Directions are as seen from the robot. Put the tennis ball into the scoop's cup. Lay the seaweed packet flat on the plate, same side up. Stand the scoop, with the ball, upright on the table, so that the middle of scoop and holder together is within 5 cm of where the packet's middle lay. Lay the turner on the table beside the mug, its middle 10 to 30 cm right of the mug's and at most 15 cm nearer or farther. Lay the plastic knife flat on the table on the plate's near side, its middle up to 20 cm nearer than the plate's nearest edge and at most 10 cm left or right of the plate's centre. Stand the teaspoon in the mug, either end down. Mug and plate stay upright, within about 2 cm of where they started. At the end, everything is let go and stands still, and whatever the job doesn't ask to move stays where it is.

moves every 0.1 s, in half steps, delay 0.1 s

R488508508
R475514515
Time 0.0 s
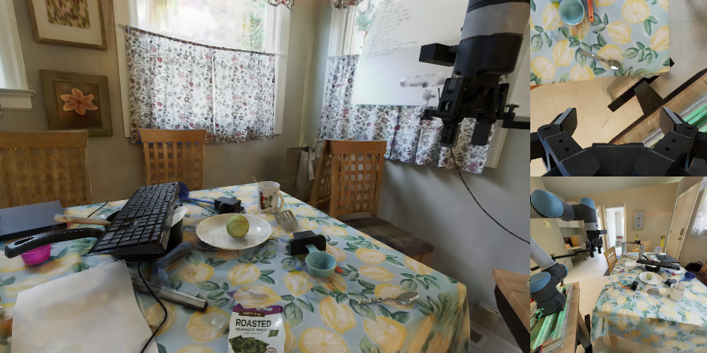C515 R581512359501600501590498544085

R442534536
R414550552
R383568571
R359582585
R343592594
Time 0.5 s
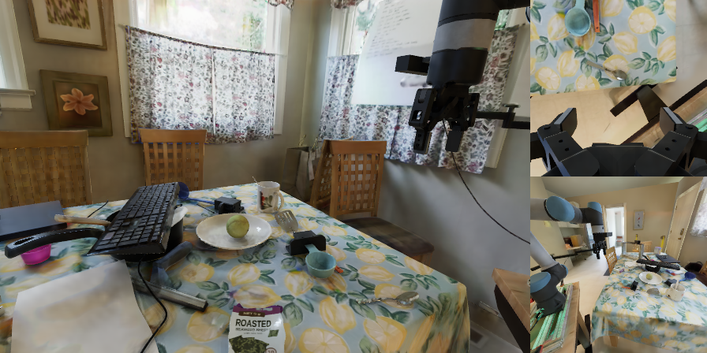C515 R571517365501600501590499544085

R333598599
R329600601
R327602602
R327604602
R326604604
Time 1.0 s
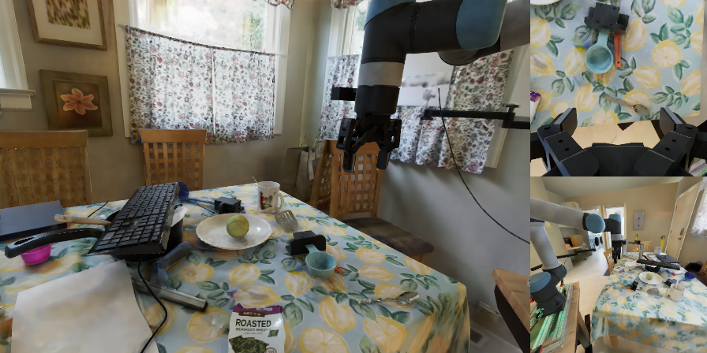C515 R547530381501600501590499544085

R326604604
R326604604
R327606602499500501500
R327606602
R327606602
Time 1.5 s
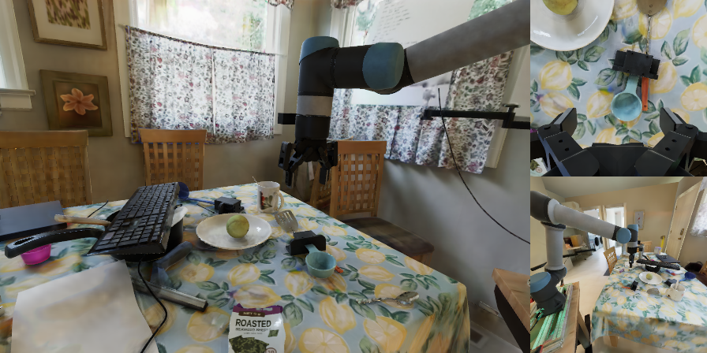C515 R520545397501600501590499544085

R326606601
R333602596
R341600593
R362588579
R381578567
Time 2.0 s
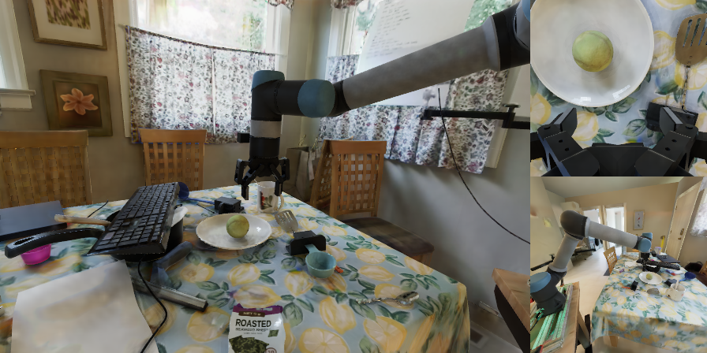C515 R495559413500600501590500544085

R411562549
R435548535
R460534520
R478522509
R489516503
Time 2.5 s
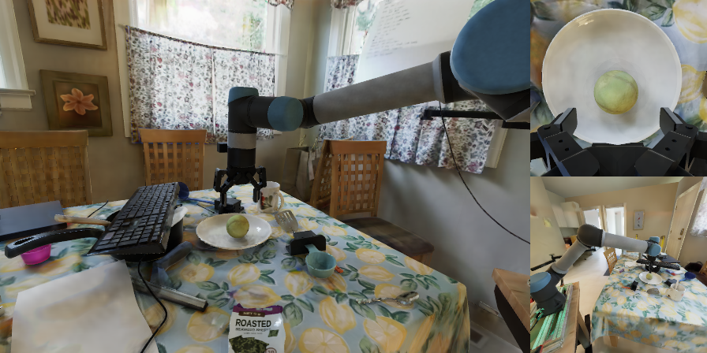C515 R482567421500600501590500544085

R494512497
R498510496
R500510494
R500508494
R501506496
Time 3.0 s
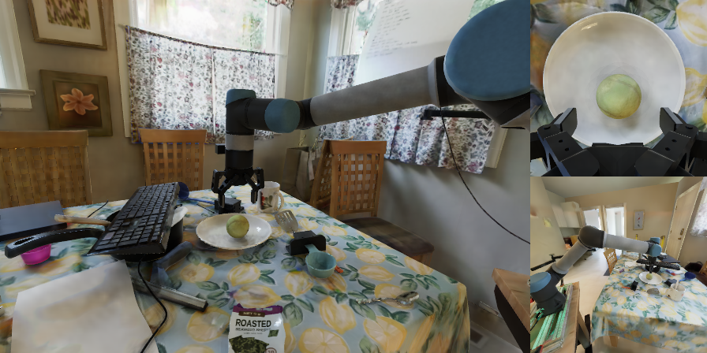C515 R480568421500600500590500544085

R500504497
hold
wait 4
R502512504
R500526506
R502554507
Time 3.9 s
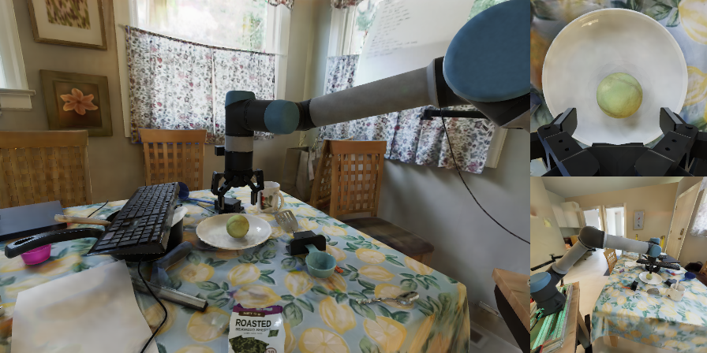C515 R480569420501600500590499544085

R502578507
R503584506
R504584504
R503570503
R503558503
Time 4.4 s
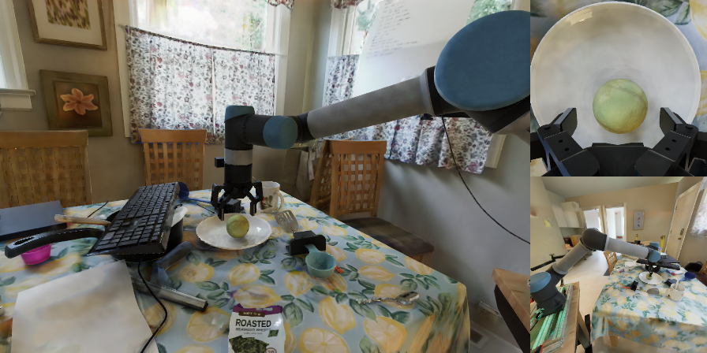C515 R480579421500600500590500544085

R503542503
R503528503
R504518501
R504510501
R504508501
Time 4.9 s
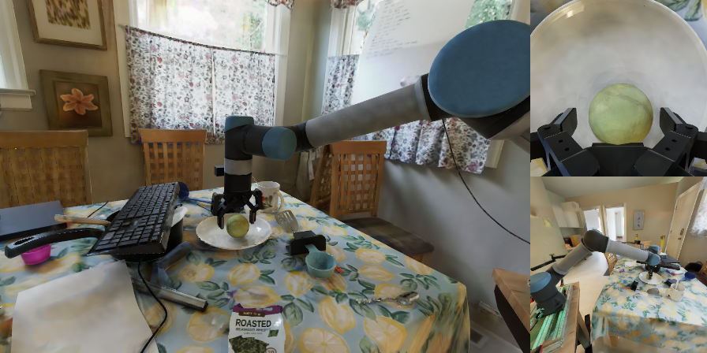C515 R480584421500600500590500544085

R504506501
R503504503
hold
hold
hold
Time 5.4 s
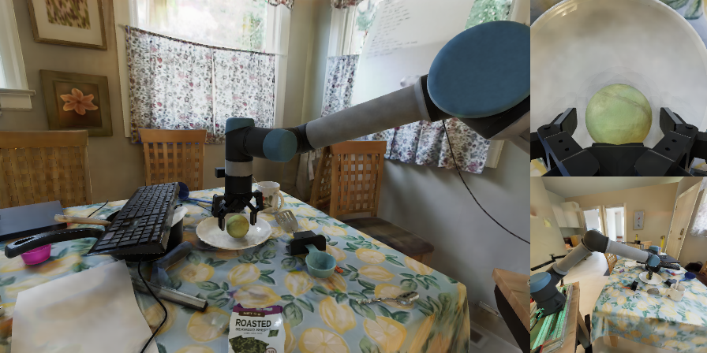C515 R481585421501600500590499544085

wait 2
R500498500499500501460
R500498500499500501460
R500496500500500500460
hold
R500496500500500500460
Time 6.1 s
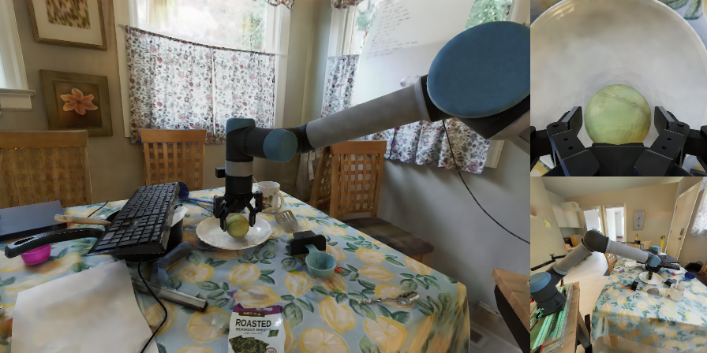C515 R481585421500600500590500544063

R499496499500500500460
R499496499500500500460
R499496499500500500460
hold
hold
R497496500
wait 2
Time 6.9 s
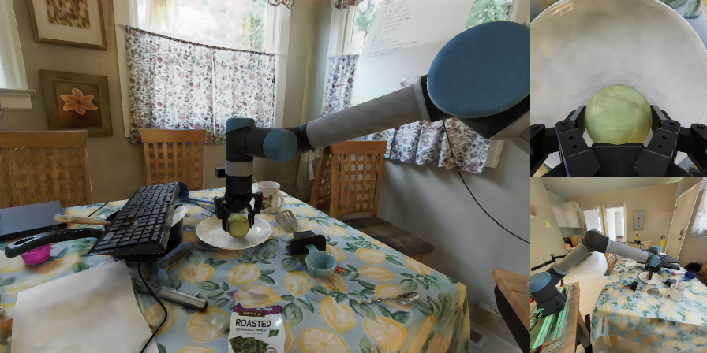C515 R481585421501600499590500544063

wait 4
R501484501
R503468500
R519436488
R537408474
R577406449
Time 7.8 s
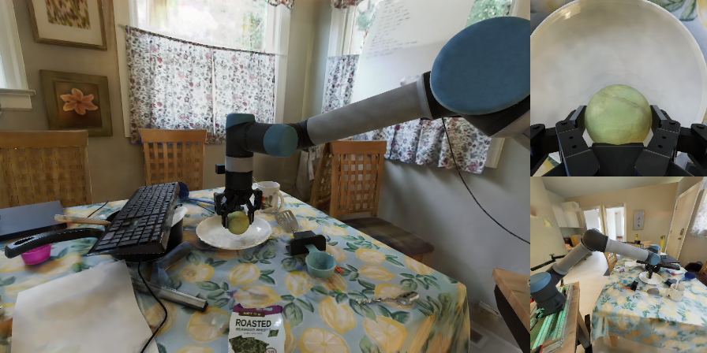C515 R481581421500600500590500544063

R613412425
R643436403
R664456390
R676474382
R682484379
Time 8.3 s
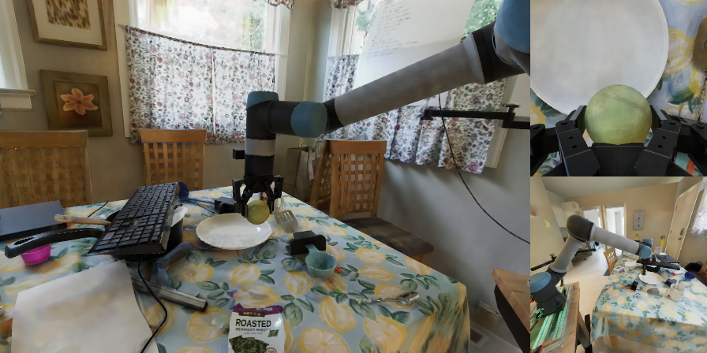C515 R497568409500600500590500544063

R678492381
R672496384
R654502397
R635506409
R605514431
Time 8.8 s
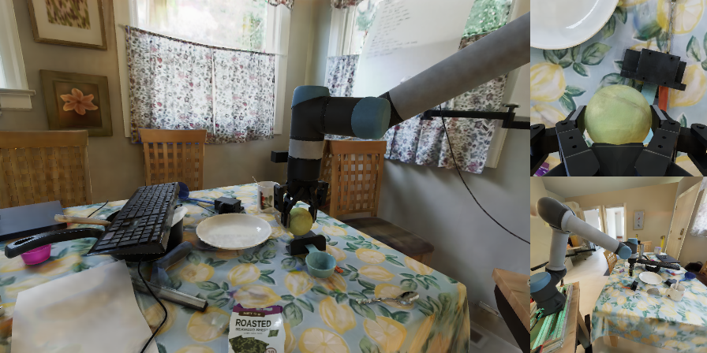C515 R522566392500600500590500544063

R579518450
R551518468
R533514482
R519510491
R513508495
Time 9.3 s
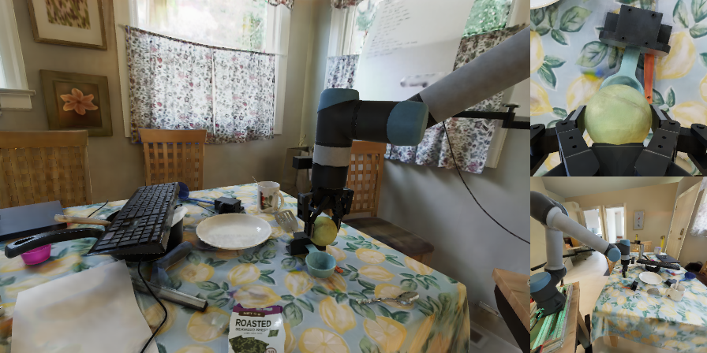C515 R533567385500600500590500544063

R508506500
R506506500
R506504500
R503504500
hold
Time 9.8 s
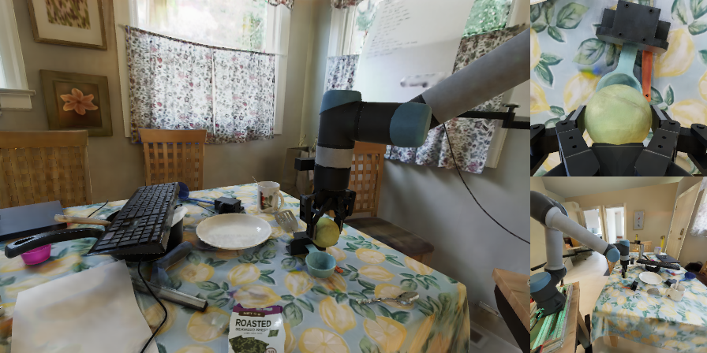C515 R534568384500600500590500544063

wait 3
R497514500
R493526502
R493550502
R494572500
R496576499
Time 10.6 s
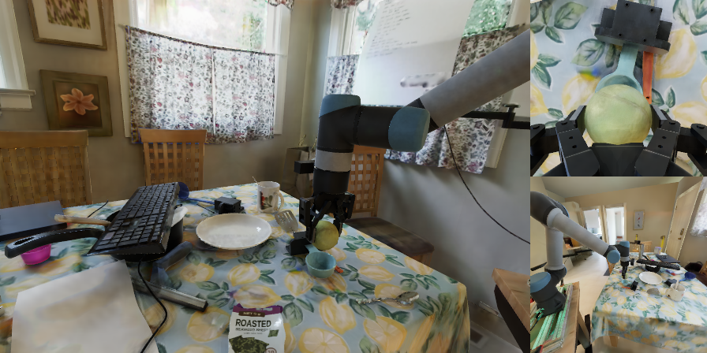C515 R533571385500600500590500544063

R499574499
R500562497
R500552497
R500536497
R500524497
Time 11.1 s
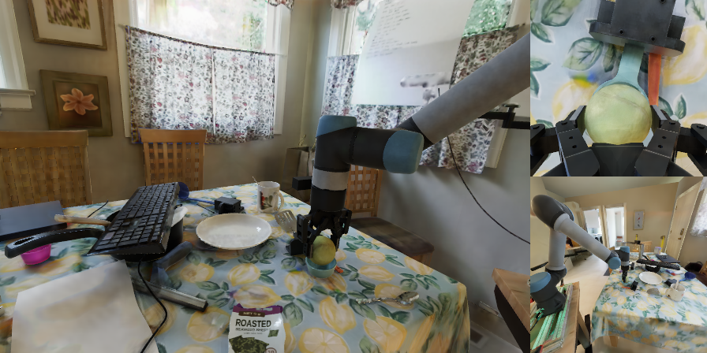C515 R533580385500600500590500544063

R500516497
R500510497
R500506497
R500502497
hold
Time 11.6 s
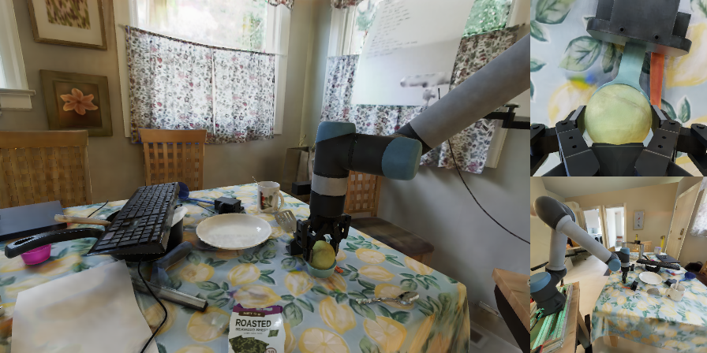C515 R533583385500600500590500544063

hold
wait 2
R500498500500500500522
R500498500501500501522
R500498500501500501522
R500498500501500501522
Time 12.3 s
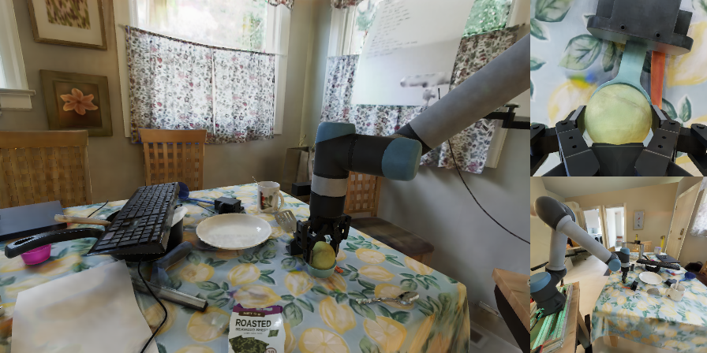C515 R533583384501600500590500544063

R499498501501500501521
R499498501500500500506
hold
hold
R499484501
R499468501
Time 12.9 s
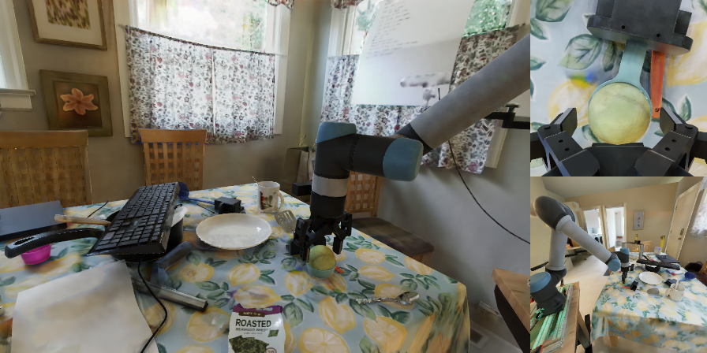C515 R533583384500600500590500544085

R491440486
R480416471
R456420430500514500500
R436430392500526500500
R418454362500536500500
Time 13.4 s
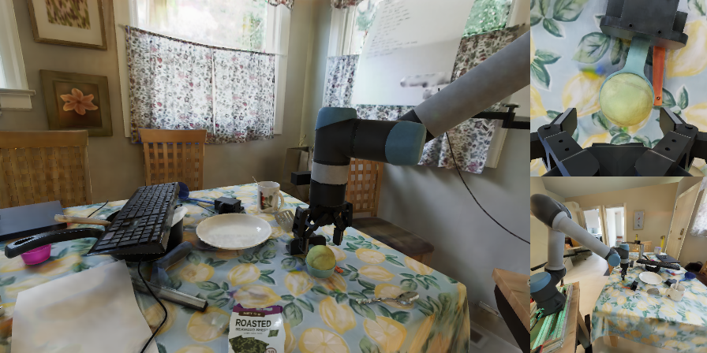C515 R531575381500600500590500543085

R407474341500542500500
R401488330501542501500
R398498325500542500500
R398506322500542500500
R396510320500544500500
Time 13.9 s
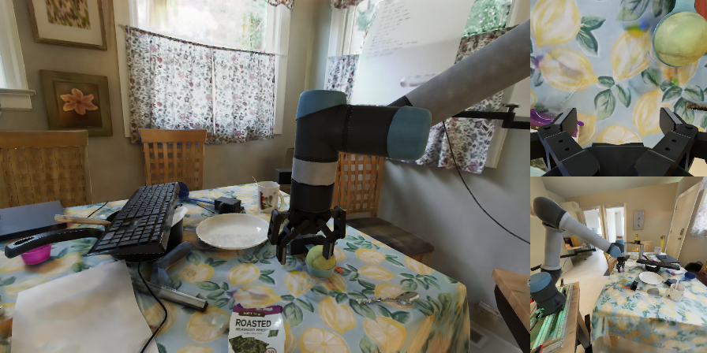C515 R516570355500600500598500521085

R402514329500544500500
R407518335500546500500
R421524359500540500500
R431530377500532500500
R450532410499524499500
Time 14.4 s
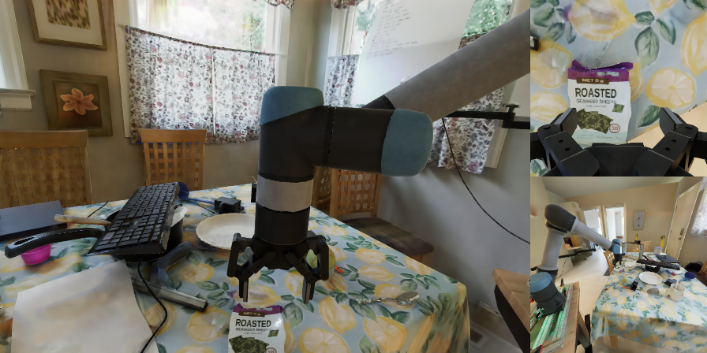C515 R502572331500600500600500499085

R465534438499516499500
R479528464499510499500
R488522481
R493514490
R495510493
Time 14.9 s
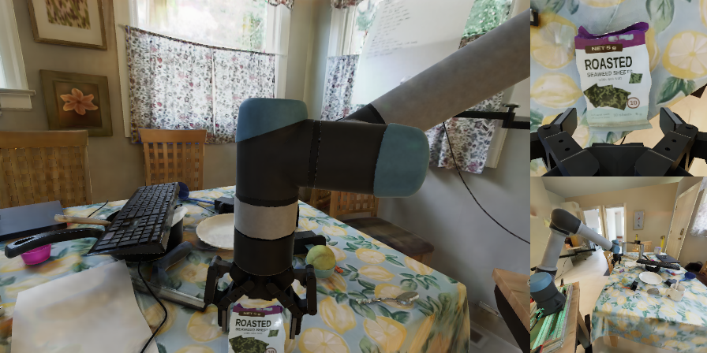C515 R498576324500600500600500492085

R496506496
R497504497
hold
hold
hold
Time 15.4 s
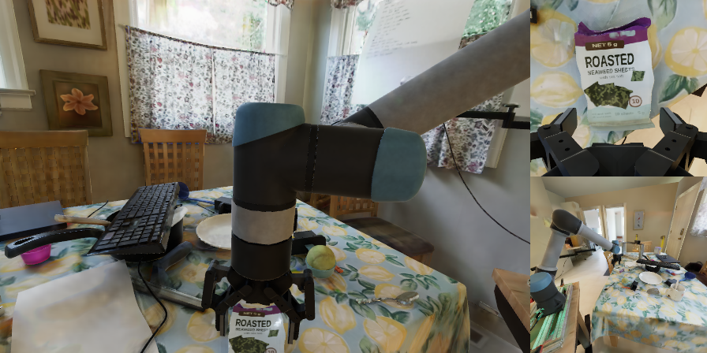C515 R497577323500600500600500492085

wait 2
R500516500
R499532499
R499548499
R501558499
R504560498
R504560498
R504554498
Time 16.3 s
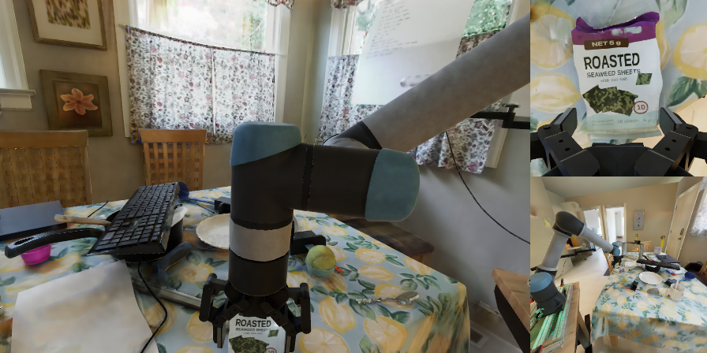C515 R497583323500600500600500492085

R504550498
R506536500
R507526498
R507516498
R507510498
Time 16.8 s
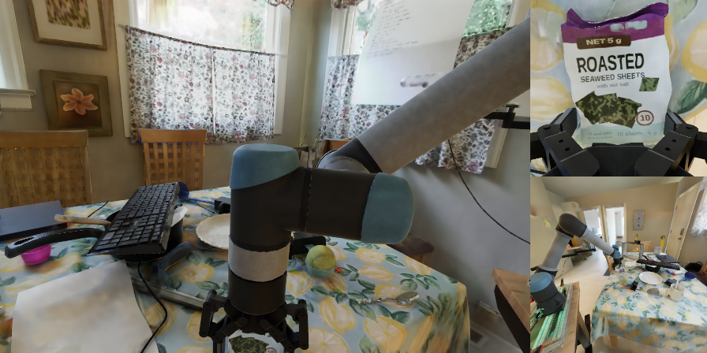C515 R497589323500600500600500492085

R506508500
R506506500
R504504498
R503504500
hold
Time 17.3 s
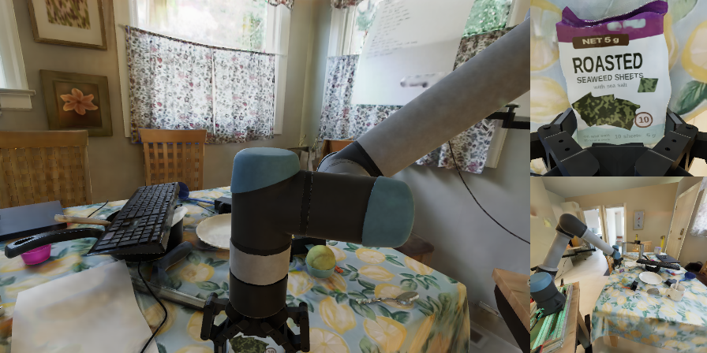C515 R497590323500600500600500492085

hold
hold
hold
hold
R500498500500500500460
R500498500500500500460
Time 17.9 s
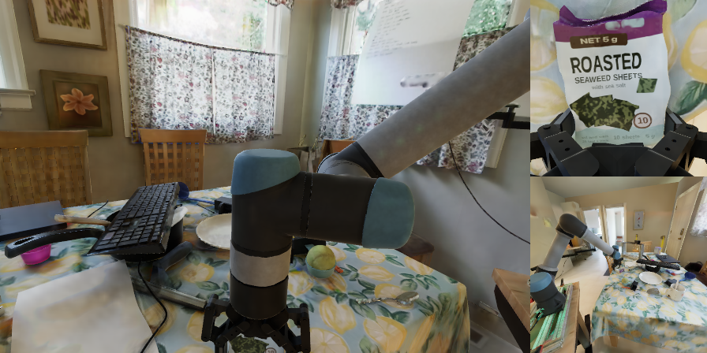C515 R497590323500600500600500492085

R500498500500500500460
hold
R500498500500500500460
R500498500500500500460
R500498500500500500460
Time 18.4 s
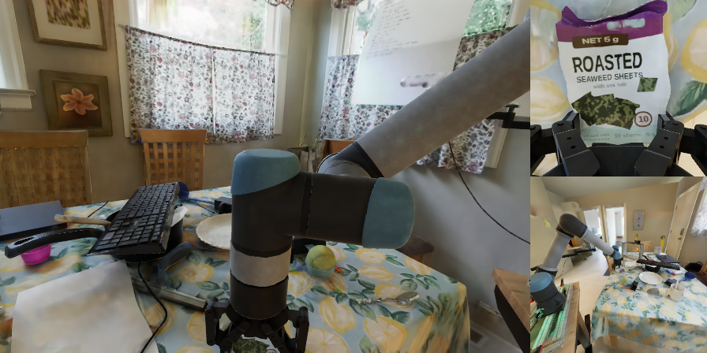C515 R497590323500600500600500492068

R500498500500500500460
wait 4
R499482501
R497466503
R491436527
R487410553
R476410600
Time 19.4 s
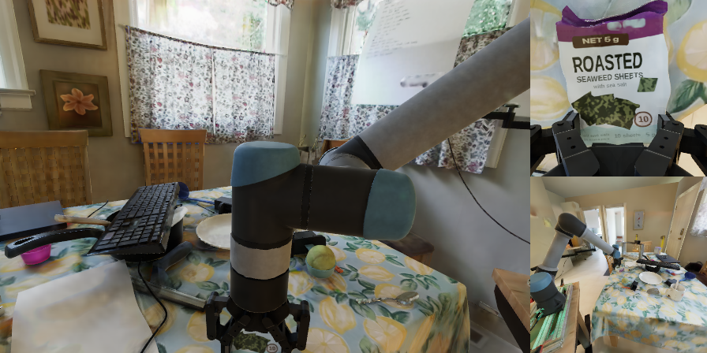C515 R497586323501600499600499492068

R468418641
R462442674
R459462696
R456480707
R457492713
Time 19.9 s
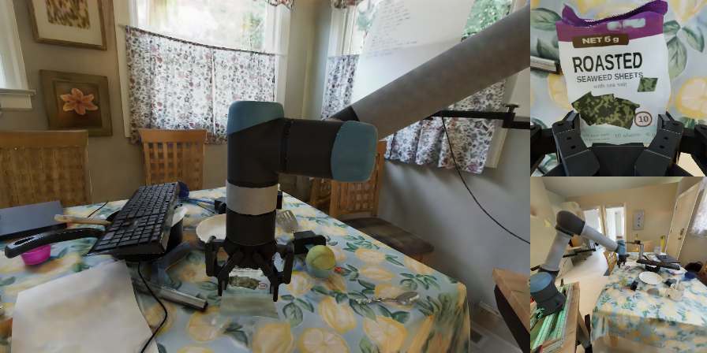C515 R493576344500600500600500492068

R457498716
R457502718
R457504718
R457504718
R458508717
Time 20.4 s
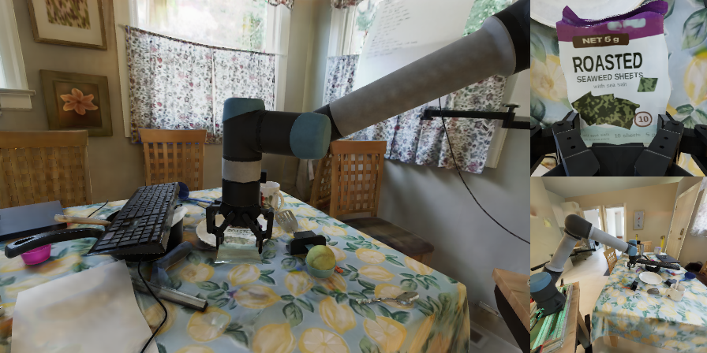C515 R485574379500600500600500492067

R457512716
R462528698
R467542681
R475560640
R482572603
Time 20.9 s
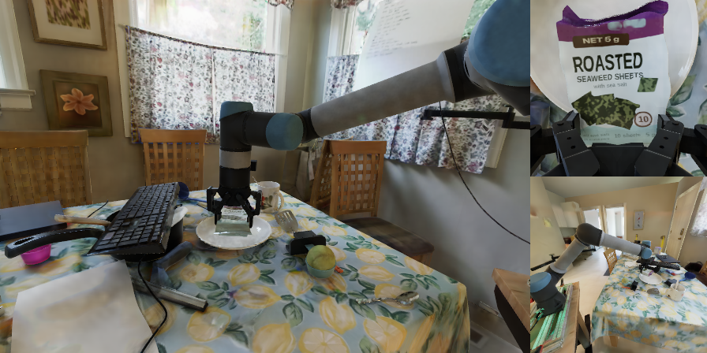C515 R479576406500600500600500492067

R490570564
R495564538
R498548520
R499532513
R500522508
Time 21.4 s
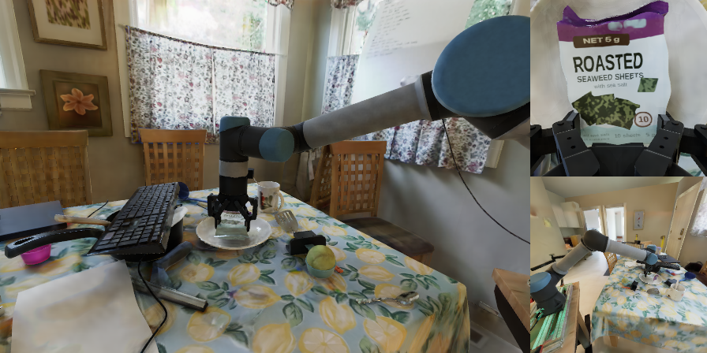C515 R478585415500600499600500492067

R500514506
R500510506
R500508506
R502508504
R500506503
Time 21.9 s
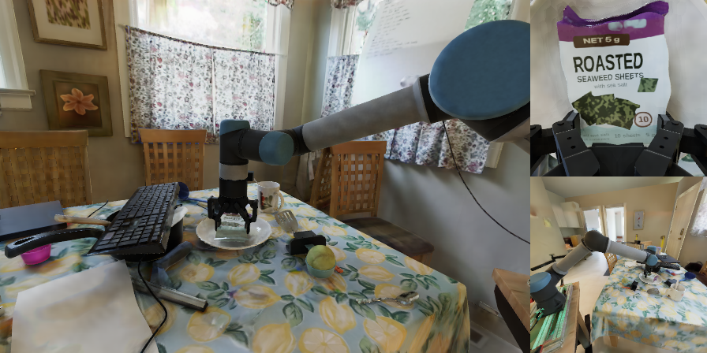C515 R478586416500600499600500492067

hold
hold
hold
hold
hold
R500498500500500500518
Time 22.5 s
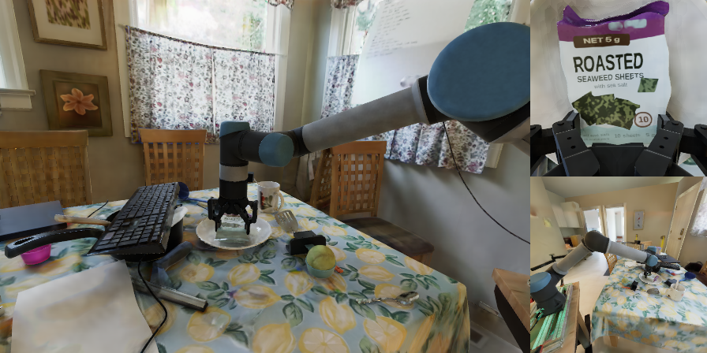C515 R478587416500600499600500492067

R500498500500500500518
R500498500500500500518
R500498500500500500518
R500498500500500500517
hold
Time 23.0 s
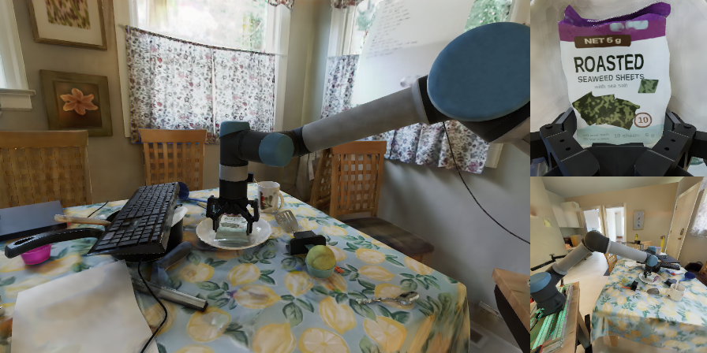C515 R478587416500600500600500492084

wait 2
R500482500
R500466500
R511430500
R521398498
R570394491498490496500
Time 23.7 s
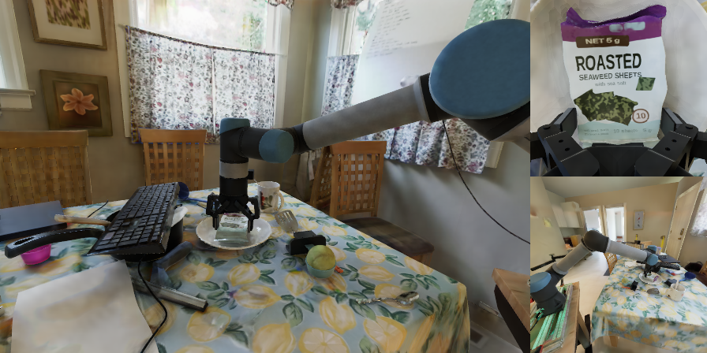C515 R478584416500600499600499492085

R617402488495480490500
R661428482492470485500
R690450479489466482500
R697470478488462481500
R699482476486462479500
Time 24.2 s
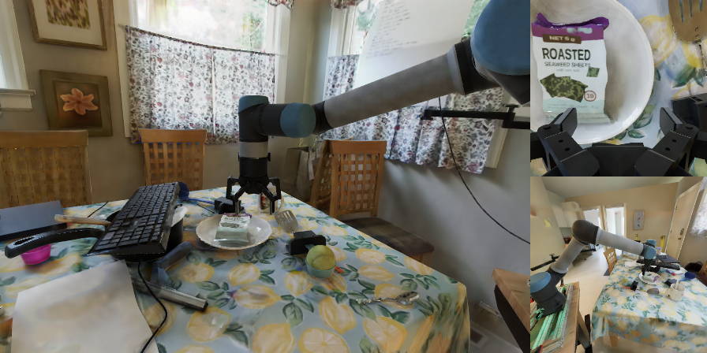C515 R495571415506600497600494502085

R676496477488466481500
R655506479491470483500
R615516484492478488500
R583522489494484492500
R551520492497490494500
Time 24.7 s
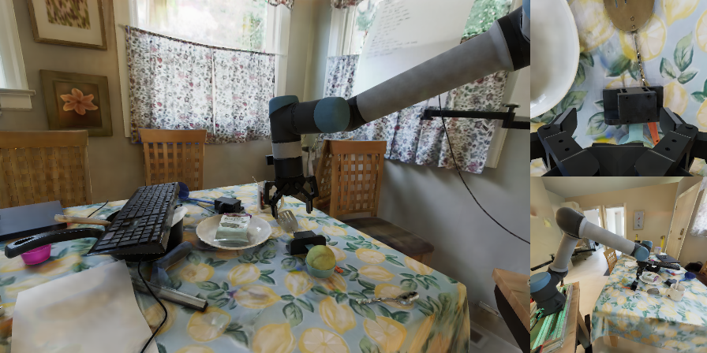C515 R520571412516599493597486520085

R529514495497494497500
R517508496
R510504498
R504500498
R504500498
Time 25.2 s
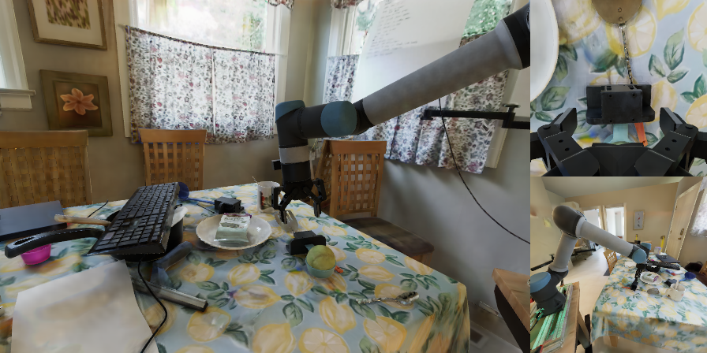C515 R525573411518598492596484523085

hold
hold
hold
hold
hold
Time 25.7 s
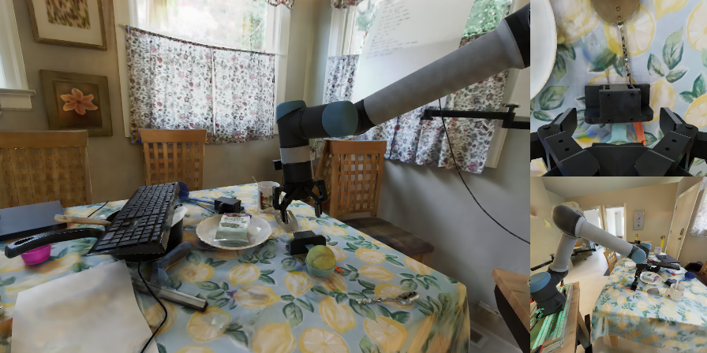C515 R525573411518598492596485523085

hold
R506508500498502509500
R511514500494502519500
R514534497494502519500
R515552495496500516500
R514566494499500510500
R512574492
R510568493
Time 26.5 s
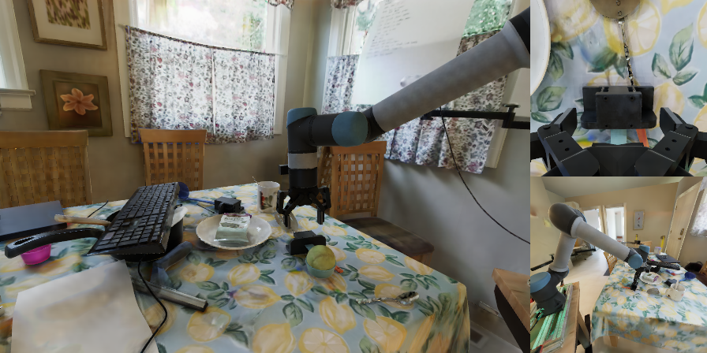C515 R527578411510599490597493523085

R508564494
R505546494
R504532496
R503522497
R501514499
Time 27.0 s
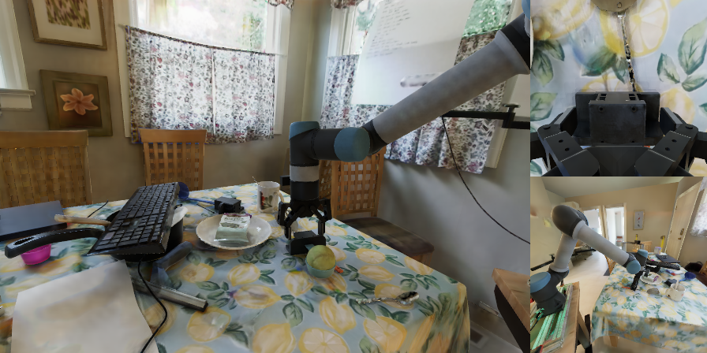C515 R528585410509599491597494523085

R501512499
R501508499
R501506499
hold
hold
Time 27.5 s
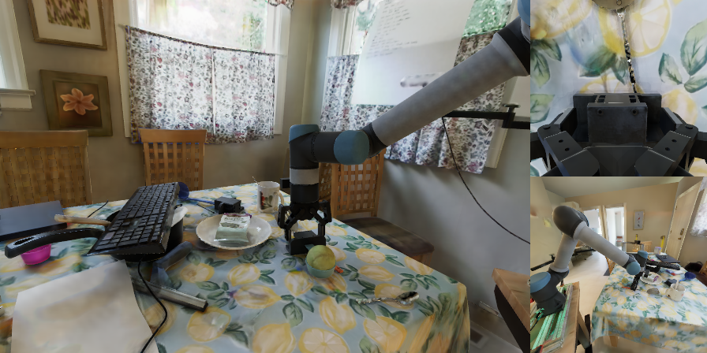C515 R528587410509599490597493523085

hold
hold
hold
R500498500500500500460
R500498500500500500460
R500496500500500500460
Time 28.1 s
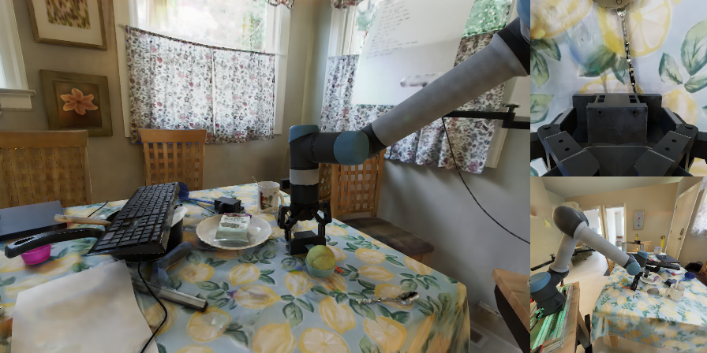C515 R528587410509599490597493523085

hold
R500496500500500500460
R499496501500500500460
R499496501500500500460
R499498501500500500460
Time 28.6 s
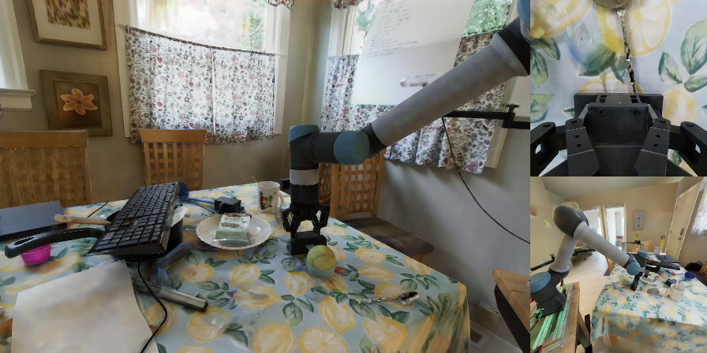C515 R528587409510599490597493523050

R499498501500500500460
R497498503
R497498503
hold
hold
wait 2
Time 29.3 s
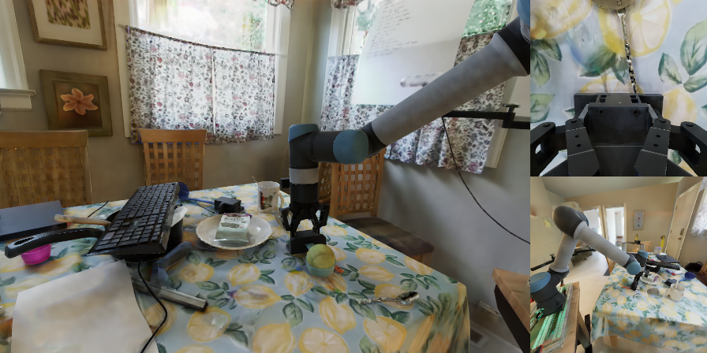C515 R528586410510599490597493523050

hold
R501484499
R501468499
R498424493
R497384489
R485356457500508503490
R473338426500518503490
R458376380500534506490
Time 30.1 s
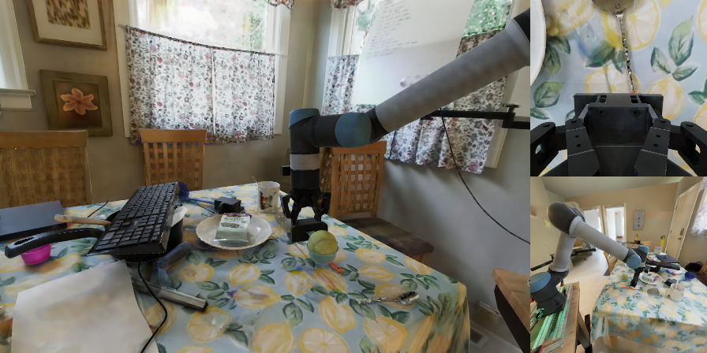C515 R528575408510599490597493522050

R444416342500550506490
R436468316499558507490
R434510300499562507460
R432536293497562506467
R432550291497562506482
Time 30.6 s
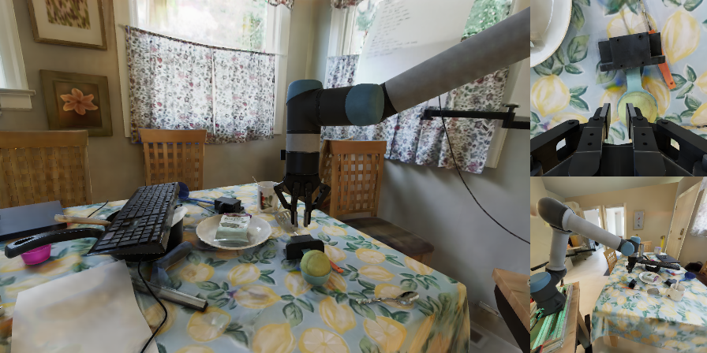C515 R519564386504599488600496498014

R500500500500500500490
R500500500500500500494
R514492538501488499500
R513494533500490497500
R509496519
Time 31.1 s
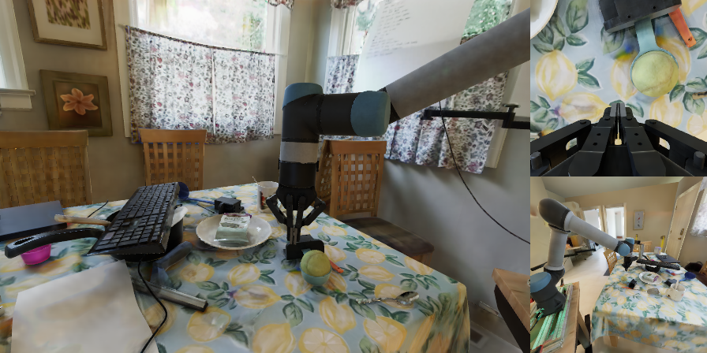C515 R515566375501599488599497486001

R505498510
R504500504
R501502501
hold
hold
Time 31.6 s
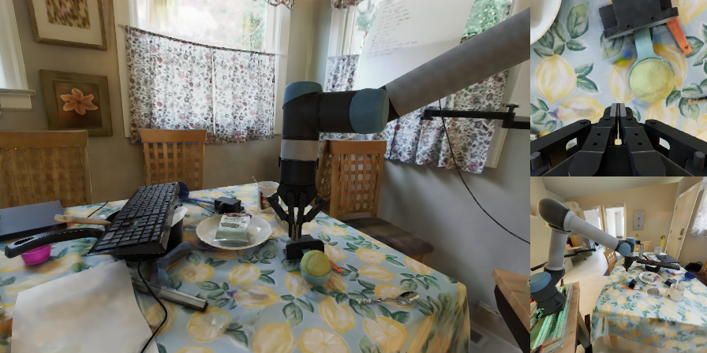C515 R516566377502599488599497488001

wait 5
R503502514501496501540
R510502528501494501540
R521506563501484501540
R531510594501476501540
R539516623503466500540
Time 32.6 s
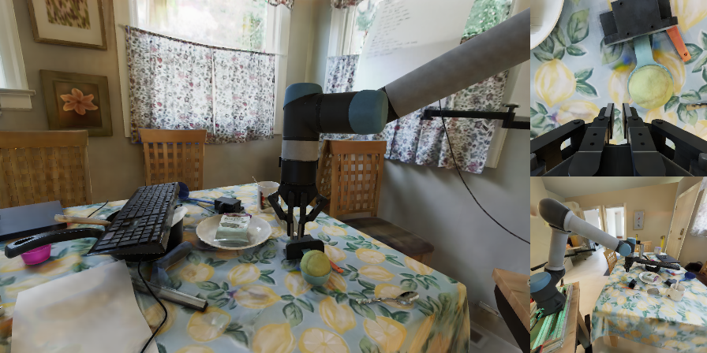C515 R517566381502599488600497492026

R544520641503458500540
R544526635501460499540
R541530624501466499540
R531532594501474499538
R523532567501482499525
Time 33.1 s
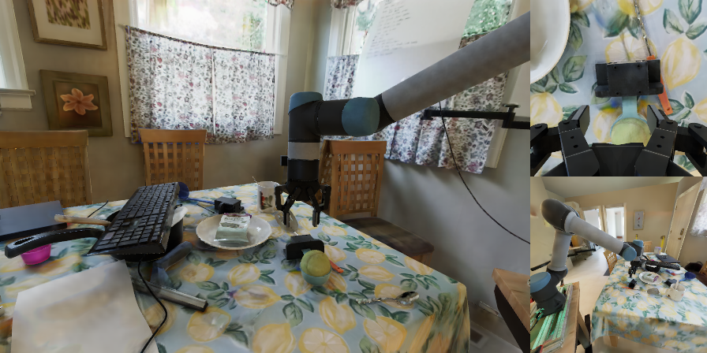C515 R523569399504599490600497509067

R514524540500488500510
R508516524500494500500
R505510513
R502504507
R500502506
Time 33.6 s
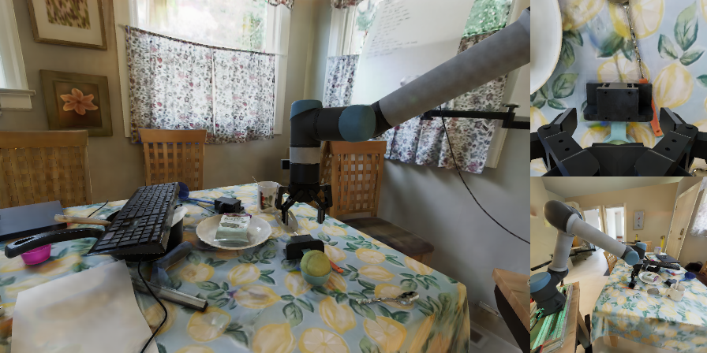C515 R525573405505599490599496515085

hold
hold
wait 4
R500512500500500497500
R499524501500500494500
R500546500500500494500
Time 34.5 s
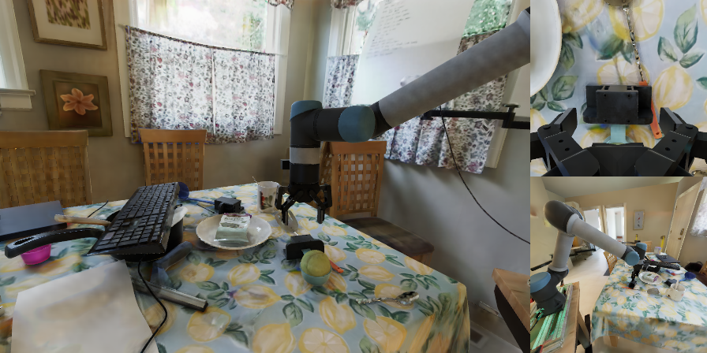C515 R525573406505599490599496515085

R501566496498502493500
R503570494
R504568490
R504560490
R505550488
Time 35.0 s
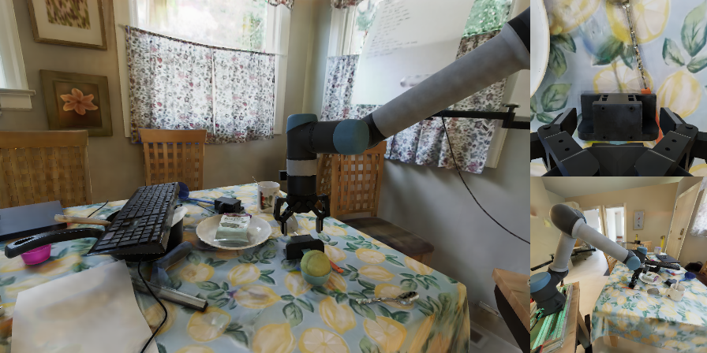C515 R525582406508599490599494515085

R504536490
R504524490
R502514491
R504508493
R504506493
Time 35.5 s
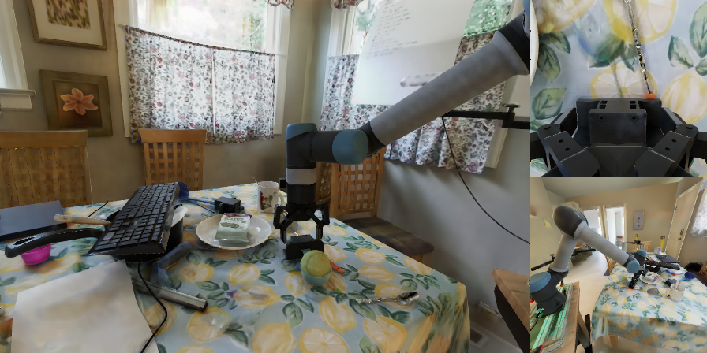C515 R525586406508599490599493514085

R504506493
R503504494
R501504496
hold
hold
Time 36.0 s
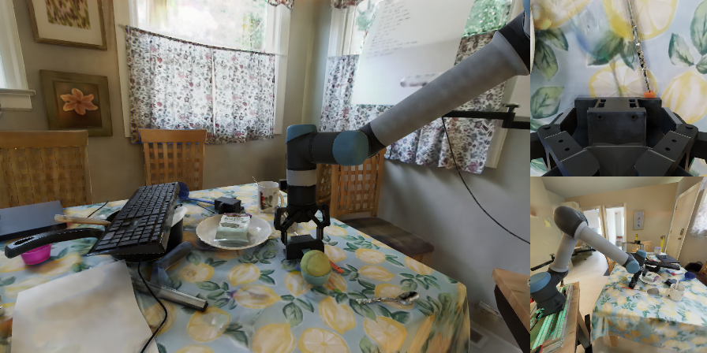C515 R526587405508599490599493515085

hold
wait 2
R500498500501500501460
R500498500501500501460
R500498500501500501460
hold
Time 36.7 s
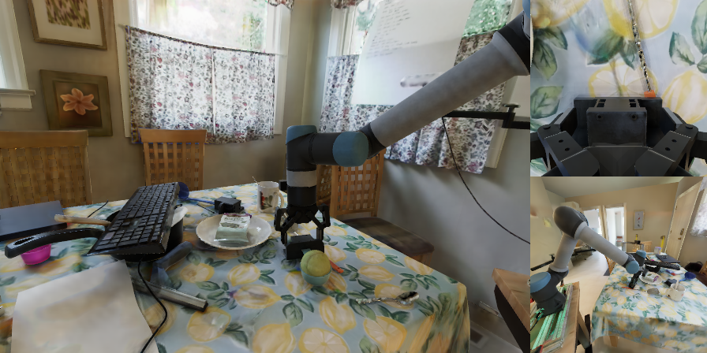C515 R526587405508599490599493515074

R499496501500500500460
R499494501500500500460
R499496501500500500460
R499496501500500500460
R499496501500500500460
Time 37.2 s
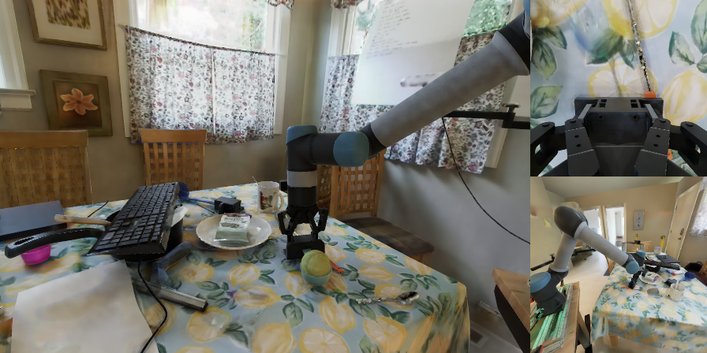C515 R526587405508599490599493515050

R499496501
hold
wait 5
R499486499
R499470499
R490444472
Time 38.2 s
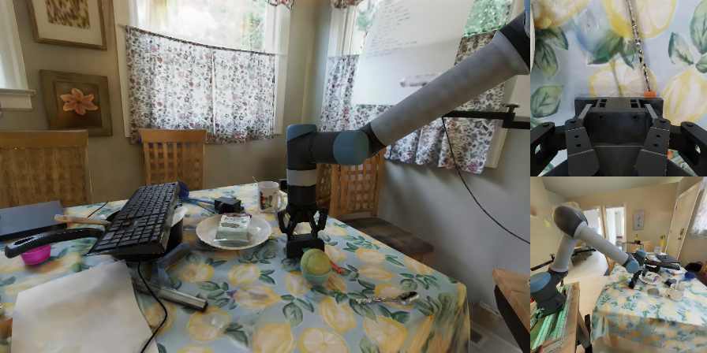C515 R525586405508599490599493515050

R481424447500504500490
R465430400500520503490
R450440362499536504490
R441462331499546507490
R437480312497550506490
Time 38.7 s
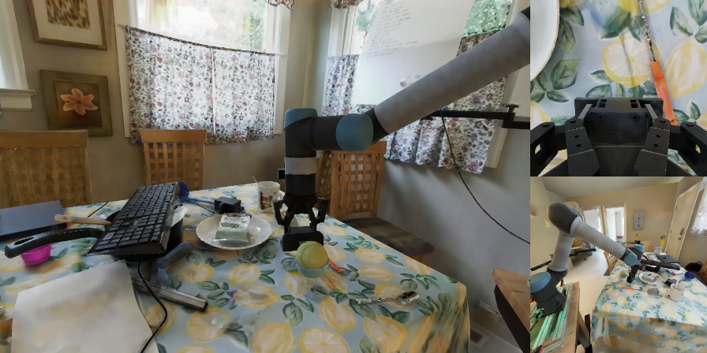C515 R522577395507599490600494508050

R434494303496550507490
R434502298496550507490
R434512300496552507490
R437520303496554507490
R443536325497546506490
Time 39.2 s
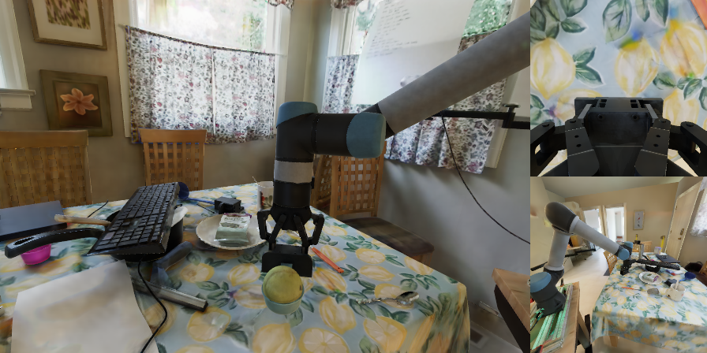C515 R510575364499599488598498479050

R451550346499536504490
R467560388497524503490
R480568422499514501490
R490564452497508500490
R497558473
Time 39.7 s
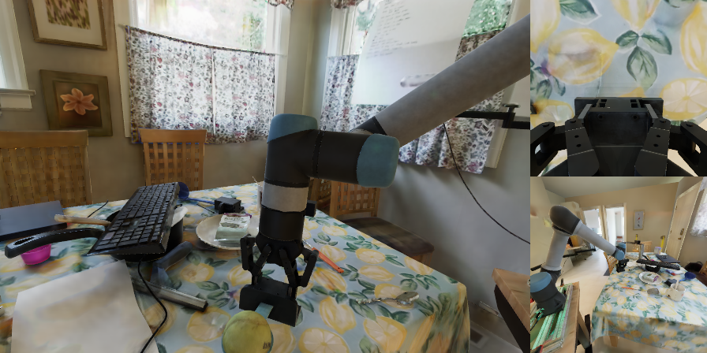C515 R504582346495599488593501464050

R501544484
R504532490
R504522493
R505516494
R504514496
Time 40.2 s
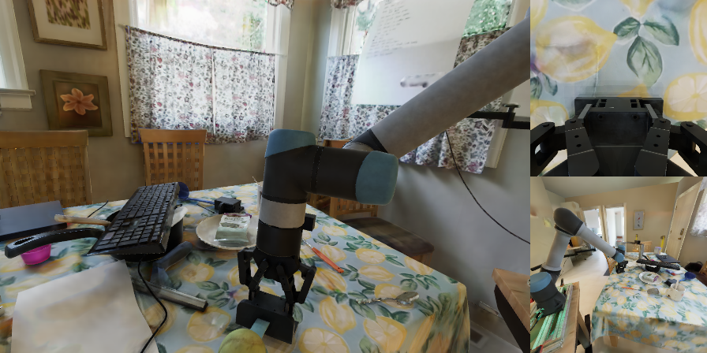C515 R503585345494599487593501463050

R504512496
R504512496
R503508497
R503506497
R503502500
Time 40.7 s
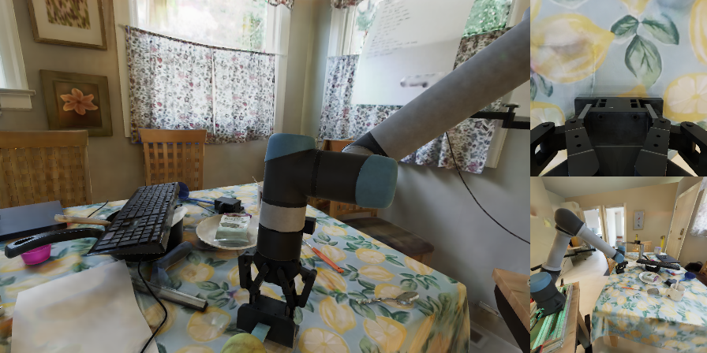C515 R504587344495599487593500463050

hold
hold
hold
R499496501
R499496501
R499496501
R499496501
R499496501
R499496501
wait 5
R499500501500500500520
R499500501500500500520
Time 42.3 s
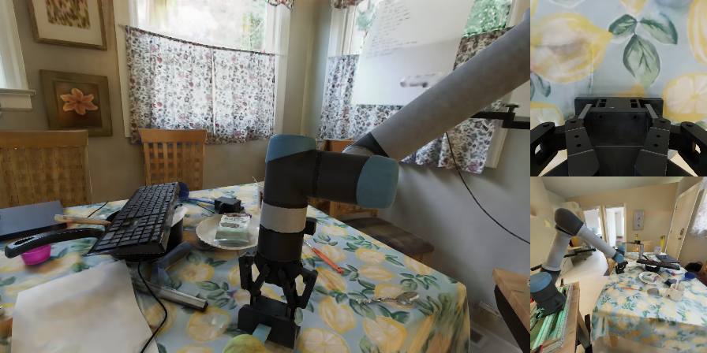C515 R504587344495599487593500463050

R499500501500500500520
R499500501500500500520
R500500500501500499519
R500502500501500499505
hold
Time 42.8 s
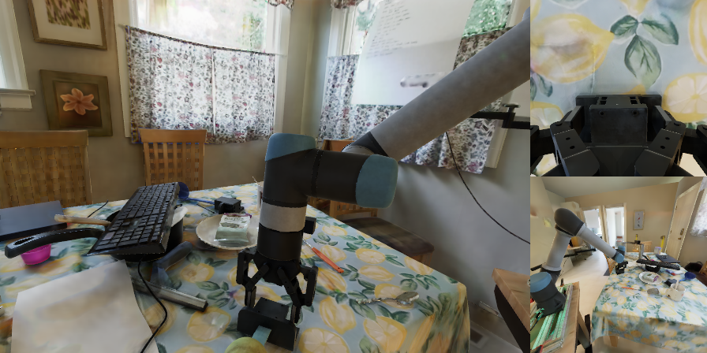C515 R504587344495599487593500463070

hold
R500502497
R501504496
R501504496
R501502499
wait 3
R500486500
R500470500
R508436512
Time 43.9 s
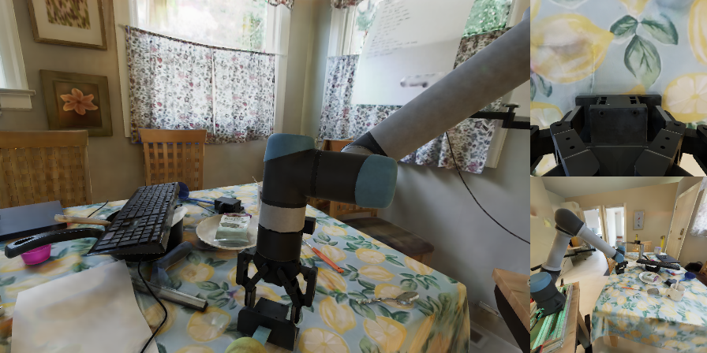C515 R504587344496599487593499463070

R512406525
R531404567503482503500
R551412604506464503500
R568436642509448502500
R582458665511438502500
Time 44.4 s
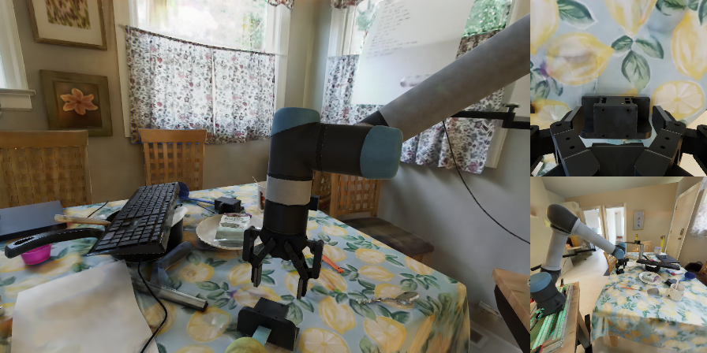C515 R507576350496599488595500469070

R591476679511434502500
R597488684513434501500
R600494687513432501500
R603498690513432501500
R598502683513432501500
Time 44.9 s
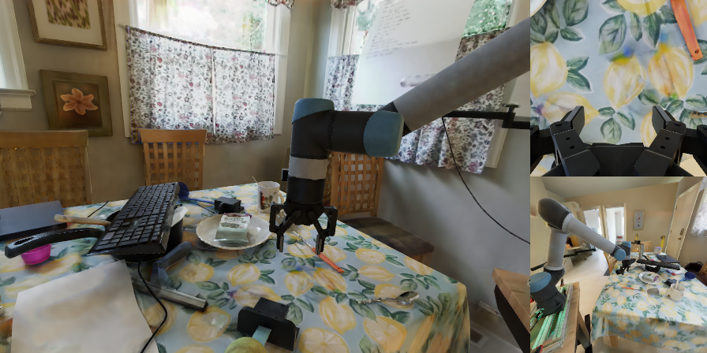C515 R520573376499600493600501503070

R594506676513430501500
R581512651510440501500
R571518630508448500500
R552524597506462500500
R538528568506474500500
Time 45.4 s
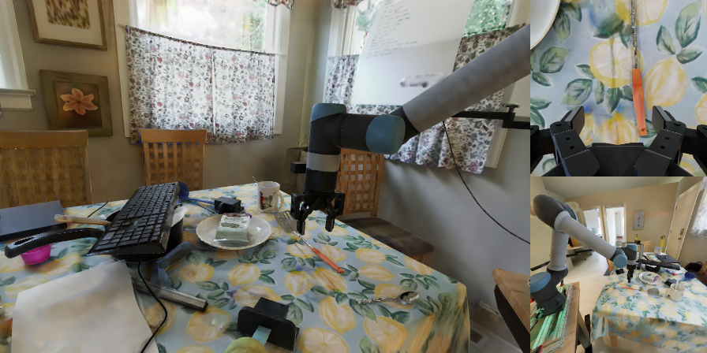C515 R532574401500600498594501535070

R524522541503484500500
R514516523503490500500
R508510512
R506506505
R504504504
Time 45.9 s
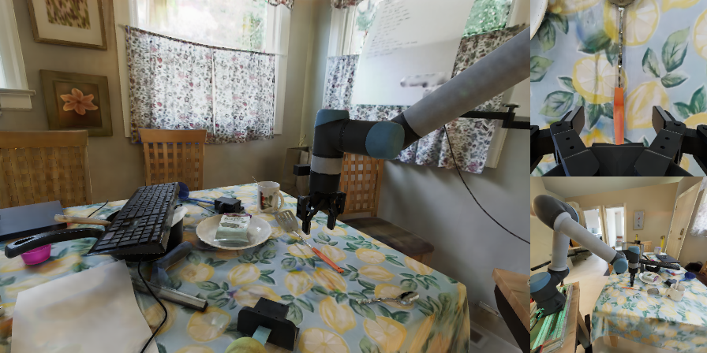C515 R536577407500600500590500544070

R504502501
R504502501
hold
hold
hold
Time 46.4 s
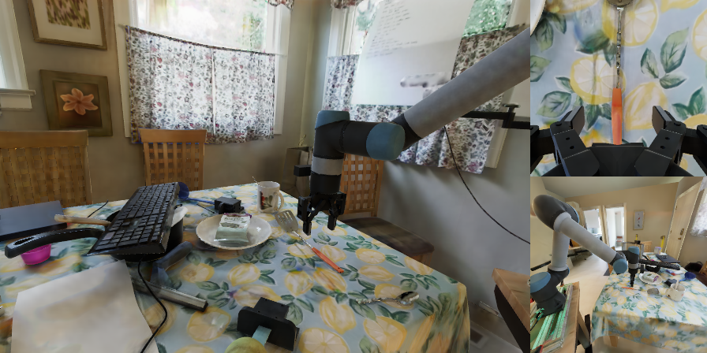C515 R536578407500600500590500544070

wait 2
R496516499500502500466
R493534499500504500466
R493558499500504500466
R496576499
R497574497500502500477
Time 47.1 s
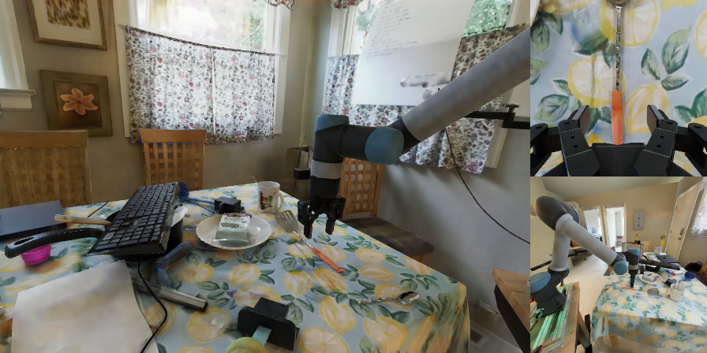C515 R536581408500600500590500543052

R498566496500502500492
R498548496
R498530496
R498518496
R498510496
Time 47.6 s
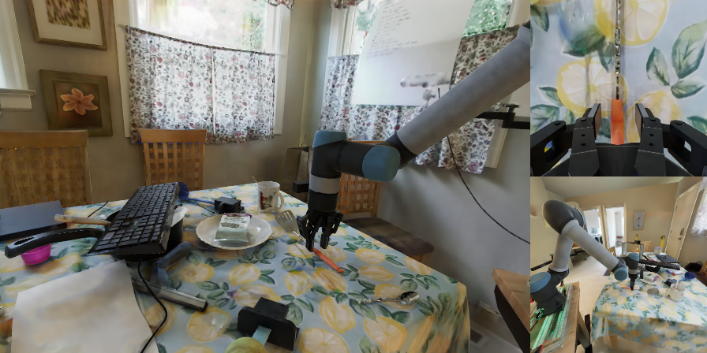C515 R536590408500600501591500542036

R498506496
R497504497
hold
hold
hold
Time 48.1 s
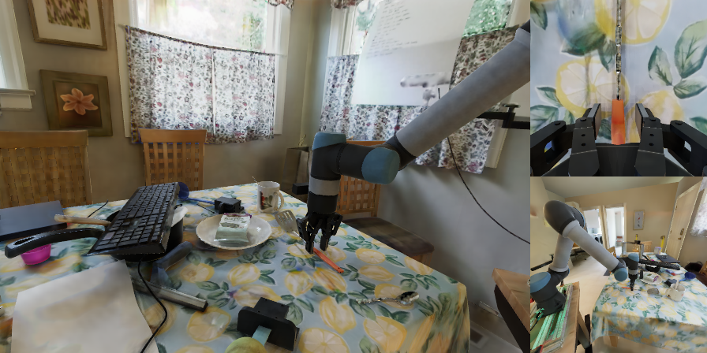C515 R536591407500600500591500542036

hold
hold
hold
R500498503500500500464
R500498503500500500464
R501498501500500500464
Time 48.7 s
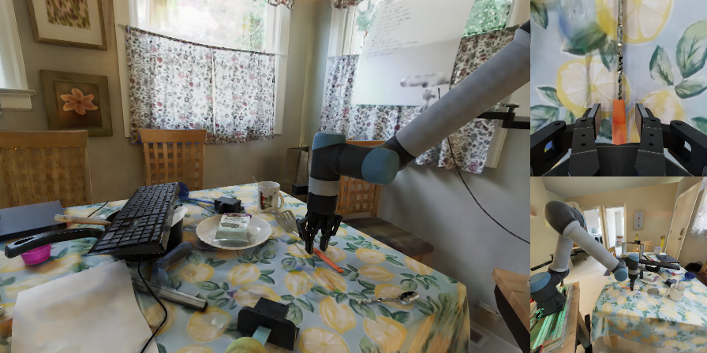C515 R536591407500600500591500542036

hold
R501498501500500500474
R501498501500500500487
R501498501500500500487
R501498501500500500487
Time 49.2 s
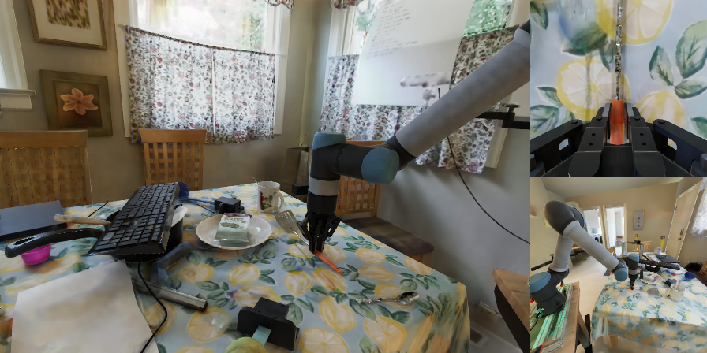C515 R536591407500600500591500542013

R500482500
R500464500
R500422503
R499386504
R498344514
R495316523
R495302547500498500490
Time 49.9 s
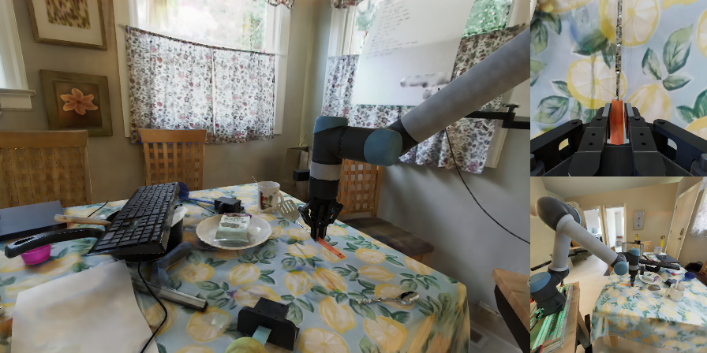C515 R536576408501600500591499542013

R493298570500496500490
R489340612500492500490
R486382648501488501490
R483442678501486501490
R483492696501486501490
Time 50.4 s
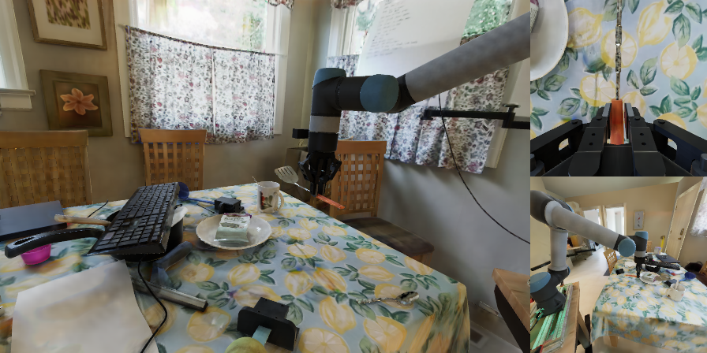C515 R534553421501600500589500545013

R483528707500486500490
R482548712500486500490
R482560714500486500490
R481566716500486500490
R481570716500486500490
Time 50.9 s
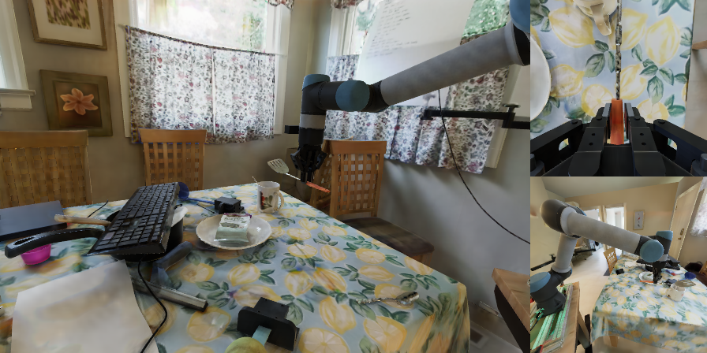C515 R531556455500600501585500552013

R482574714500484500490
R483590705499484501490
R484608692499484501490
R487628656499488501490
R490642624499492499490
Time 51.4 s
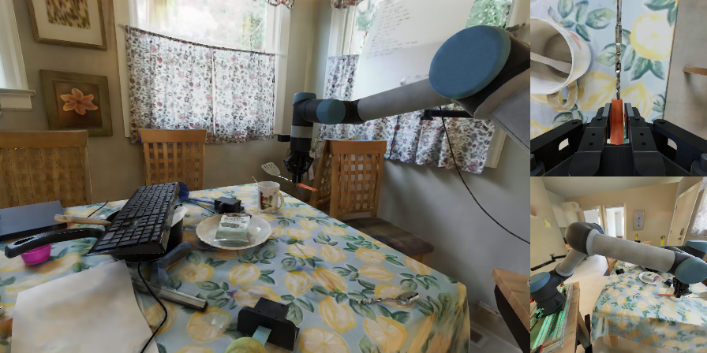C515 R529566483500600500581500558013

R492636582
R495626553
R497602527
R498580514
R499554507
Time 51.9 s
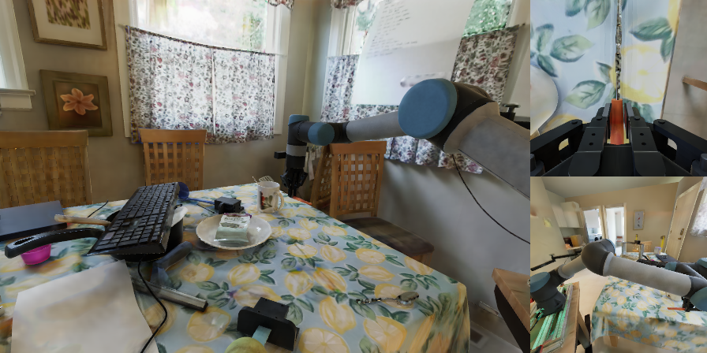C515 R528584496500600500580500560013

R499536504
R499522501
R499514501
R500510500
R499510499
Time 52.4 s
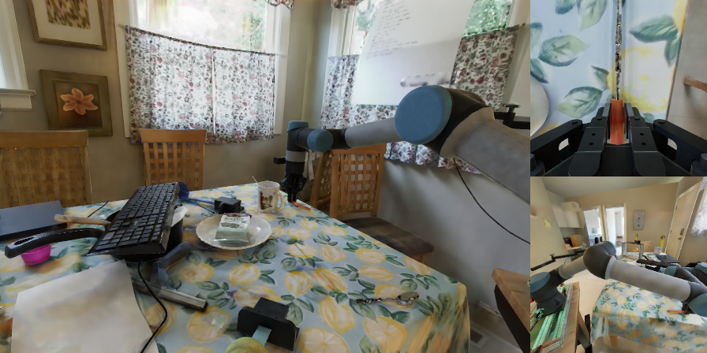C515 R528589496500600500580500560013

R499508499
R499506499
R499504499
hold
hold
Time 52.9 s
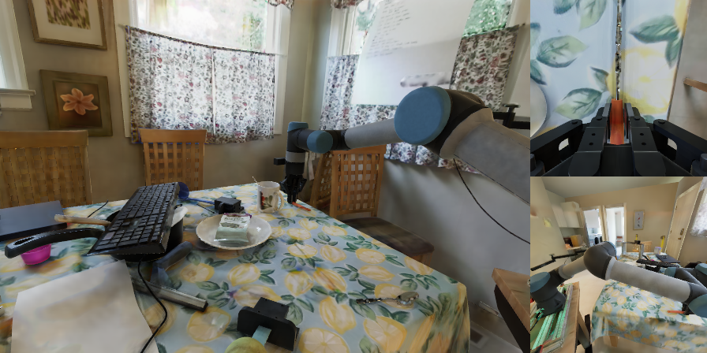C515 R528590496500600500580500560013

hold
hold
R500498500500500500523
R500498500500500500523
R500498500500500500523
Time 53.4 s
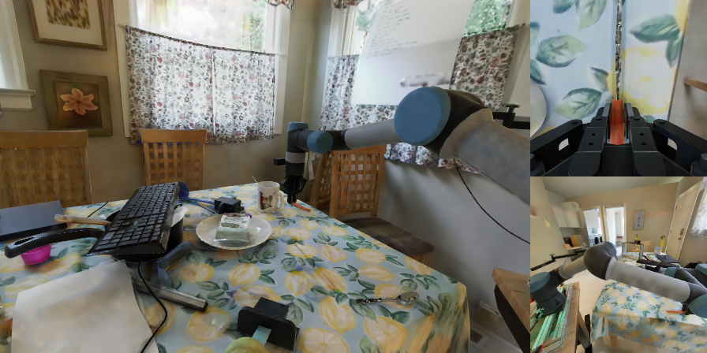C515 R528590496500600500580500560013

R500498500500500500523
R500498500501500501518
hold
hold
hold
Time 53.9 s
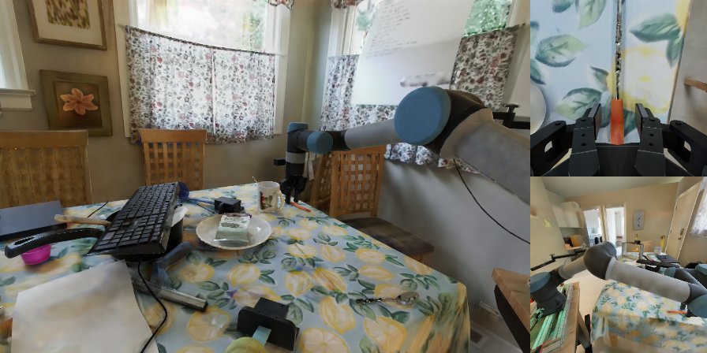C515 R528591496500600500580500560036

R500496500
R500496500
hold
hold
hold
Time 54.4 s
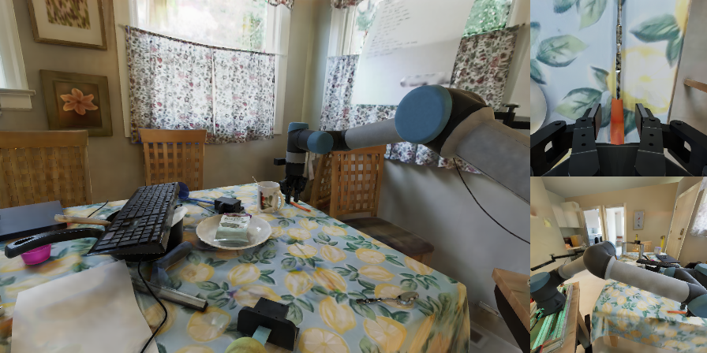C515 R528590496500600501580500560036

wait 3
R500484500
R500466500
R494424497
R490388496
R475362485502490507500
R462348476505482513500
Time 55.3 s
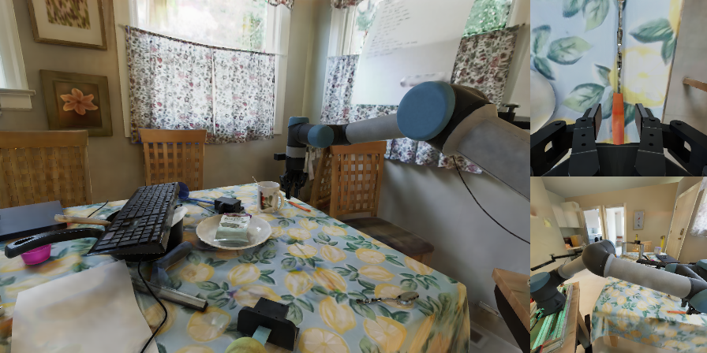C515 R528583496500600500580500560036

R446358467512462528500
R436374460519444539500
R424394452523430549500
R417412445525420556500
R413426441528416558500
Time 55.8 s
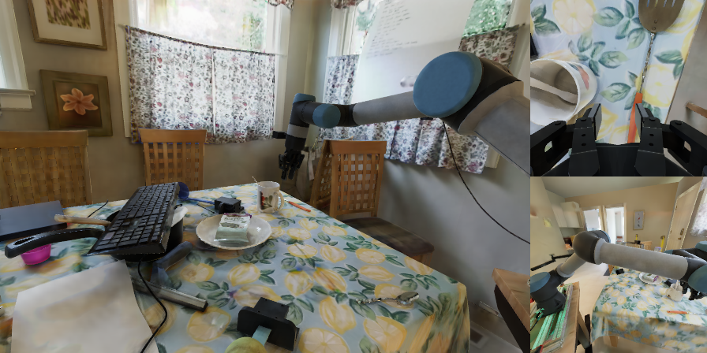C515 R518562490481598505561507579036

R413438439528414561500
R420450442528416561500
R426458448529416560500
R431470450526424554500
R436480455523432549500
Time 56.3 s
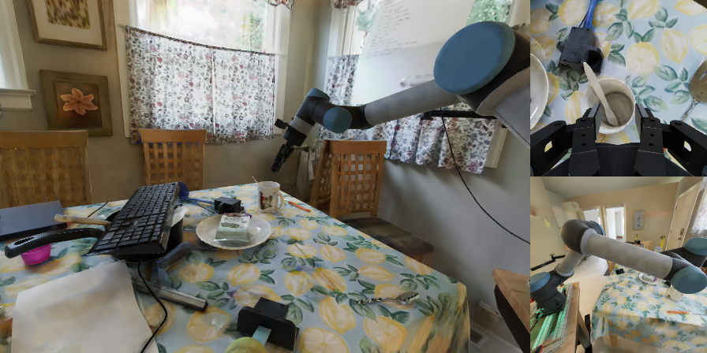C515 R507554482452588504523508597036

R452492464517448538500
R466504475514460529500
R480510484508476518500
R490514493505486510500
R496514496502492504500
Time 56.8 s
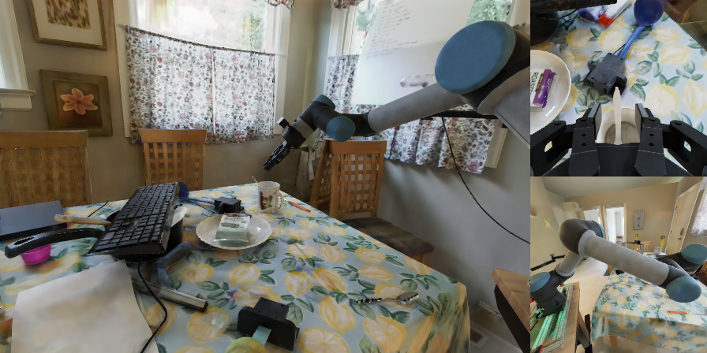C515 R500552477436577496495500600036

R499512499
R500512500
R501512501
R501510501
R501508501
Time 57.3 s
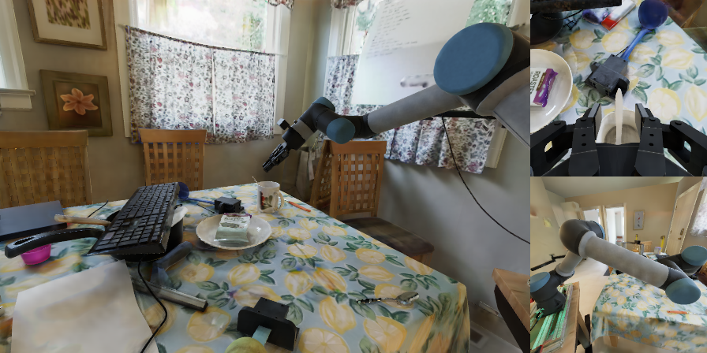C515 R499552477435576495493500600036

hold
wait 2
R499496501
R499496501
R499496501
hold
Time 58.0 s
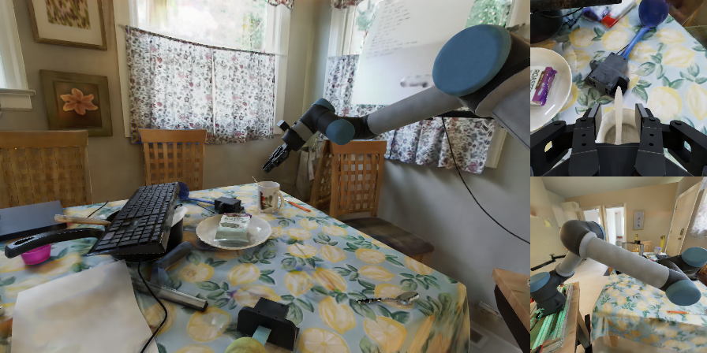C515 R500553477436576495493500600036

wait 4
R491508498
R483518498500502497500
R469534496
R456548495501502496500
R453552495
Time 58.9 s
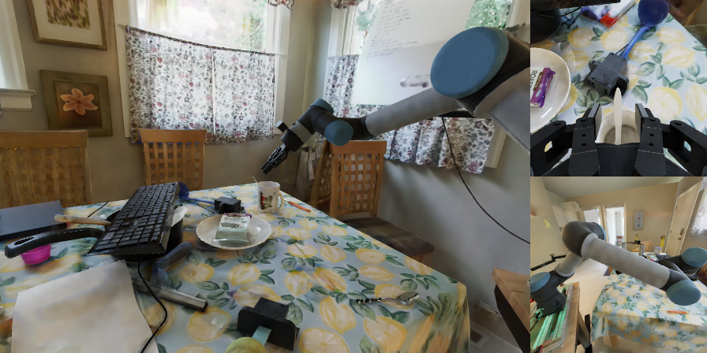C515 R497556477436577495494501600036

R455552496
R460544496
R467536497
R477526498
R486516498
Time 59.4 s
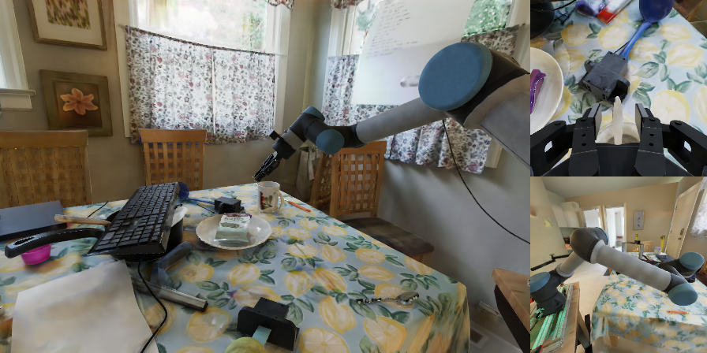C515 R492562476437578496494500600036

R491508498
R494504497
R496502499
R496502499
hold
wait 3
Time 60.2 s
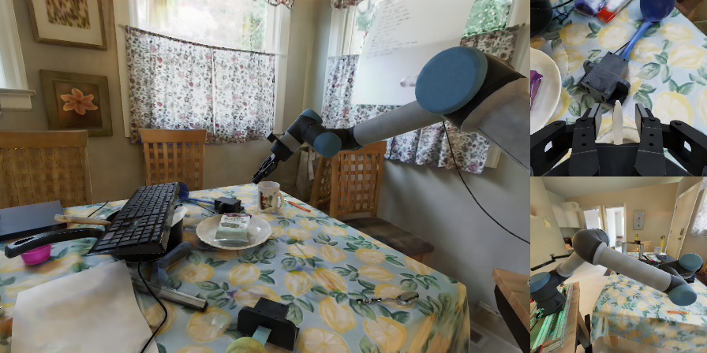C515 R490564476437578496494500600036

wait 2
R503498500500500500464
R503498500500500500464
R503498500500500500464
hold
R501498499500500500475
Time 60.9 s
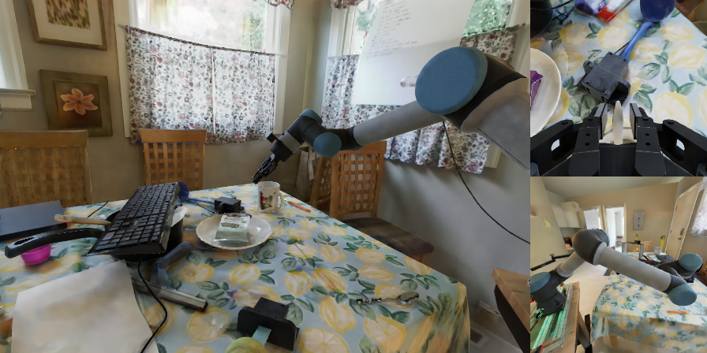C515 R490564476437578496494500600018

R500498500500500500490
R500498500500500500490
R500498500500500500490
R493484499
R484468499
R474430498
R466394499
R463352499
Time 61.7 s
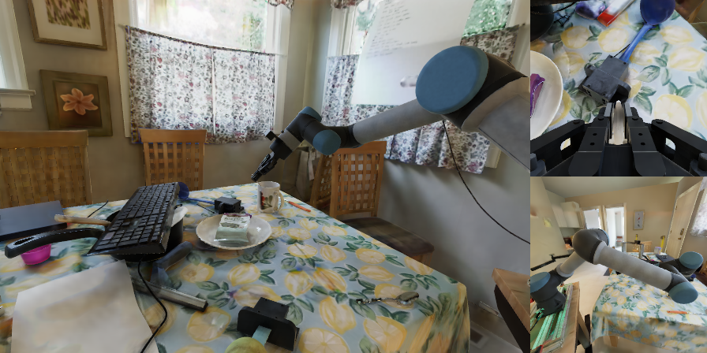C515 R489561476437578496494500600011

R463320499
R484342464501500493490
R507374428502500483490
R531442387503500467490
R548502356504500455490
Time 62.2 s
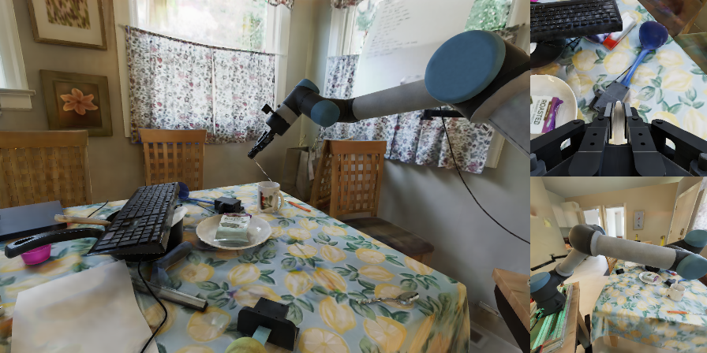C515 R486539473439579496494500600011

R560550338505500447490
R566580327505500445490
R570596323503500443490
R572604321503500443490
R573608323503500443490
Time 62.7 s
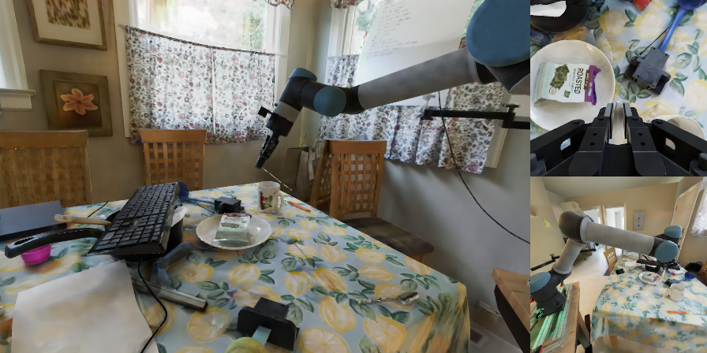C515 R495546449462592498494500600011

R573608323503498443490
R573610323503498443490
R573608323505498445490
R572612327505500442490
R571616331505500439490
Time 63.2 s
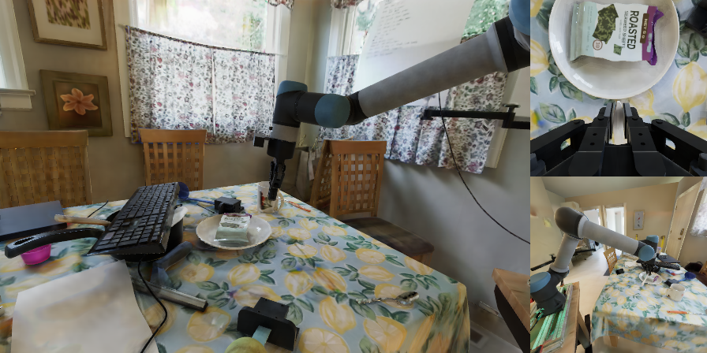C515 R506564420494600499494500600011

R560620352504500449490
R553622372503500459490
R537616406502500474490
R527606435501500484490
R515588460500500492490
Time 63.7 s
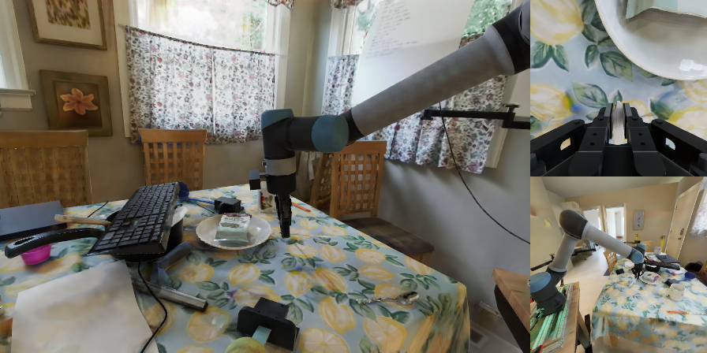C515 R514580402515599501494500600011

R509572478
R504550487
R501534493
R501522496
R501514496
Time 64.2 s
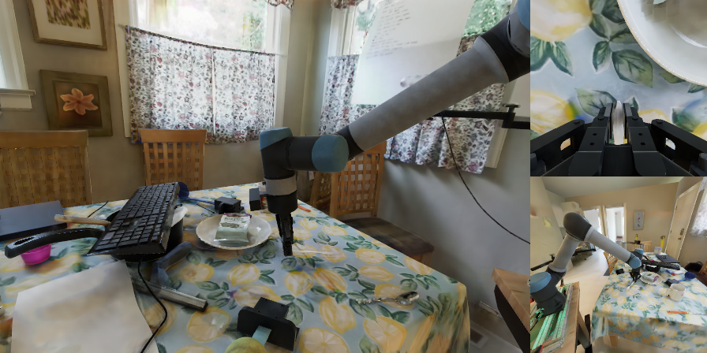C515 R515589399517599501494500600011

R500510497
R500506497
hold
hold
hold
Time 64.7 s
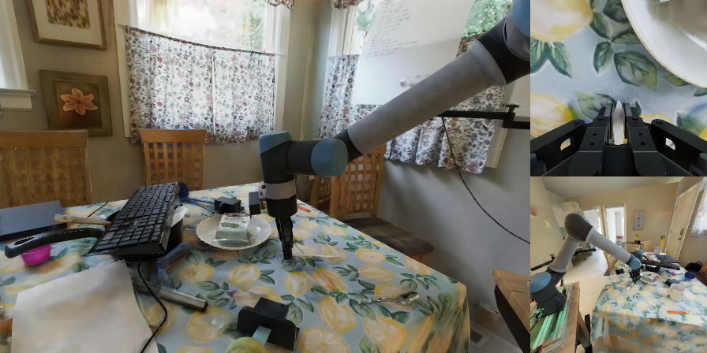C515 R516591398518598501494500600011

hold
R499496501
hold
hold
R499496501
R499496501
R499496501
R499496501
R499496501
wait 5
R500500500500500500520
R500500500500500500520
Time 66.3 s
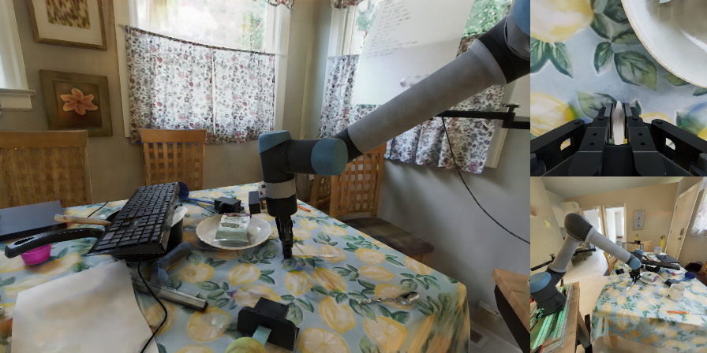C515 R515590398518598501494500600011

R500500500500500500520
R500500500500500500520
R500500500500500500515
hold
hold
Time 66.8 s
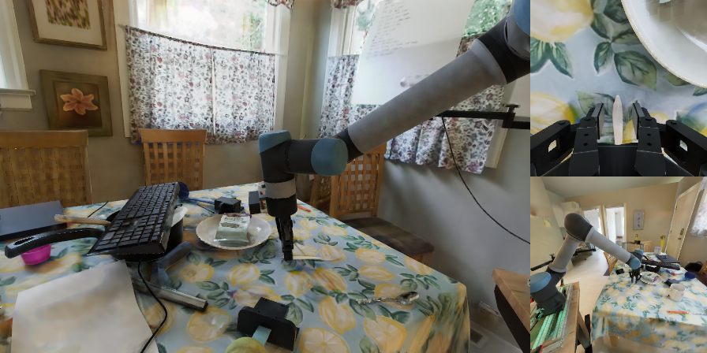C515 R515590398518598501494500600030

hold
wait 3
R500484500
R501466499
R527440479501500499500
R552420458501500496500
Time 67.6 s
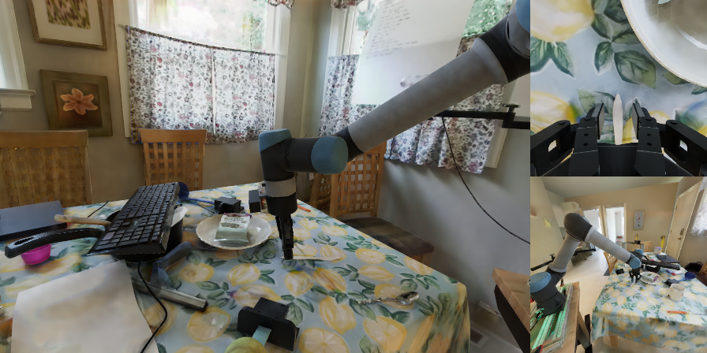C515 R516588398518598501494500600030

R593424425502498489500
R626432396501498482500
R649450376502498477500
R666462364500498476500
R668474361502498474500
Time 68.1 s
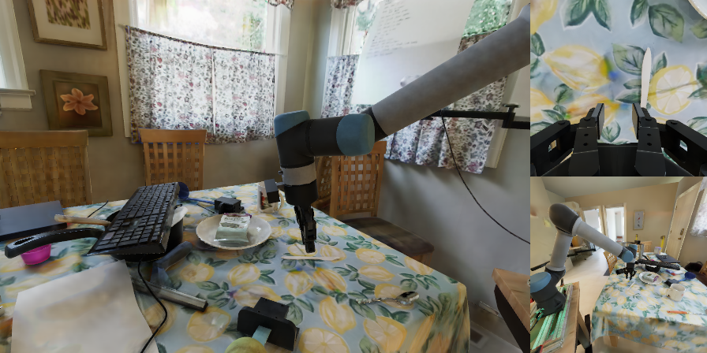C515 R529577387523597502493500600030

R668482364502498474500
R651496378500498476500
R633504394501498479500
R601516419499498483500
R573524442501498487500
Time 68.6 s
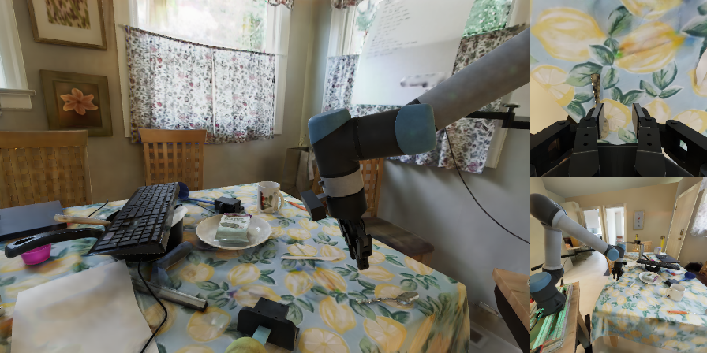C515 R553575367535593503492500600030

R547522461500500492500
R529518478
R515512487
R510508493
R507506495
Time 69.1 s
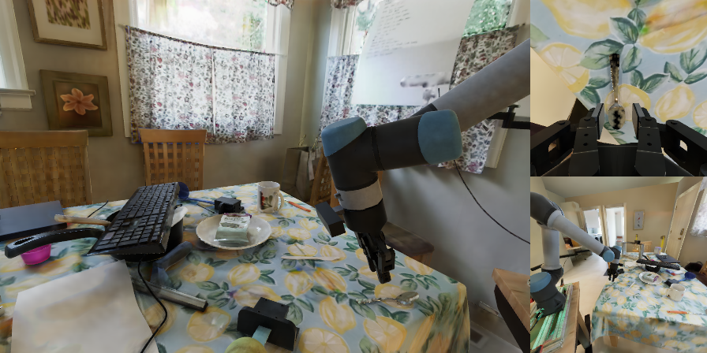C515 R558577363538592503492500600030

R504504496
R504504496
R503502497
hold
hold
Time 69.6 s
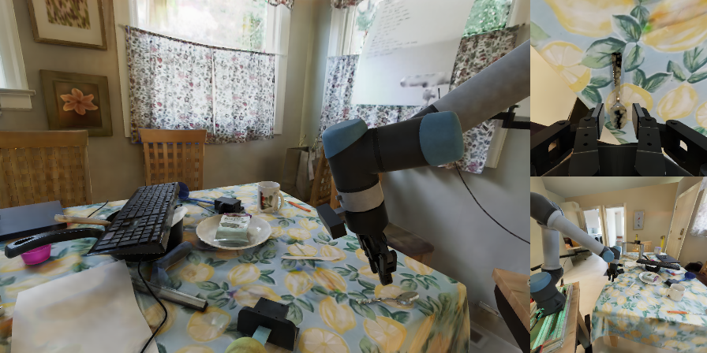C515 R559577362539592503492500600030

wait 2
R500518500500496500500
R501536499500494500500
R501558499500494500500
R501574499
R501572499
R501566499
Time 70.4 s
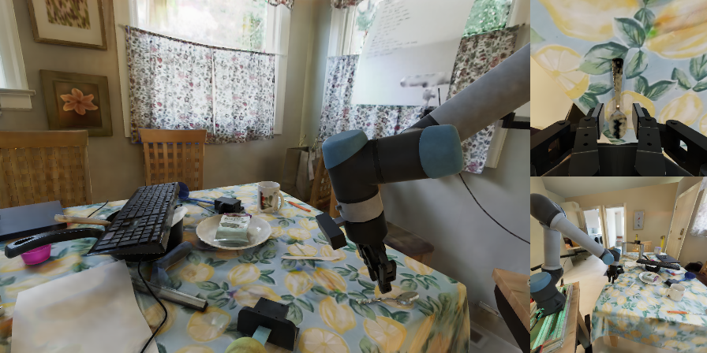C515 R559583362539592504490500600030

R501546499
R501530499
R501518499
R501510499
R500506500
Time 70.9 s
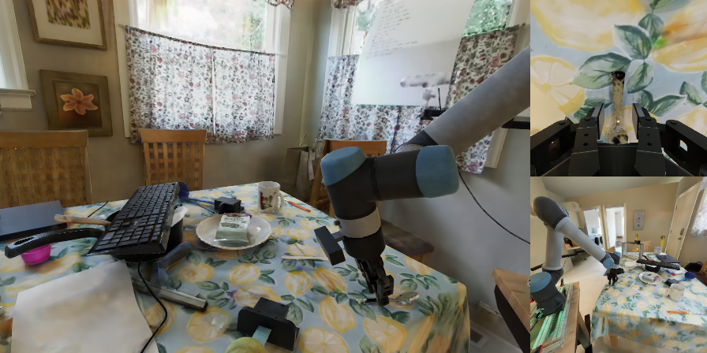C515 R559589362539592504490500599030

R500504500
hold
hold
hold
hold
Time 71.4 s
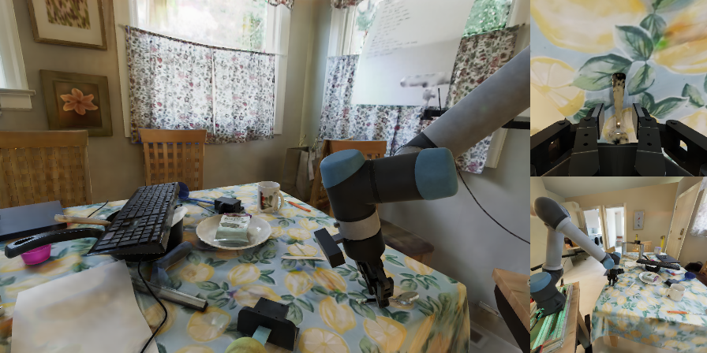C515 R559590362539592504490500599030

hold
R500498500500500500470
R500498500500500500470
R500498500500500500470
hold
R499498501500500500480
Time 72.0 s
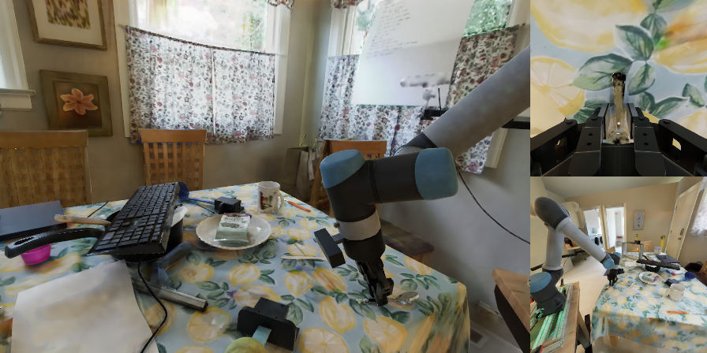C515 R559590362539592504490500599014

R499498501500500500491
R499498501501500501491
R499498501501500501491
R499482501
R499466501
R491432519
R482402538
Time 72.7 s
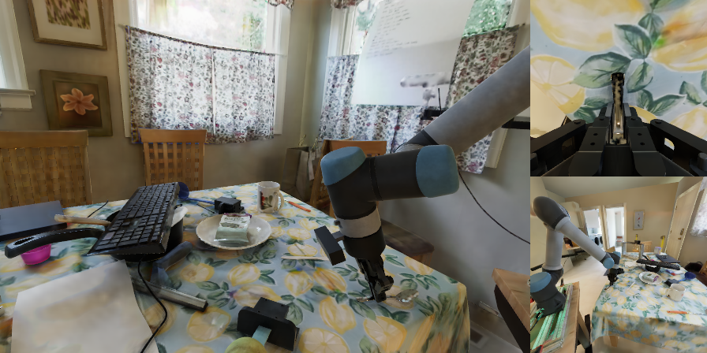C515 R559588362539592504490500599009

R459386577498500517491
R442380610496500537491
R424392642494500551491
R415404664494500560491
R407416678494500563491
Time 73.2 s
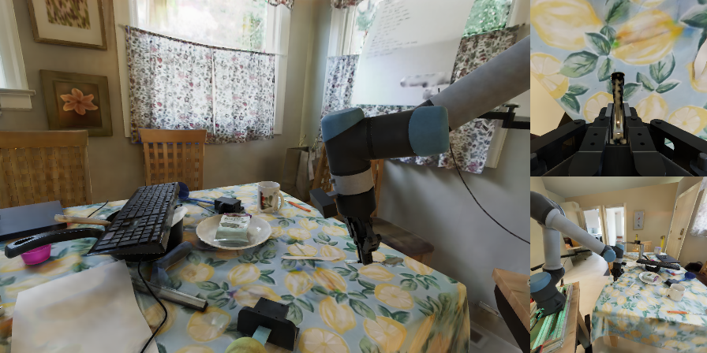C515 R551571376524597502490500599009

R403422685494500563491
R402426690495500561491
R400428691495500561491
R402432692494500560491
R402434692494500560491
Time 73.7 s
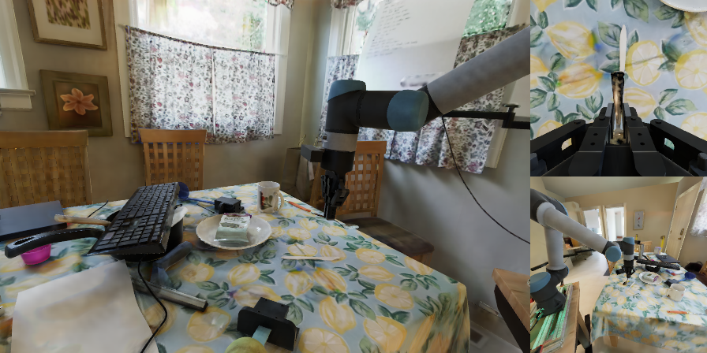C515 R536560404492600499489500599009

R402434692493498561491
R402434692493498561491
R402434692493498561491
R402434692493500561491
R402434692494500560491
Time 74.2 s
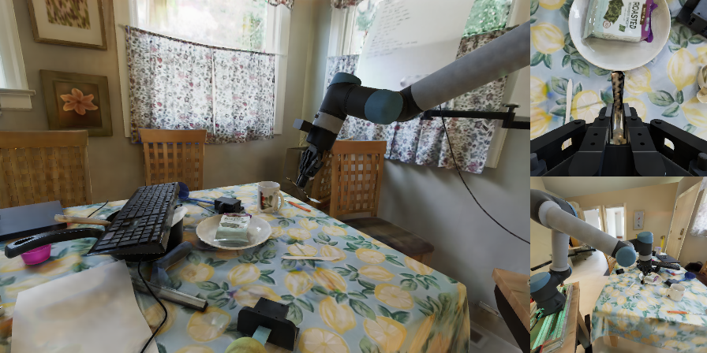C515 R521549432462592495489500599009

R405434692494500560491
R405436692494500563491
R405438692494500565491
R409462685494500563491
R413486678494500557491
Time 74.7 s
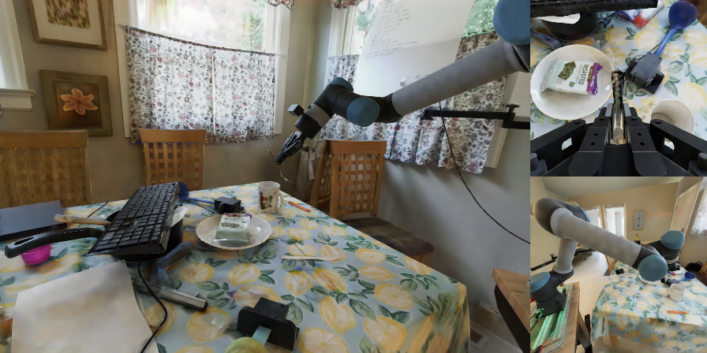C515 R506539461434575493489500599009

R436534634495500541491
R460574594497500527491
R482602555496500516491
R498620531498500509491
R509624517
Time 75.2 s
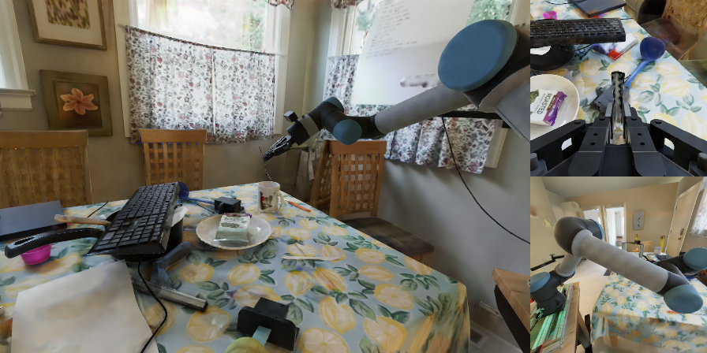C515 R498546477422562491489499599009

R516626509
R517618505
R519608503
R516590501
R513574501
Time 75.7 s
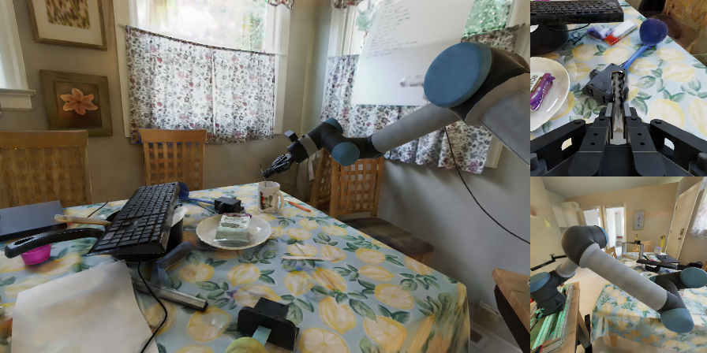C515 R500561478421561492489499599009

R508554500
R507538498
R506526500
R506520500
R504516498
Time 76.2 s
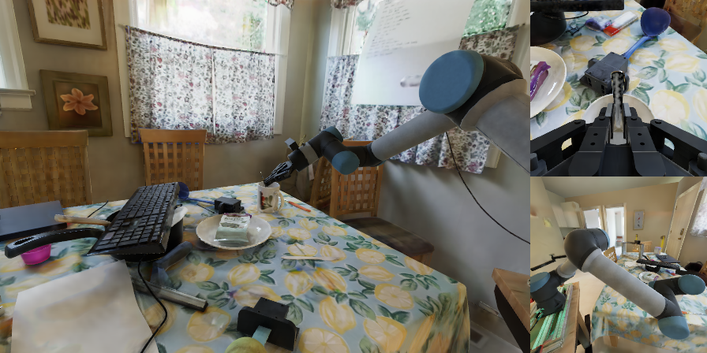C515 R501566478421561492489499599009

R504514498
R504512498
R503508500
R501506499
R500502500
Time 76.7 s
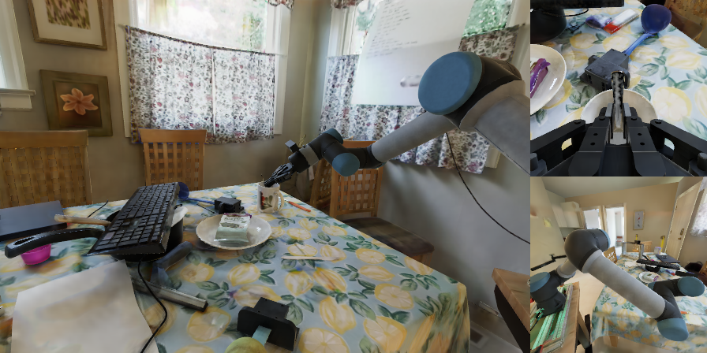C515 R501568478421561491489500599009

hold
hold
hold
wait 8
R500498500501500499515
R500498500501500499515
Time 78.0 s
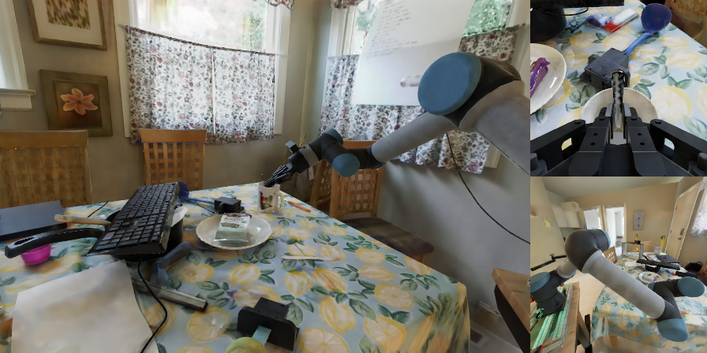C515 R501569478421561491489500599009

R500498500500500500515
R500496500500500500515
R500496500500500500510
R499496499
hold
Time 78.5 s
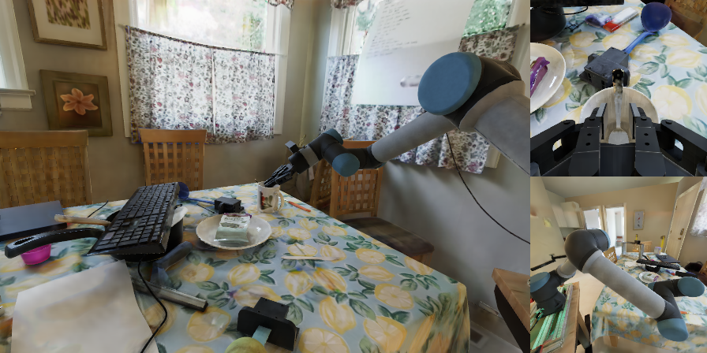C515 R502569478422562491489500599024

hold
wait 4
R507488501
R514474502
R533442506
R551414506
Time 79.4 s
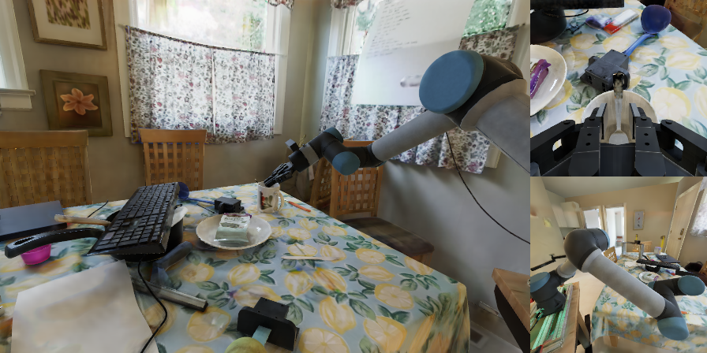C515 R502567478422562491489500599024

R568392508503500479500
R584378509505500456500
R592374509507500436500
R598374509509500422500
R591384508508500423500
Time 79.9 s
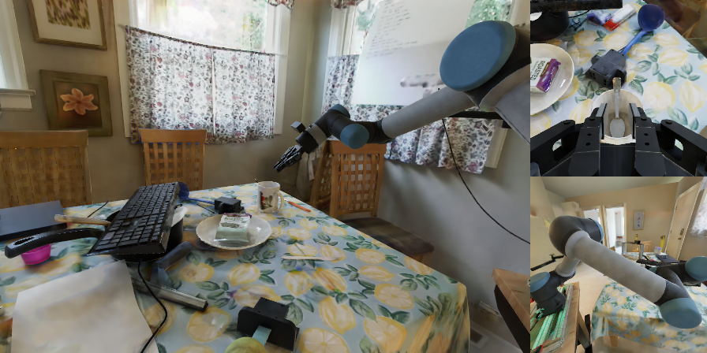C515 R511551480432573493489499599024

R582396505507498428500
R564418502506498443500
R548438501504498457500
R531460502503500473500
R518476501501500484500
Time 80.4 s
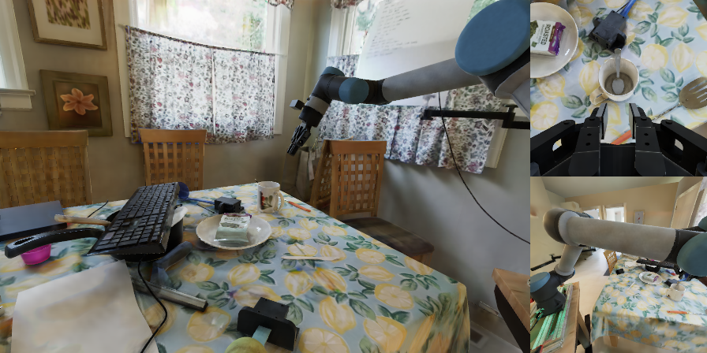C515 R522537481460591496489500599024

R510488501501500493500
R506494500
hold
hold
hold
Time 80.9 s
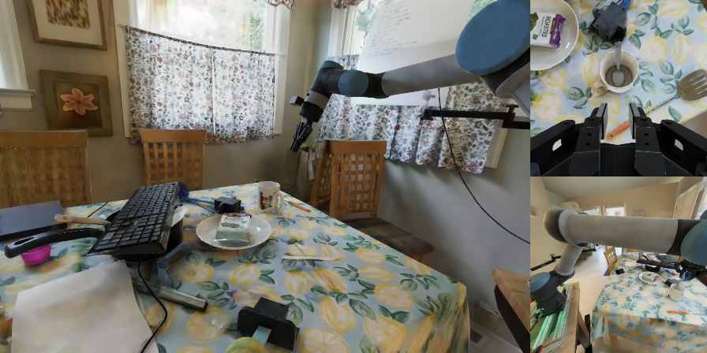C515 R524535481464593496489500599024

hold
hold
hold
hold
hold
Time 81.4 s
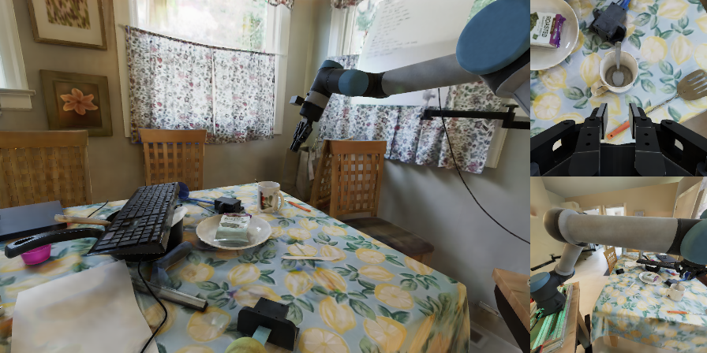C515 R524534481464593496488500599024

hold
hold
hold
hold
hold
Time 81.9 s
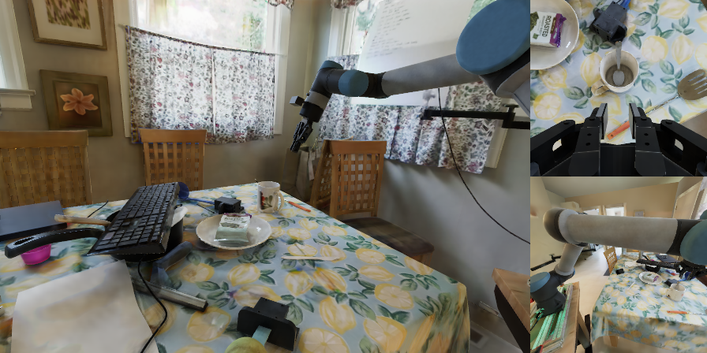C515 R524535481464593496488500599024

hold
hold
hold
hold
hold
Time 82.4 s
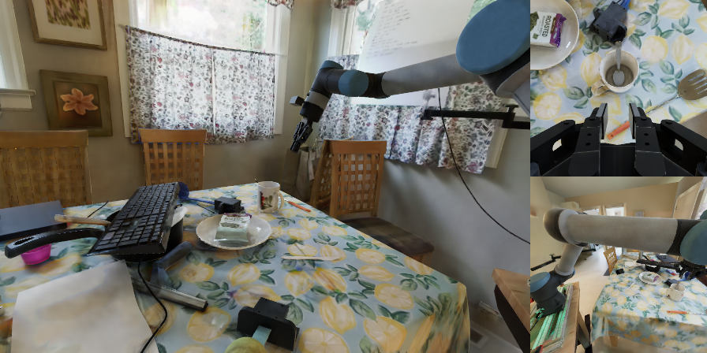C515 R524535481464593496488500599024

done
